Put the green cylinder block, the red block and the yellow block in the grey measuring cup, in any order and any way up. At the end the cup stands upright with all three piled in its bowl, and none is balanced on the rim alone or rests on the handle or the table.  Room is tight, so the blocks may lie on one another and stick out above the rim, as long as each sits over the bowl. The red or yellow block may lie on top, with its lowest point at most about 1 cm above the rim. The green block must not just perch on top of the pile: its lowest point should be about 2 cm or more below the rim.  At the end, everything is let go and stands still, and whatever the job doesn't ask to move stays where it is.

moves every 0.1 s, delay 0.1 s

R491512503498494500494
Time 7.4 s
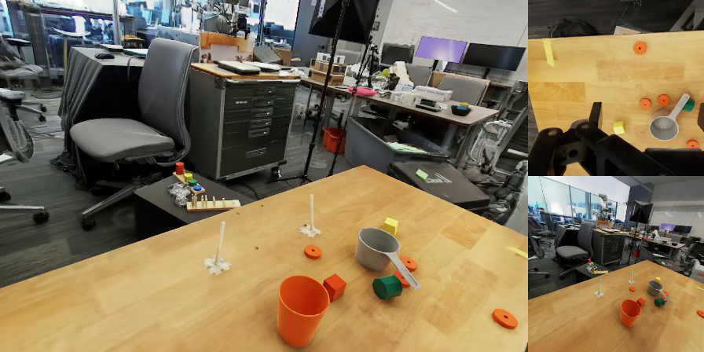C526 R619509335517598513422521441088e684427235

R483524505496488499494
R480527506495487499495
R475534508494485499493
R472537511493483499493
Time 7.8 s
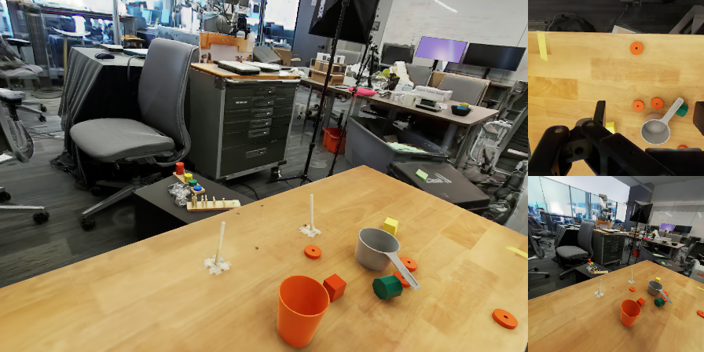C526 R616514336517598512427520434081e682425239

R474533511494484499495
R473534511494483499494
R471534512494482498494
R473529512494484498495
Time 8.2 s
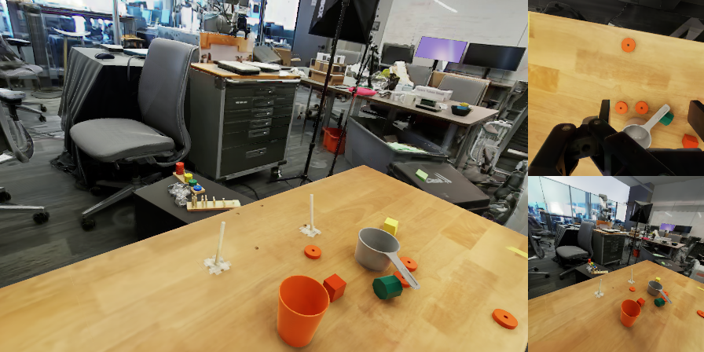C526 R609525337517598509439517423072e676422248

R471531514494483498494
R470533516494481497494
R473530515495483498494
R472533516495483497492
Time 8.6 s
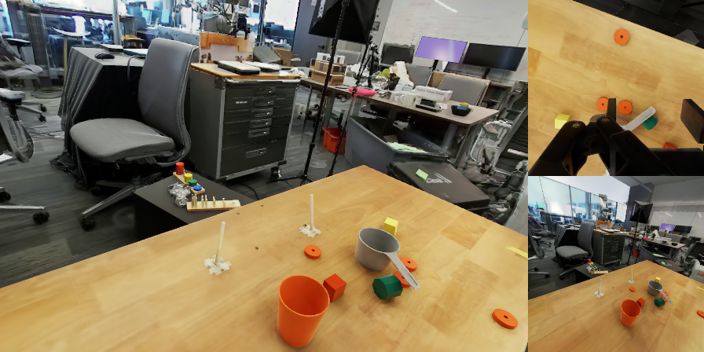C526 R602534339518598505453514413063e668421257

R471535517496481496493
R473530516497483496494
R472533516496482496500
R470535516496481495500
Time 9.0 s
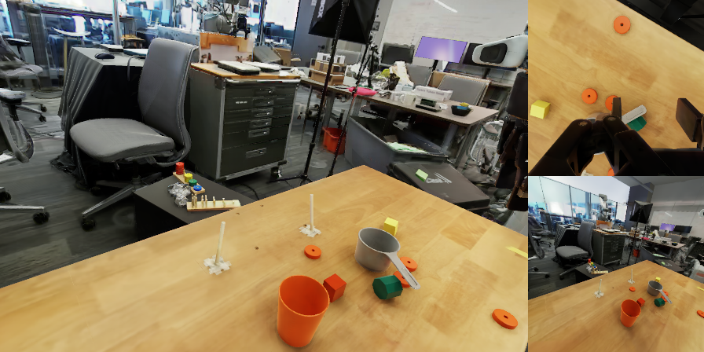C526 R595544341521598504468510406056e660422267

R473531516497483496500
R471534516497482496500
R470537516497481495500
R472532514498483496500
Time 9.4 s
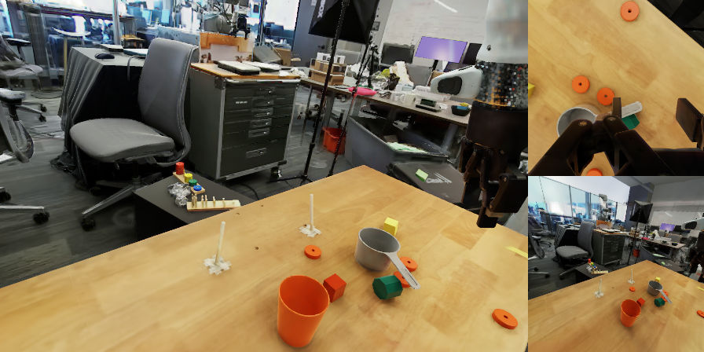C526 R589553344525597503485507401056e650425276

R471535514498482495500
R470538514498481495500
R473533513498483496500
R473536513498483495500
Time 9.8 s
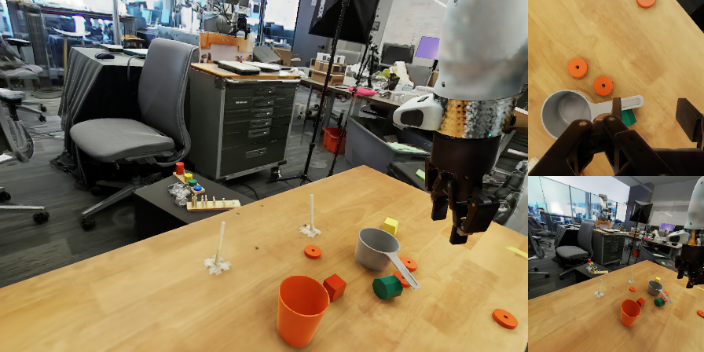C526 R583563346529595505502505400056e641429284

R475536513498483495500
R476534513499483496500
R481525511499488497500
R484522509500489498500
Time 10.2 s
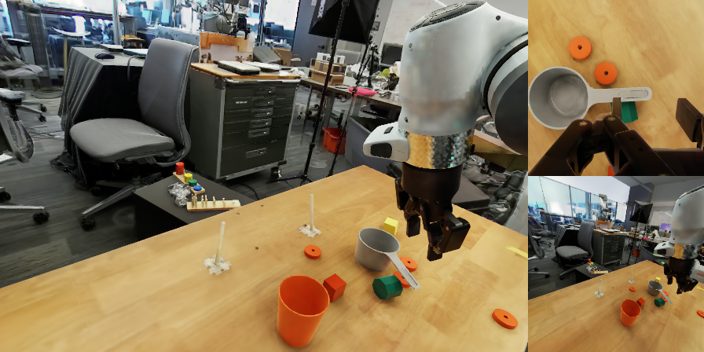C526 R578574348533594507517502402056e633435291

R487518509500490498500
R488516508500490499500
R489515507500491499500
R490513506500493499500
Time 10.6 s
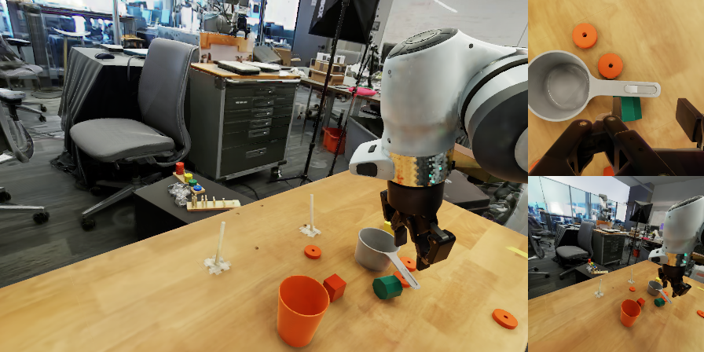C526 R576579349535593509526500403056e629439294

R491511506500493499500
R491510506501494499500
R491510506501494500500
R491510506501494500500
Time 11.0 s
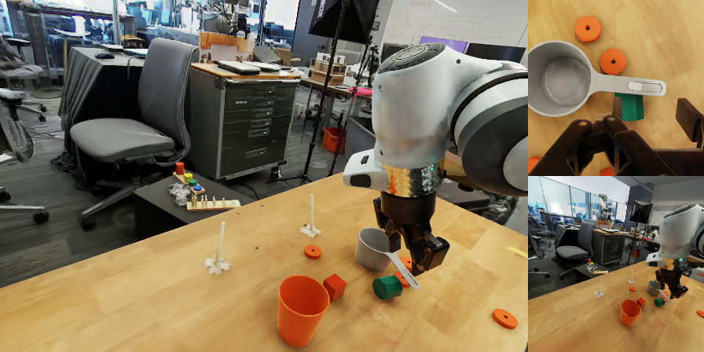C526 R575583349537592511530499405056e627442296

R492507506501495500500
R493504506501496500500
R494502506501497501500
R494500505
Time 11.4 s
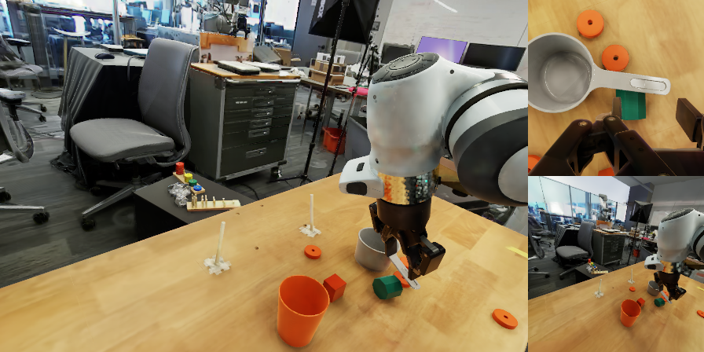C526 R574585349537592512533499406056e626443297

R495500505
R495499505
R496500504
R497500503
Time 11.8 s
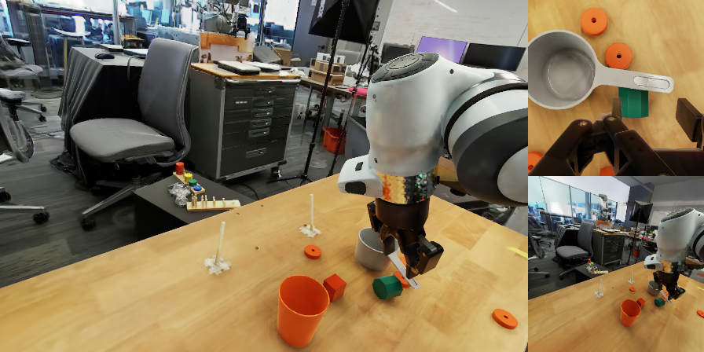C526 R573585350536592513534499406056e625443297

R499501502
hold
hold
hold
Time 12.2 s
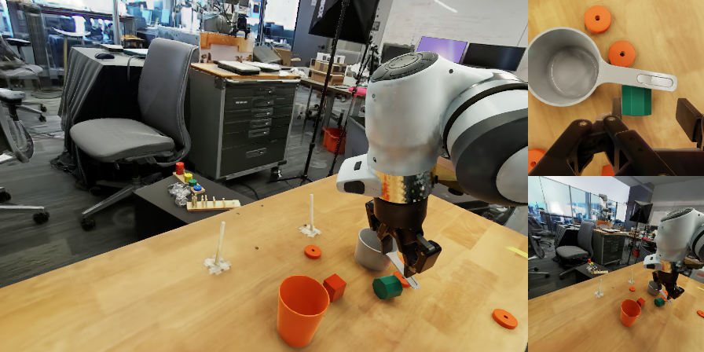C526 R572585350536592513535500406056e625443297

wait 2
R495510501500500500509
R490520502500500500509
R491531502500500500507
R494539502
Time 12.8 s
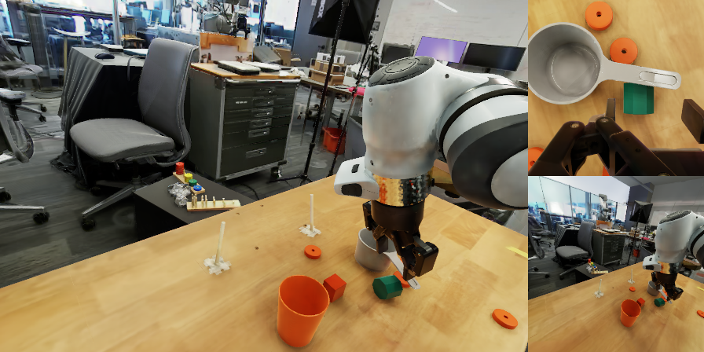C526 R571587351535593513536500407065e624445298

R499538503
R501533503
R502523502
R502515501
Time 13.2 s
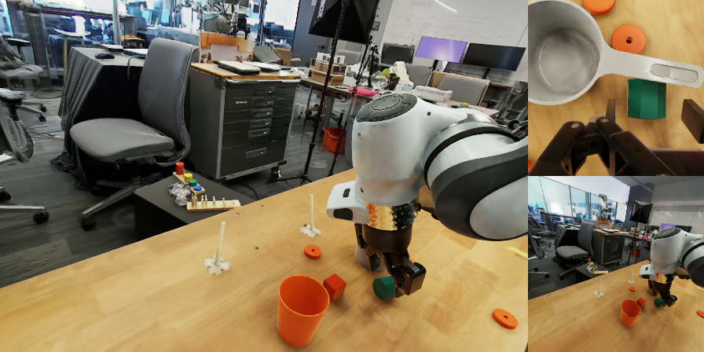C526 R571598351536593512537498407065e620451301

R501506500
hold
hold
R499498499
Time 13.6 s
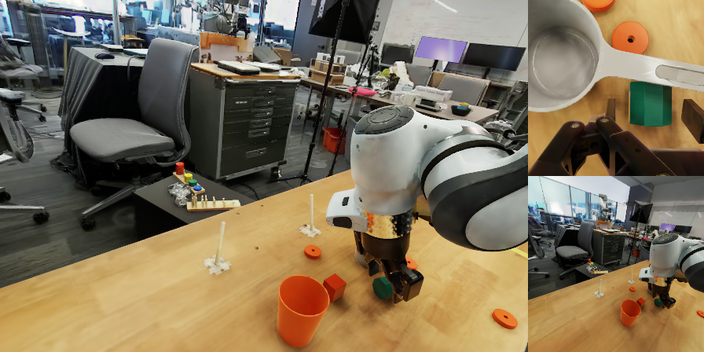C526 R572601352536593512537498407065e619453303

hold
hold
R500499499501501500460
R501499500500501499460
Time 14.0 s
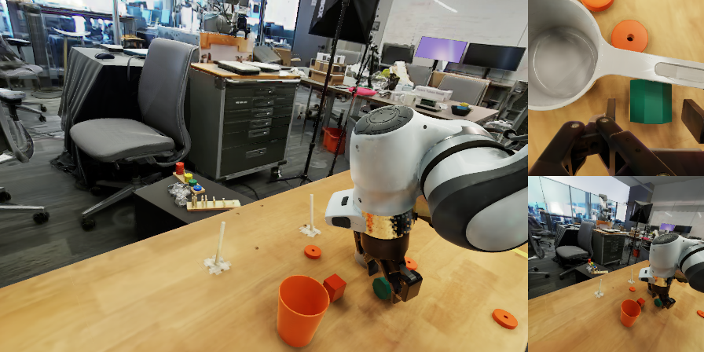C526 R572601351536593513536499407065e619453302

R501499500500500499460
R501499500500500499460
R501499500500500499460
R501499500500500499462
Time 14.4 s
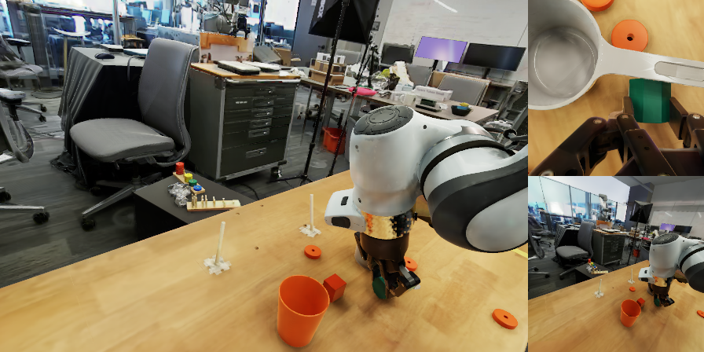C526 R571601351536593513535500406037e618453302

R501499500500500499462
R501499500500500499462
hold
hold
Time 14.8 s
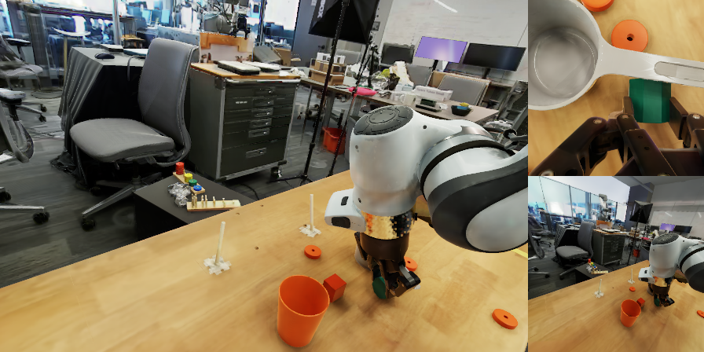C526 R571601351536592513535500406037e618453302

hold
hold
R496495498
R491490496
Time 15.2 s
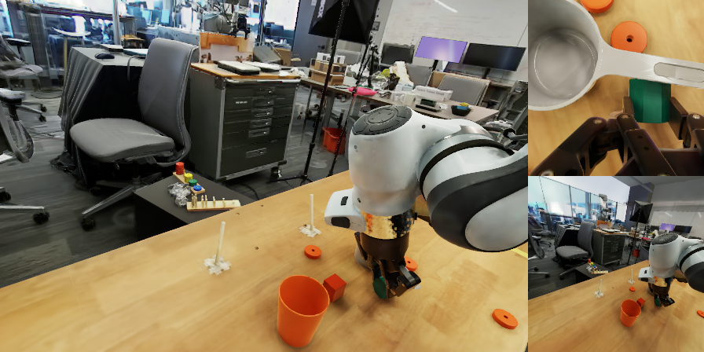C526 R572601351536592513535500406037e618453302

R490475496
R490461495
R494451500499507501490
R498446504498514502490
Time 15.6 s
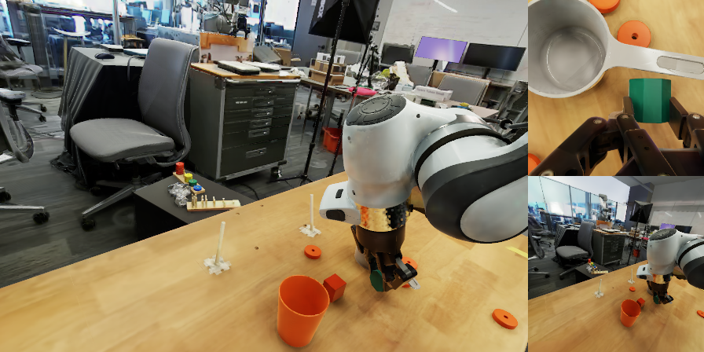C526 R569595352537591515535501406037e619451301

R504456516497519502490
R508468527497522502490
R509484524497517502490
R508495526497517502490
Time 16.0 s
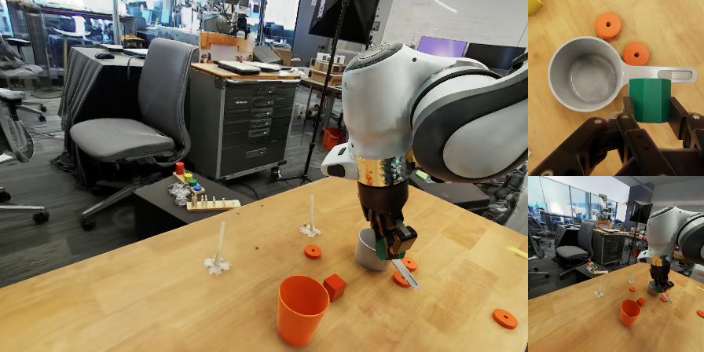C526 R570582358539592509520502402037e623447300

R505501524497516502490
R502504522497516502490
R499506515497512502490
R498507513497510502490
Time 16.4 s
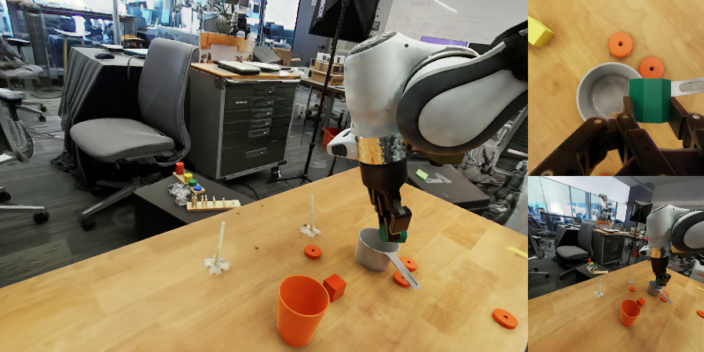C526 R573580366540592504505502400037e624449303

R497507511497509502490
R497506511497509502490
R498505511498509502490
R498505510498508502490
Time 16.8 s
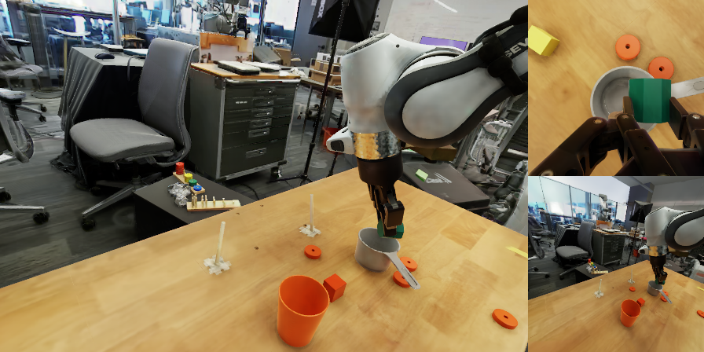C526 R574580371540592501498502400037e623451305

R498505508497507502490
R498505507497507502490
R498505507497507502490
R497505505497506502490
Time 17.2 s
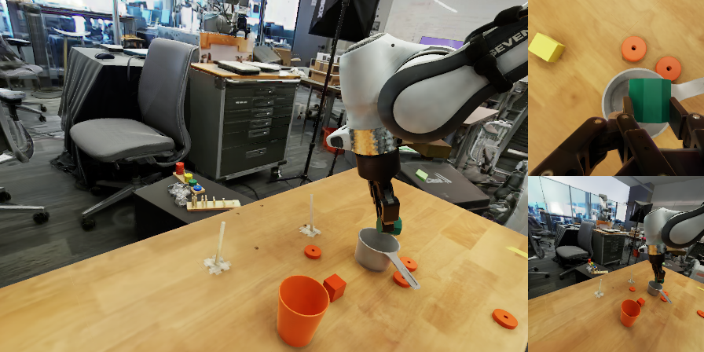C526 R574580374540592499492502400037e623453307

R497505503497504502490
R496505500497503502490
R496505498497502502490
R497505498497502502490
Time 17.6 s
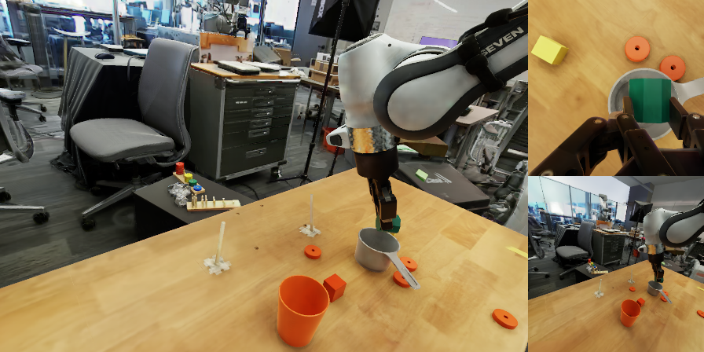C526 R575580375540592498490502401037e623454308

R497504498497502502490
R498504499498502502490
R498503499
R499501499
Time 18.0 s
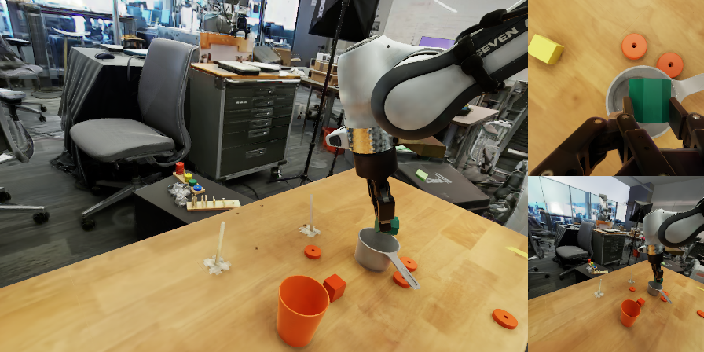C526 R574581375539592495487500401037e623454308

hold
hold
hold
hold
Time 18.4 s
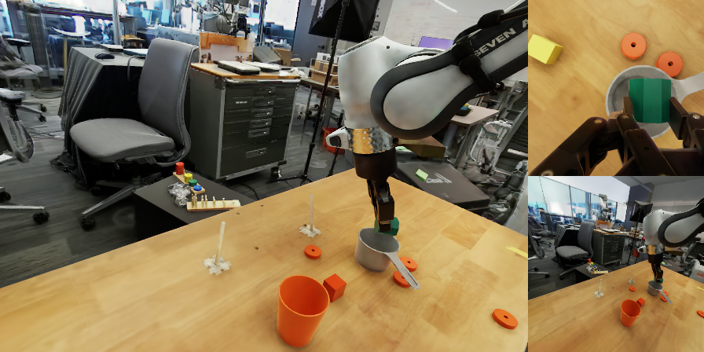C526 R574581375538592495487500401037e623455309

hold
hold
hold
hold
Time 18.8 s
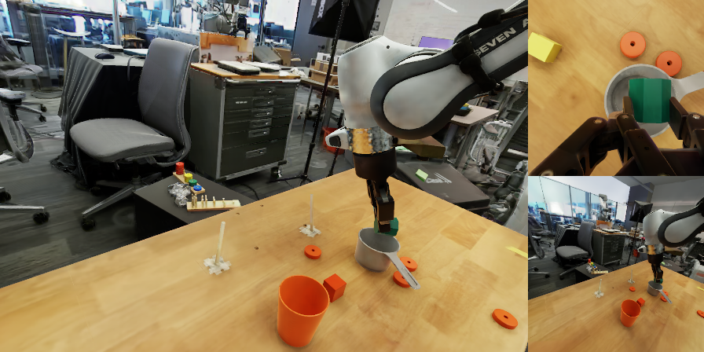C526 R574581374538592495487499401037e623455309

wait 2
R500515501
R500530501
R500531501
R500526502
R500516503
R498507505
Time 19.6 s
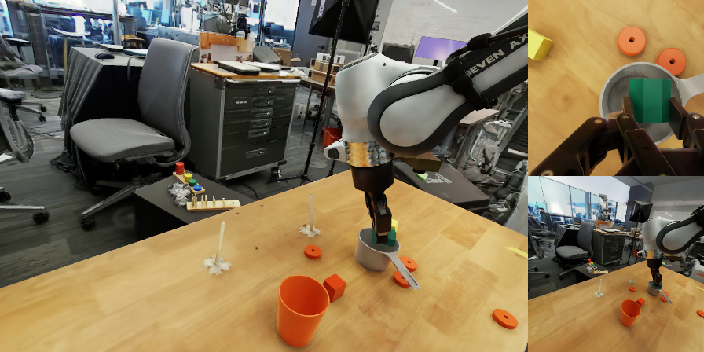C526 R574588374538592493488498401037e622458310

R498502505
R498502505
R499502504
R498509505
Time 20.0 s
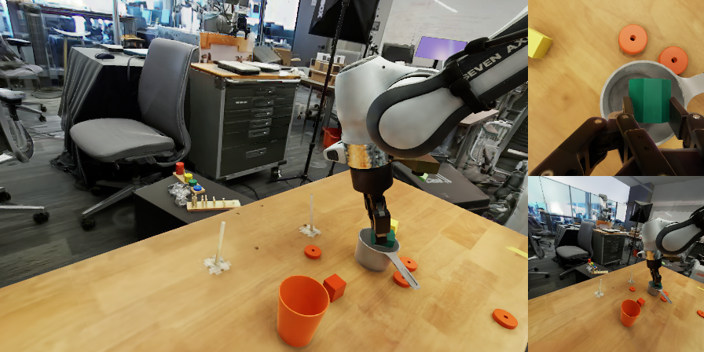C526 R574589374538592494488498401037e621458311

R498515506
R499519505
R500521504
R501518503
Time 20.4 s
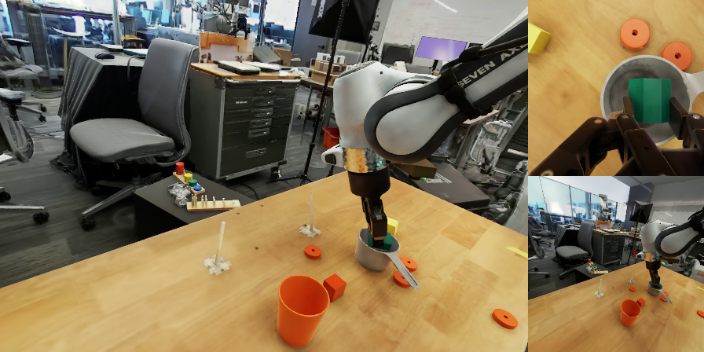C526 R573592374537593494488498401037e621460311

R502513503
R502507504502500499514
R502503504502500499507
R502501505502500499507
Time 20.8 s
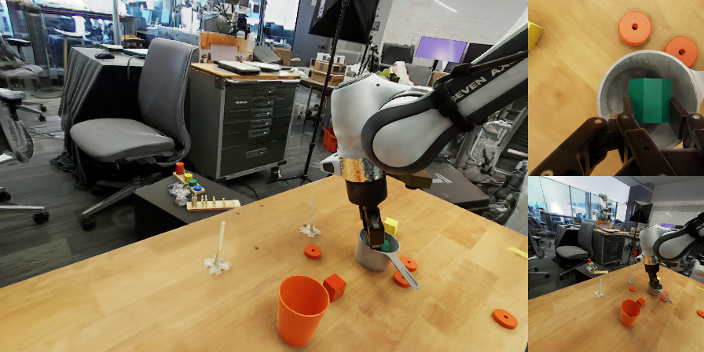C526 R573596374537593493488498401040e620462312

R502500504
R503501504
R503501503
R502501502
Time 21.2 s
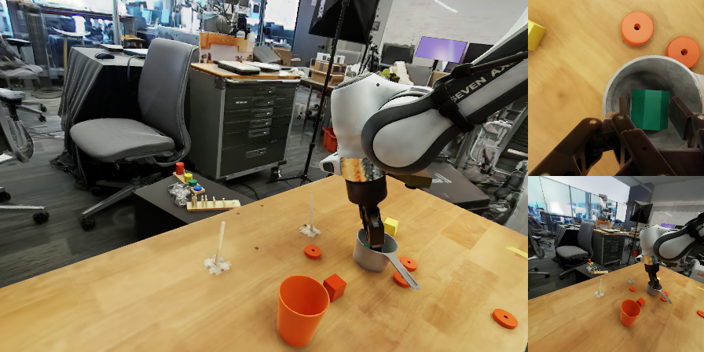C526 R573596374537593494488498401044e620462313

hold
hold
hold
hold
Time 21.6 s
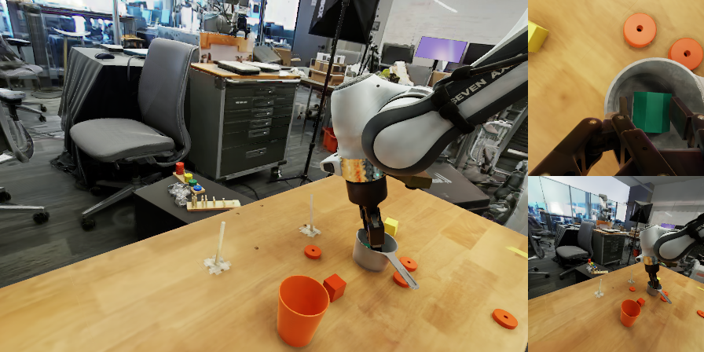C526 R574596375538592495488499401044e620462312

R502481496
R504462493
R496454485500493503514
R489451476500486506514
R483460466499480508527
R479472461498476510516
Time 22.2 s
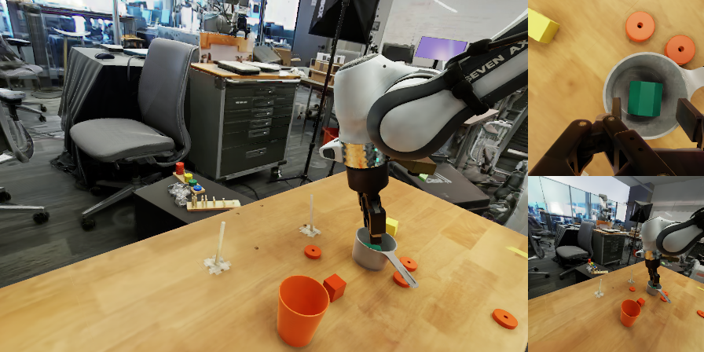C526 R569587374534594499494501400057e621457310

R479483459497474511529
R479490460497473512521
R479493462496473512513
R479494463495473512500
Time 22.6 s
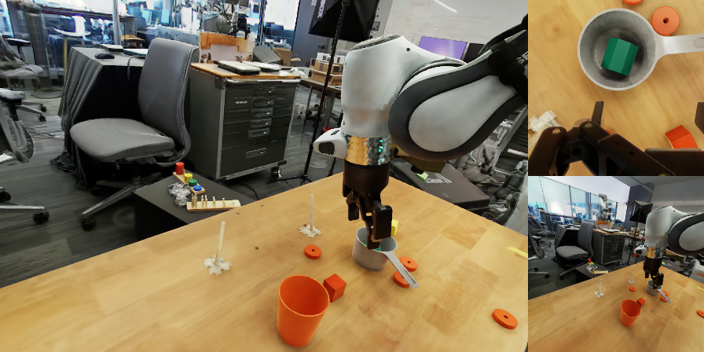C526 R559584365523597505518501402086e624450305

R489493473496480508500
R490494476496482508500
R491495479496483507500
R489495479496483507500
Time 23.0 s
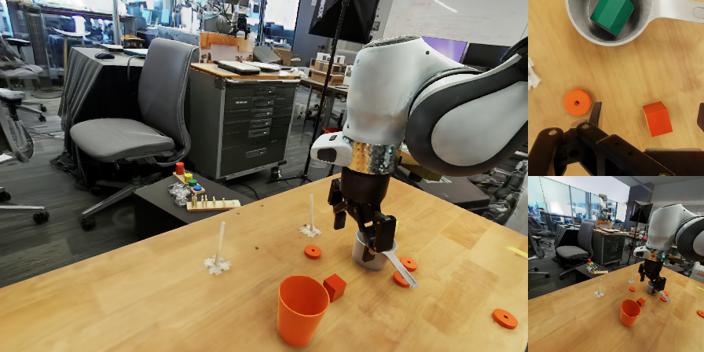C526 R552585358513599505537500407088e625448304

R494494483496487505500
R495496484496489505500
R496497486496490504500
R496498486496491504500
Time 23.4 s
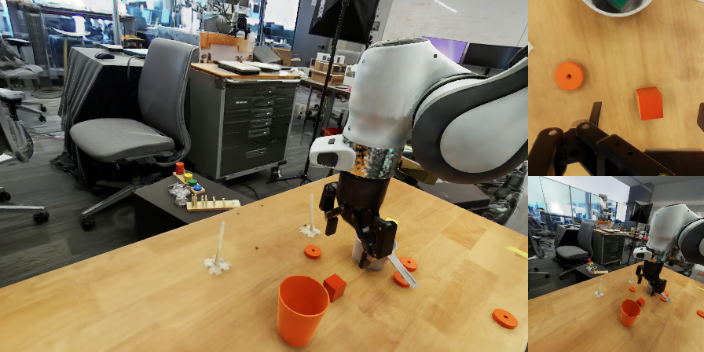C526 R549585354508600504548500412088e626448304

R496499487496491504500
R495500487496492504500
R495501488496492504500
R495502488496493504500
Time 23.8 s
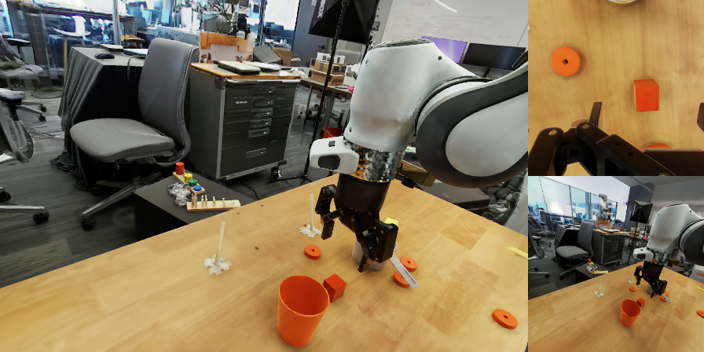C526 R547586352505600504554500416088e626448305

R496502489496494504500
R497501491496495503500
R499499493496497503500
R499498494497498502500
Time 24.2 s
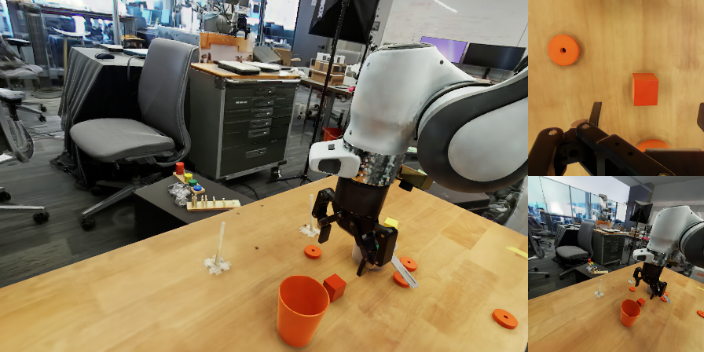C526 R546587350503600503558501419088e626448305

R499498494497498502500
R499498493497498502500
R500498494497499502500
R501499496
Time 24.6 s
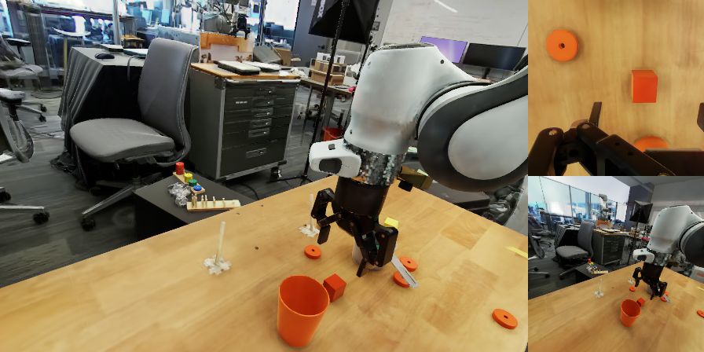C526 R545587349502600501559500420088e627448306

R502499498
R501499499
R501498499
R500498499
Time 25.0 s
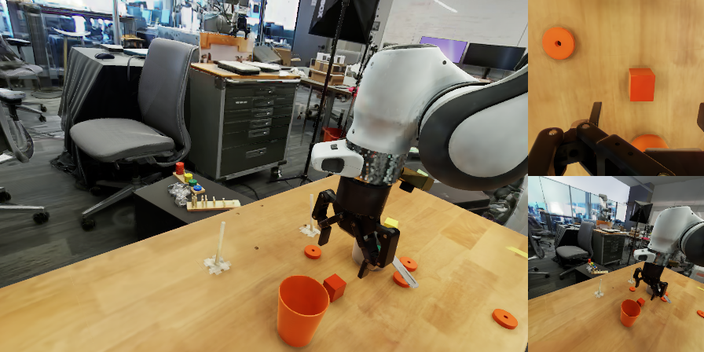C526 R545587349501600500560499420088e628448306

R500498500
R501498500
R501498501
R501498501
R501498501
R501498500
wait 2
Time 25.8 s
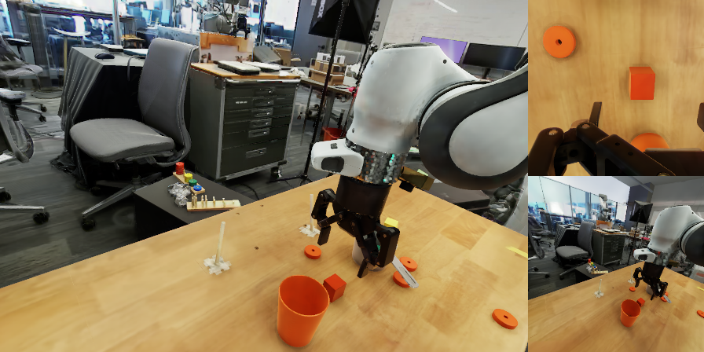C526 R545586349500600500560500420088e628448306

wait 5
R500508502
R500516503500499500500
R499527503
R497537505
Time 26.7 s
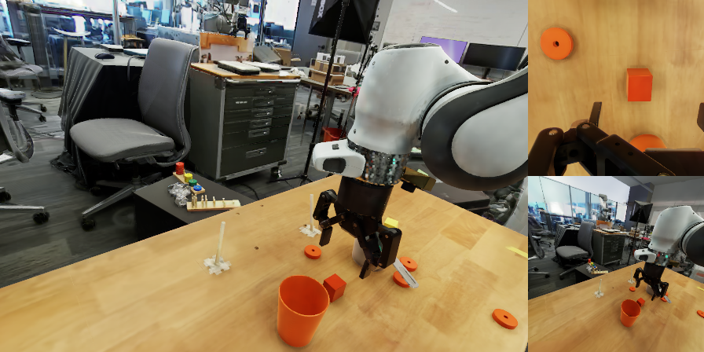C526 R546587348501600500559499420088e628448306

R495540505
R494540505
R494533505
R494525506
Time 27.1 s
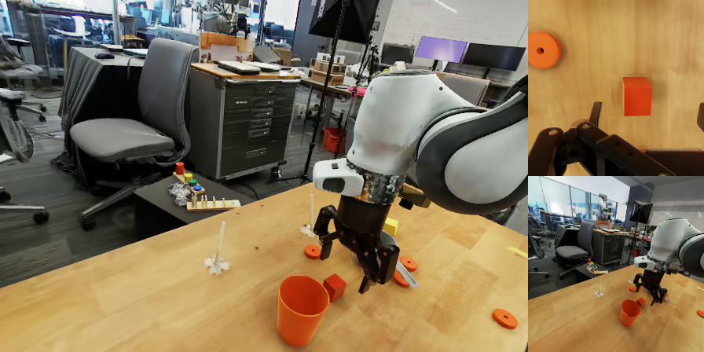C526 R547594348501600498559498419088e626451308

R493518507
R492512508
R492510508503499500460
R492509508503499500460
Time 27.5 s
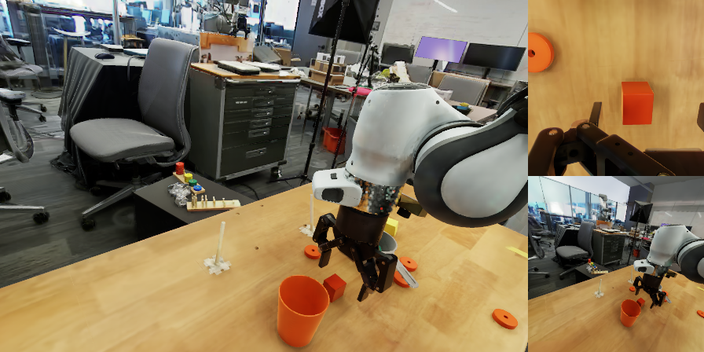C526 R548598347501600498559498420088e625454309

R493509507502499500460
R493509507502499500460
R494509506502500500460
R495508504501500500460
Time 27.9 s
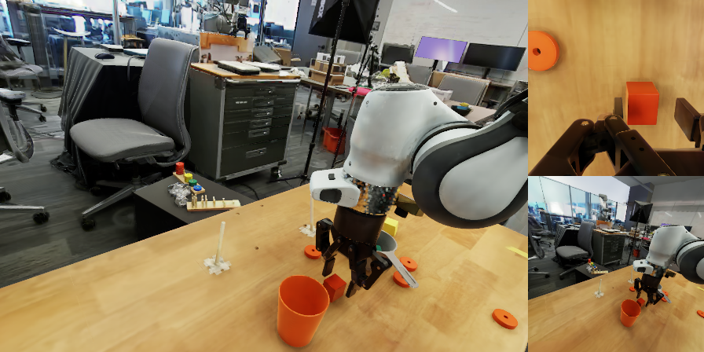C526 R547599348501600499560499420048e624454310

R497505502500500500460
R498502501500500500467
R500501500500500500472
R501501499500500499472
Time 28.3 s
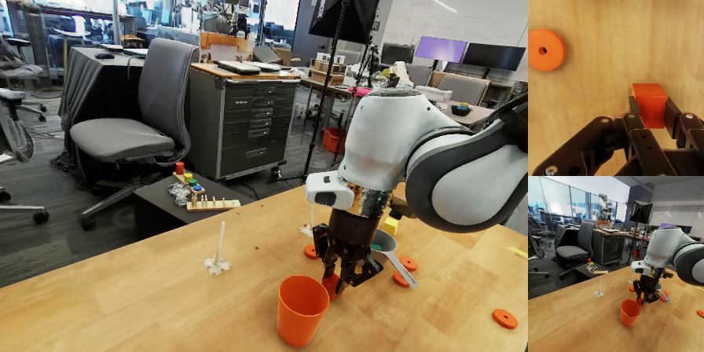C526 R546600349500600500561500420028e623456310

R502501499500500499472
R502501499
R502501499
R502500499
R502500499
R502482499
R503463500
R514448511499494499490
R526434520499489500490
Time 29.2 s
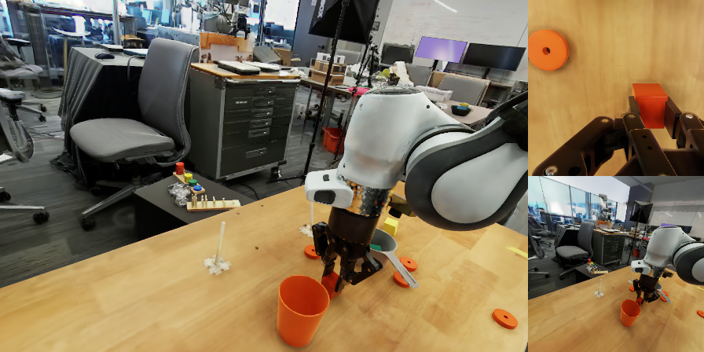C526 R545599350501600501561500421028e624455310

R536442527499486500490
R544455528498486500490
R547470524497486500490
R534481510497489500490
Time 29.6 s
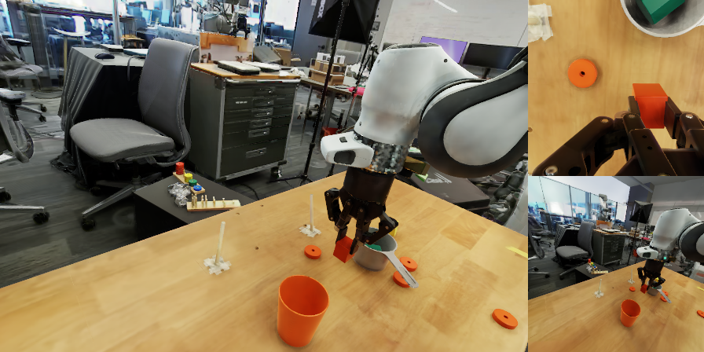C526 R553586362501600503569501428028e631449310

R532486509497489500490
R531488510497489500490
R533487514497488501490
R529486511497490501490
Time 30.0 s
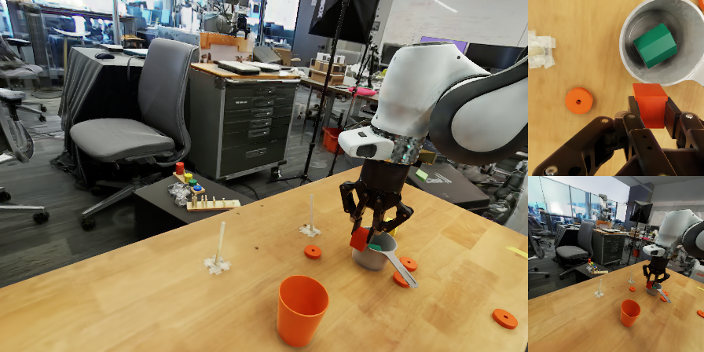C526 R562585369502600502576500435028e636448312

R527486510497491501490
R522486506498492501490
R519486504498492500490
R517487502498493500490
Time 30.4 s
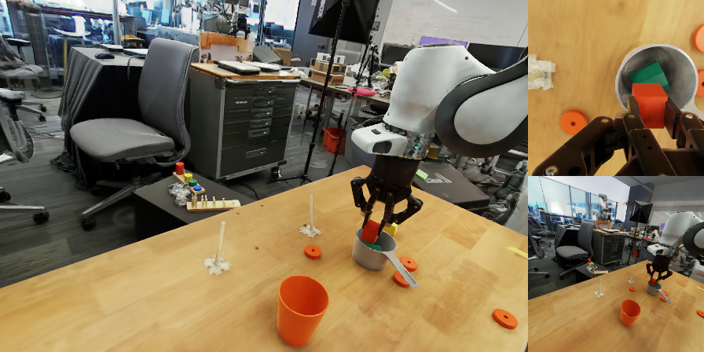C526 R568585375501600502580500440028e640448314

R515487501498494500490
R514486500498494501490
R513486499498495501490
R512486499498495501490
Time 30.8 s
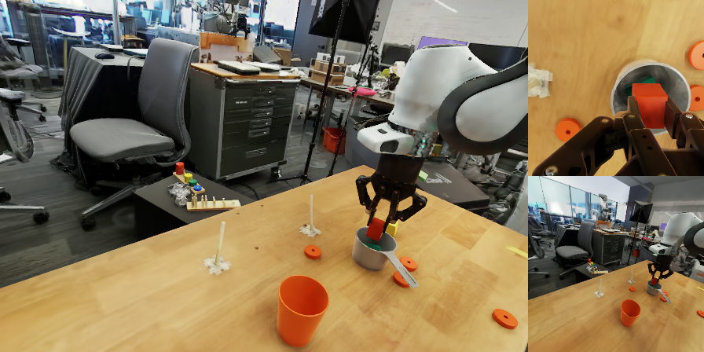C526 R572585378501600502583500444028e642448315

R511487499498495500490
R511487498498495500490
R508487497498496500490
R506487496498497501490
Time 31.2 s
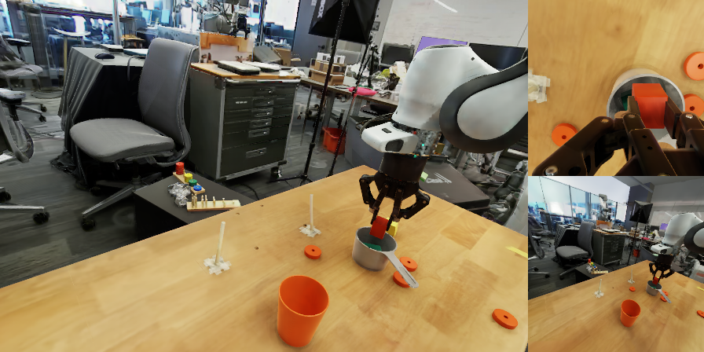C526 R575585380501600502584500446028e643448315

R504486495498498501490
R503486494
R503487493
R503487493
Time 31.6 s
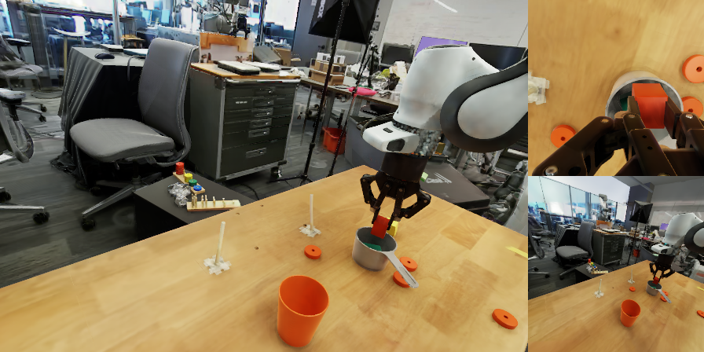C526 R575585380501600502585500447028e644447315

R504488494
R504490495
R504494495
R502498496
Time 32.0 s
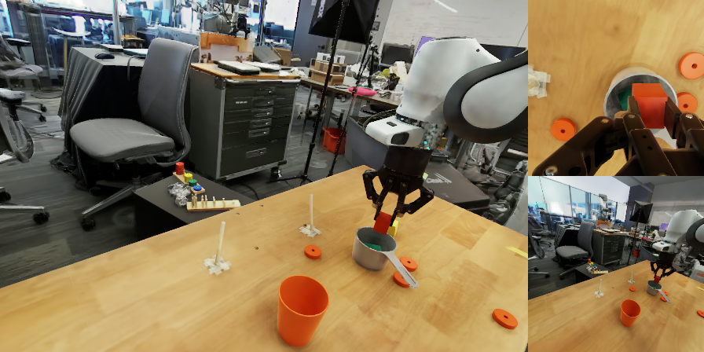C526 R575582379501600500586500448028e645446314

R501501497
R499502499
R499502501
R498502502
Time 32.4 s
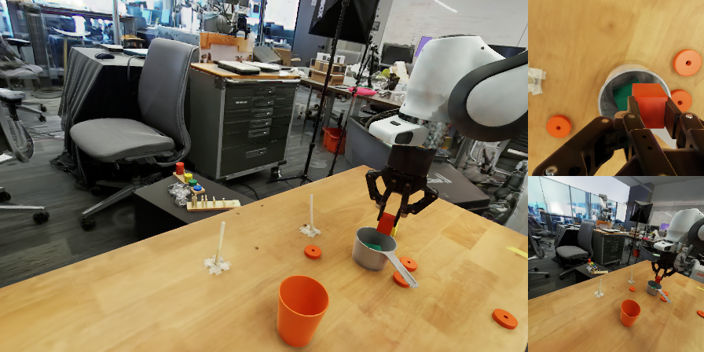C526 R576581378501600500586499448028e646445314

R498501502
R498501502
R498501502
R498501502
R498501502
R498501502
R498501502
R498501502
R498501502
R498502502
R498502502
R498502501
R499502501
R499502501
R499502501
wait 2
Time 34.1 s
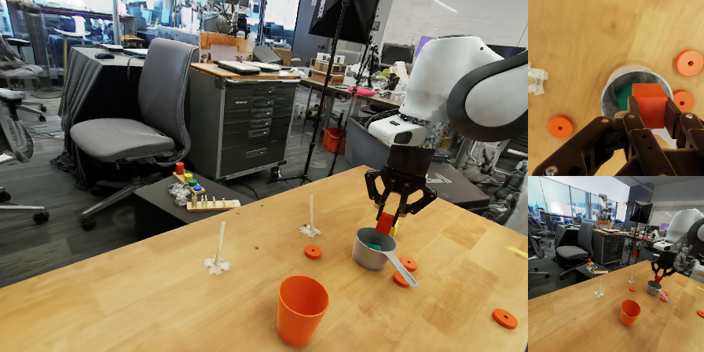C526 R576581378500600500586500448028e645445314

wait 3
R498506501
R496512501
R496511502
R497509502
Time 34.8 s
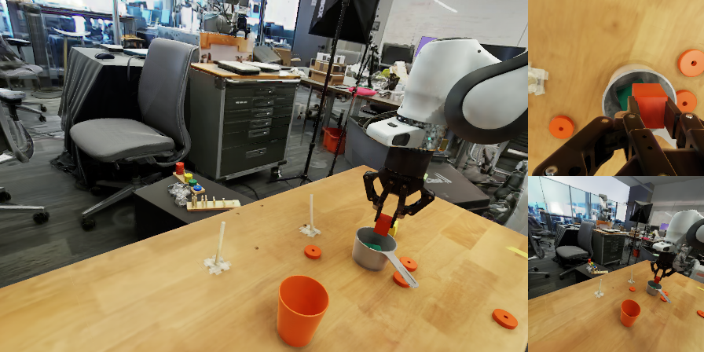C526 R575583378500600500586500448028e645446315

R499505503
R500502503
R501500503
R501500502
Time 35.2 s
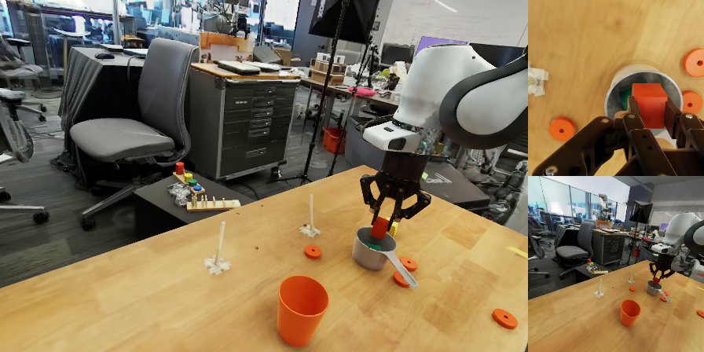C526 R574585379500600499586500448028e644448316

R501508502
R500516502
R500518501
R499517501
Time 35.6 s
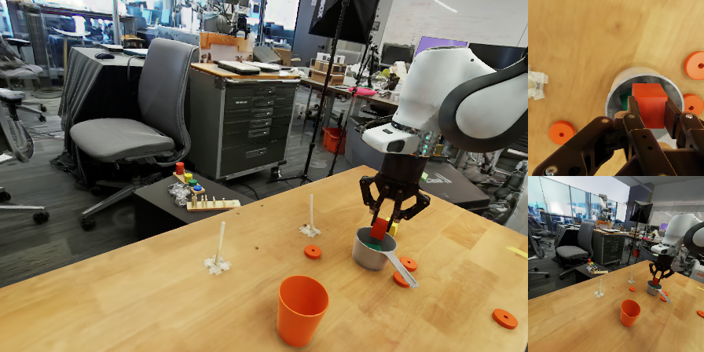C526 R574586379500600500585500448028e644448316

R499511501500499500514
R499506502501499500508
R500501502501499500508
hold
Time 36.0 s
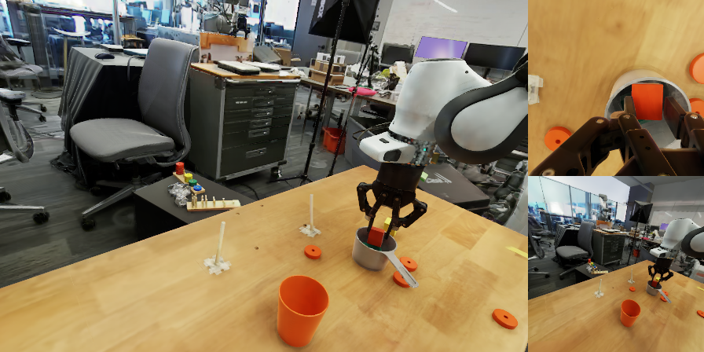C526 R574590379500600500586500448035e643450318

hold
hold
hold
hold
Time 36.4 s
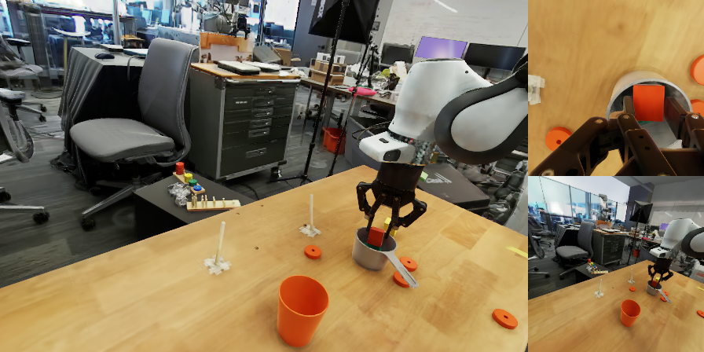C526 R574590379500600500586500449036e643450318

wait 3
R506484500
R511468500
R520466512500501500538
R529469520499501499538
R535477524497500499535
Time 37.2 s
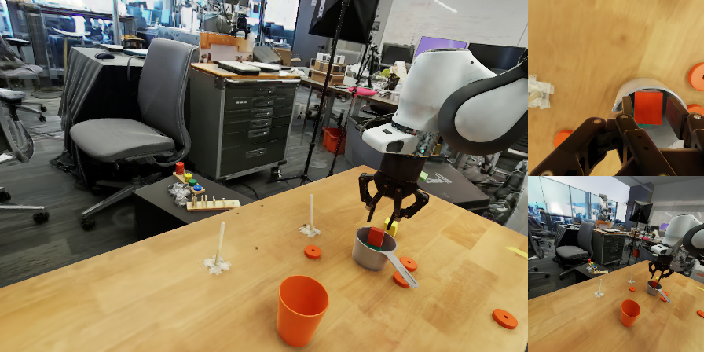C526 R576585384500600503585502448043e644449317

R527486515496500500525
R524493517496499500530
R522498519495499500520
R522500523495499500512
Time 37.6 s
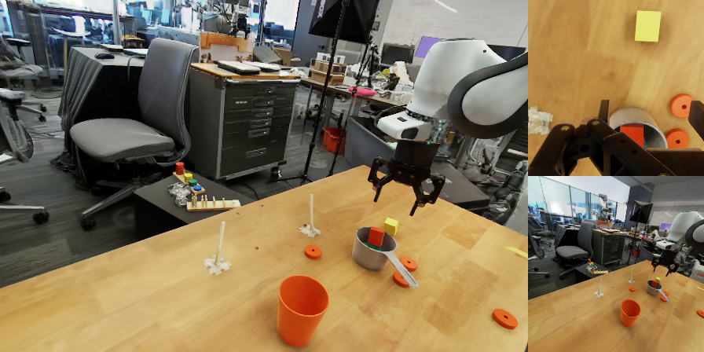C526 R586581392501600504585501447081e649447317

R518502520495499501500
R515509518496499501500
R511513514496499501500
R508514511496499501500
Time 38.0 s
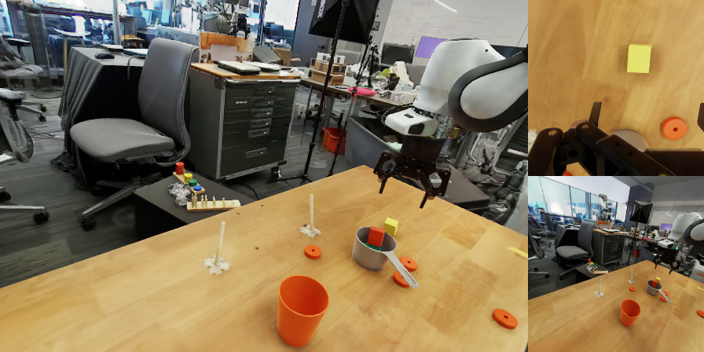C526 R592581399502600504584501446088e651449319

R506513510496499501500
R505511509496499501500
R505509508496499501500
R504508507496499501500
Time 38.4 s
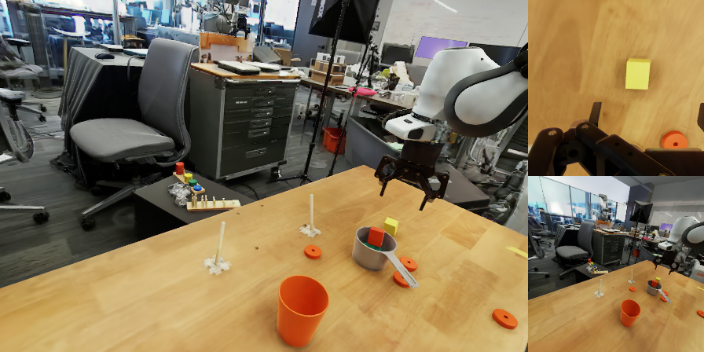C526 R595584402502600503584500446088e651451322

R504507506497499501500
R504506505497498501500
R504506505497498501500
R503505503497498501500
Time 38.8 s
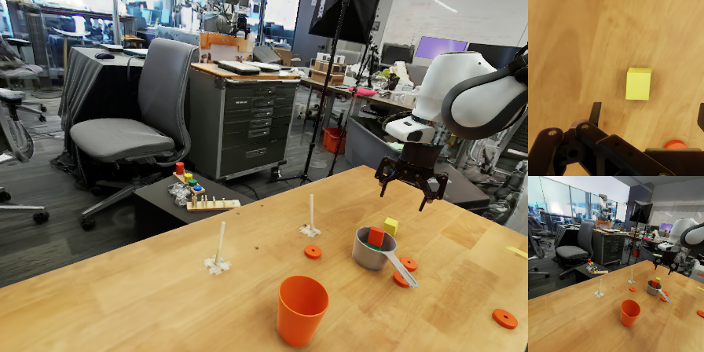C526 R596586405502600503584500445088e652453323

R502504502497498501500
R500503500497498501500
R500502499497498501500
R499501499497499501500
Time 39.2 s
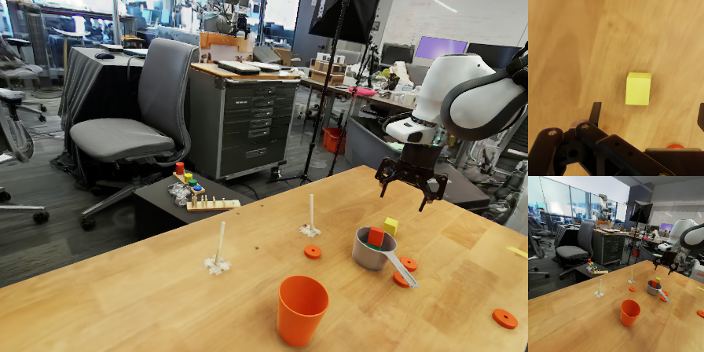C526 R597587406502600503584500445088e652454324

R500501499497499501500
R500501498497499501500
R499501498497499501500
R498500498
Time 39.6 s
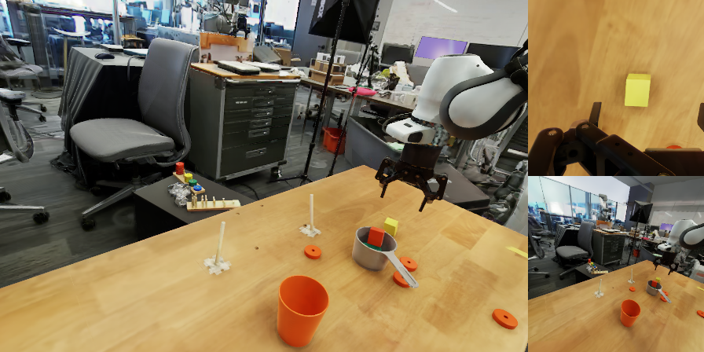C526 R597588406501600502584500446088e652454324

R497499498
R497499498
R497506499500502500500
R497514501
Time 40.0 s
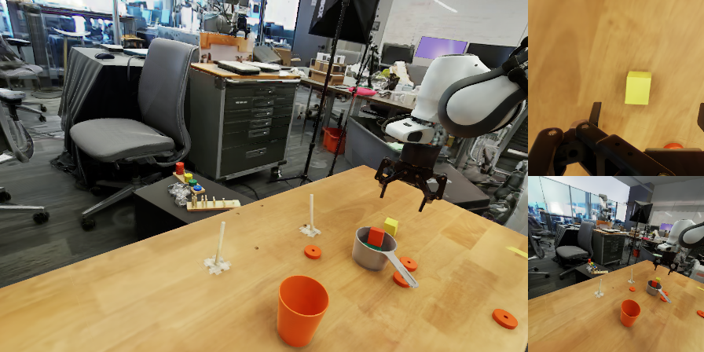C526 R597588405501600500585499447088e652455325

R497525502500504500500
R496532504501505500500
R496533505501504500500
R497532507503503500500
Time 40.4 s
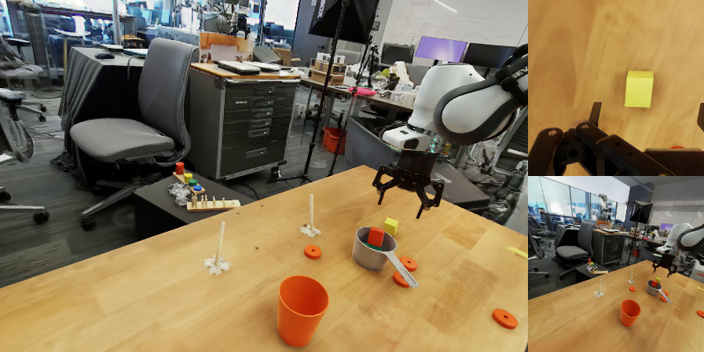C526 R596593404500600498584498445088e652458327

R499524506504503499500
R501517505504502499500
R501509505504502498500
R501504507505501498500
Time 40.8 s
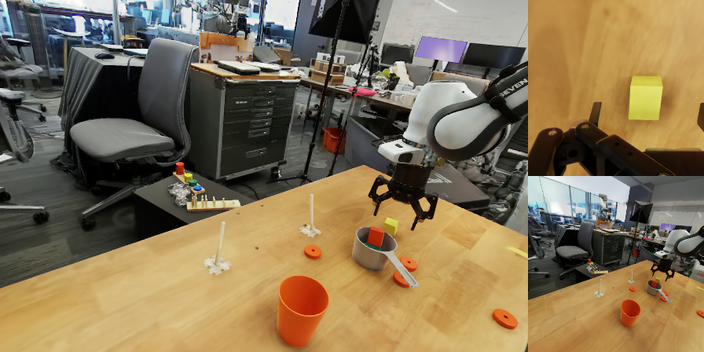C526 R596601404499600496583499444088e651463330

R501501507505501498460
R502501507505501498460
R502501507505501498460
R502501506505501498460
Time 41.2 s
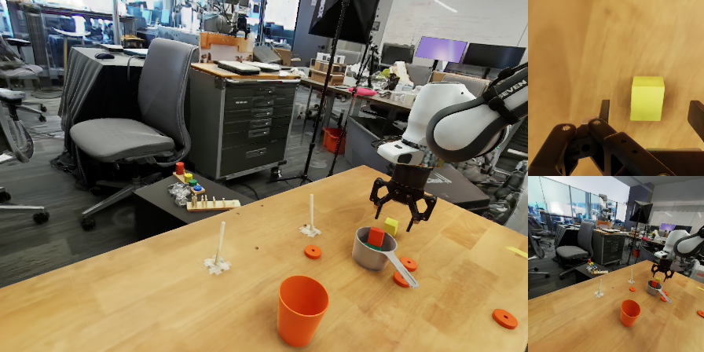C526 R596601404499600497583499444069e651463330

R502501504504501498460
R501501501502501498460
R502500500501500499460
R502499499500500500467
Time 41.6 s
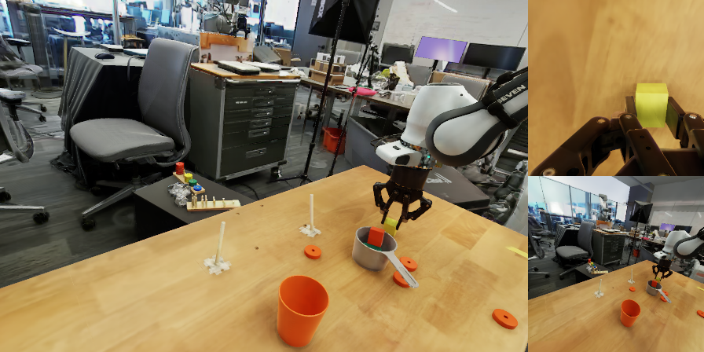C526 R596602406501600500582499443031e650463330

R502499499500500500470
R502499499500500500470
R502499499500500500470
R502499498
R502499498
R502499498
R502499498
R502483498
R501466498
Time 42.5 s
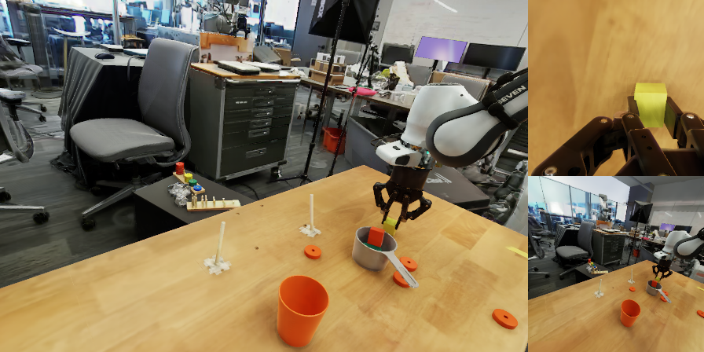C526 R596602406501600501582500443029e649463330

R497447494
R493432488499499500490
R484432472498498500490
R476438459497498500490
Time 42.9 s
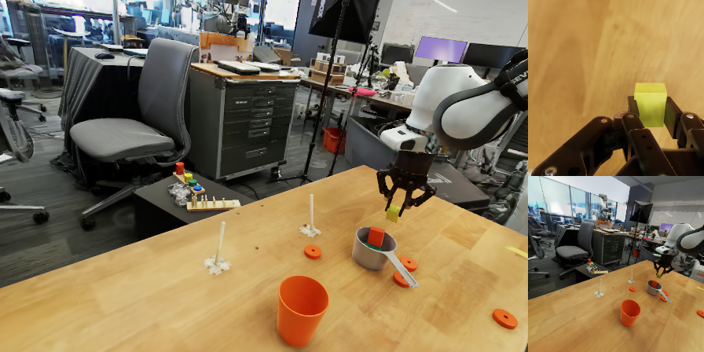C526 R595590407501600503583501444029e651457325

R471457450496498500490
R470474447496499500490
R472486451496499500490
R472493454497499500490
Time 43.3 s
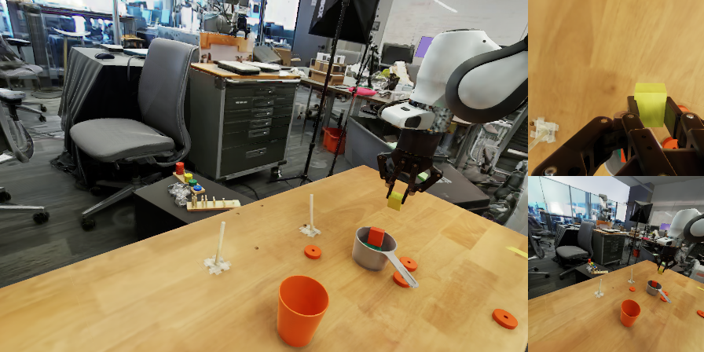C526 R588578397501600503584501446029e650447318

R471495458
R471495462
R477495473
R480495477499500502490
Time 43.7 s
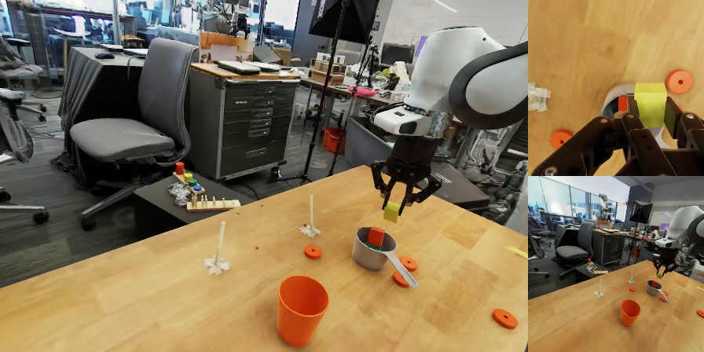C526 R581578384502600501585499447029e648444314

R482496481
R483497483
R483497484
R484496486
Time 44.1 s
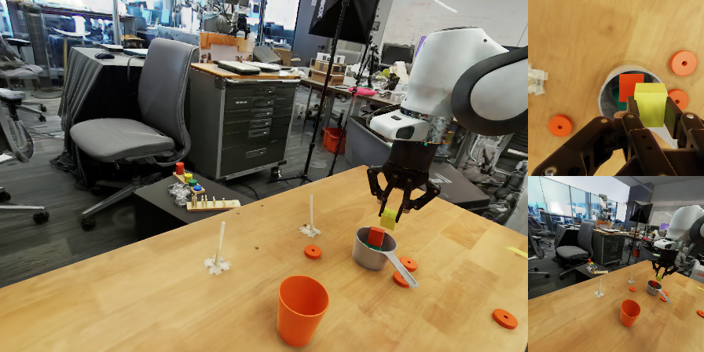C526 R577579378502600501585499448029e646444312

R485495489499499501490
R486495490
R487495491
R487495491
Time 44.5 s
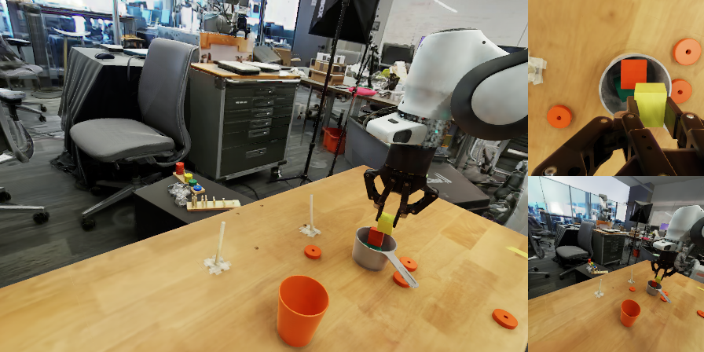C526 R574579375502600501586499449029e645443312

R488495492
R489495494
R491494496
R492494498
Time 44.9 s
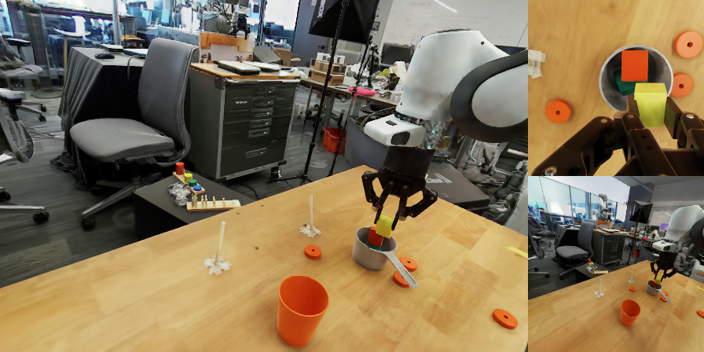C526 R573580373502600500586498449029e644443311

R492494499
R492494499
R492494499
R493494499
R494495499
R497497500
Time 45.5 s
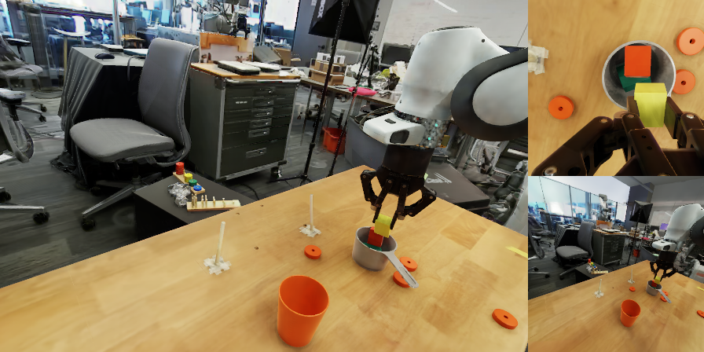C526 R571579372502600501586499449029e644443311

hold
hold
hold
hold
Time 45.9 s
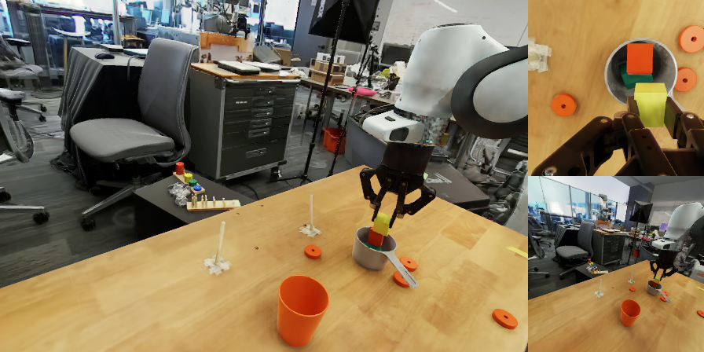C526 R571578372501600501586499448029e644443311

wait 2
R498514502
R496527504
R495534504
R495537506
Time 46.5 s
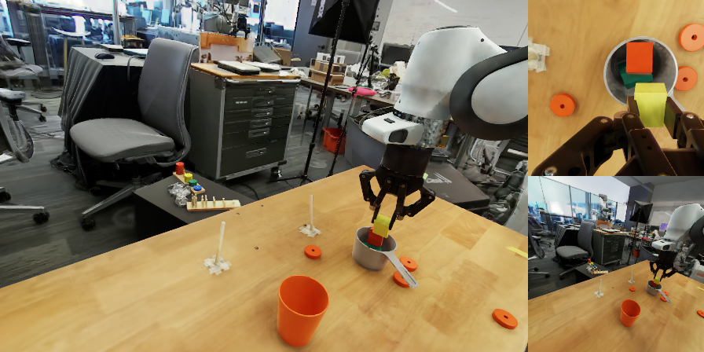C526 R571580372501600499585499448029e644444312

R495532506
R496526506
R497517506503499500514
R497511506503499500508
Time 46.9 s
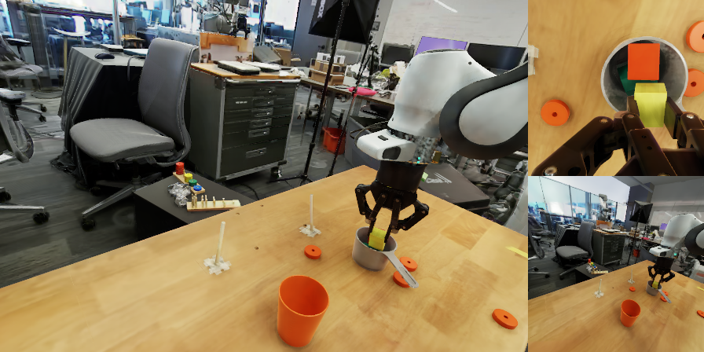C526 R570587371501600497585498448029e642448315

R497507506504500500508
R497506506503500500500
R498507505503499500500
R498507505503499499500
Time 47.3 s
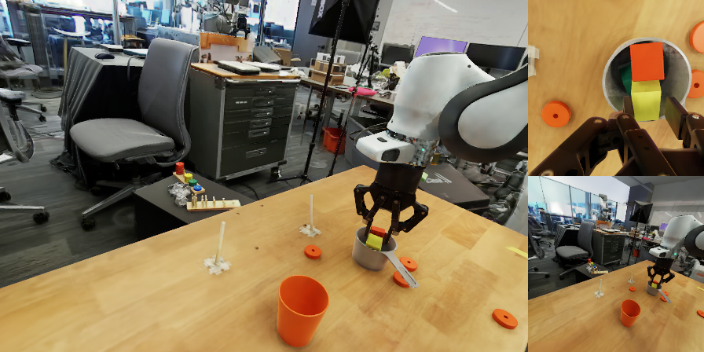C526 R570588372500600498585499448037e642448316

R498507504
R498506502
R498504502
R499501502
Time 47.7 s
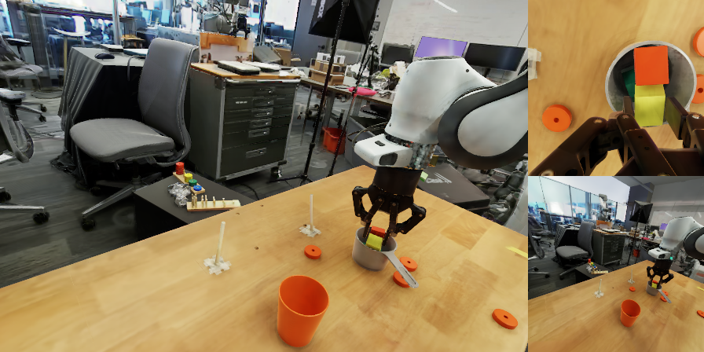C526 R570589372501600500586499449037e641449316

hold
R503482498
R506465494
R507444492500500500540
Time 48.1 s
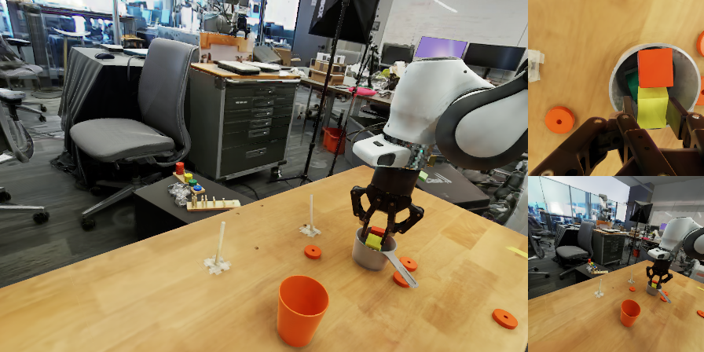C526 R569589373501600501586500449037e641449315

R508426490499500500540
R511438487498500499540
R513457485498499498539
R514479483497499498529
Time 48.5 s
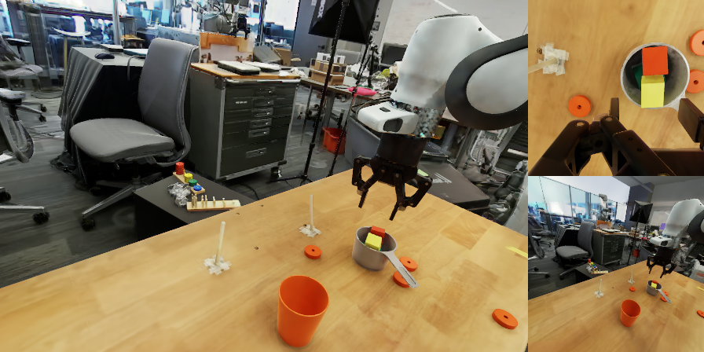C526 R568573376500600504585502447064e644443311

R512493482496498499519
R511498483495499499509
R509497485496499500500
R508495489497499500500
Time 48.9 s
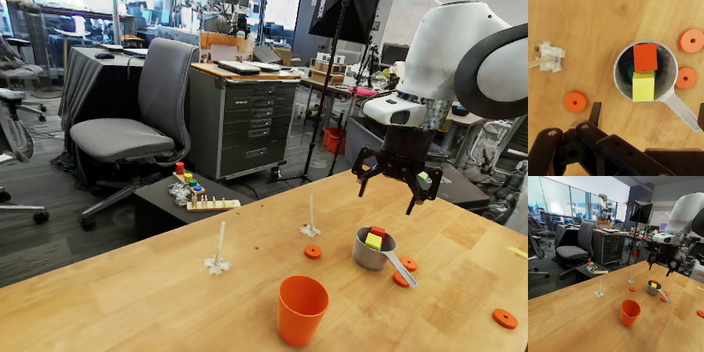C526 R569571374501600502585501448088e645440308

R505493493
R503494496
R501496498
hold
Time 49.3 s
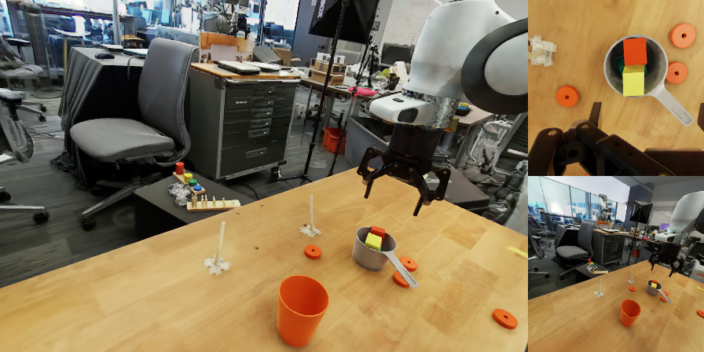C526 R571570371501600500586500448088e646439307

hold
R499502501
R499502501
R499502502
R499502502
R499502502
R499502502
R499502501
R498502501
R498502501
R498502501
R498502501
R498501501
R498501502
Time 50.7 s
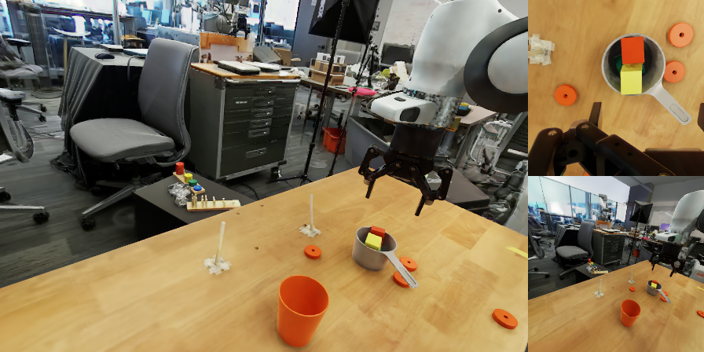C526 R571570371501600500586499448088e646439306

R498500502
R498500502
R498500502
R499500502
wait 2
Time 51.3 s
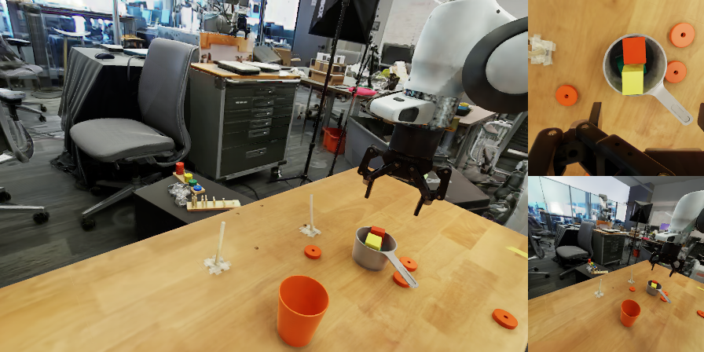C526 R571570371501600500586500448088e646439306

hold
hold
hold
hold
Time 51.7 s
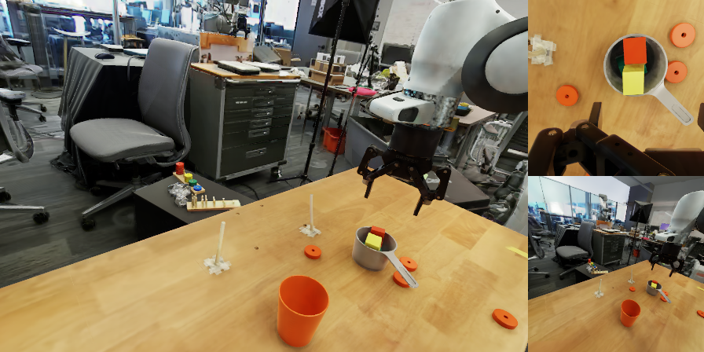C526 R571570371500600500586500448088e646439307

hold
hold
hold
hold
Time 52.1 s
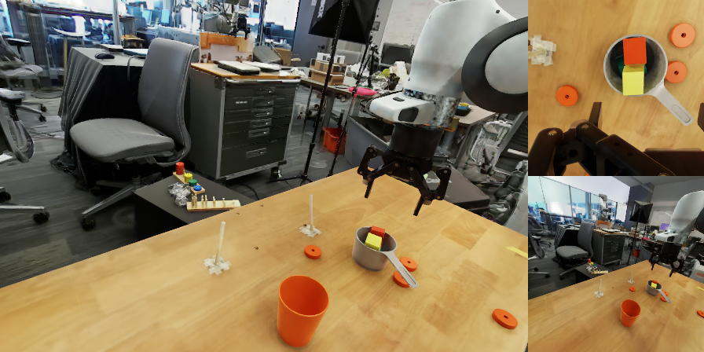C526 R571570371500600500586500448088e646439307

hold
hold
hold
hold
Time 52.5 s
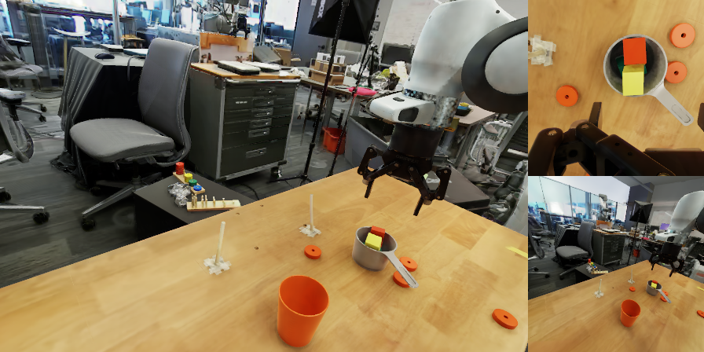C526 R571570371501600500586500448088e646439307

done
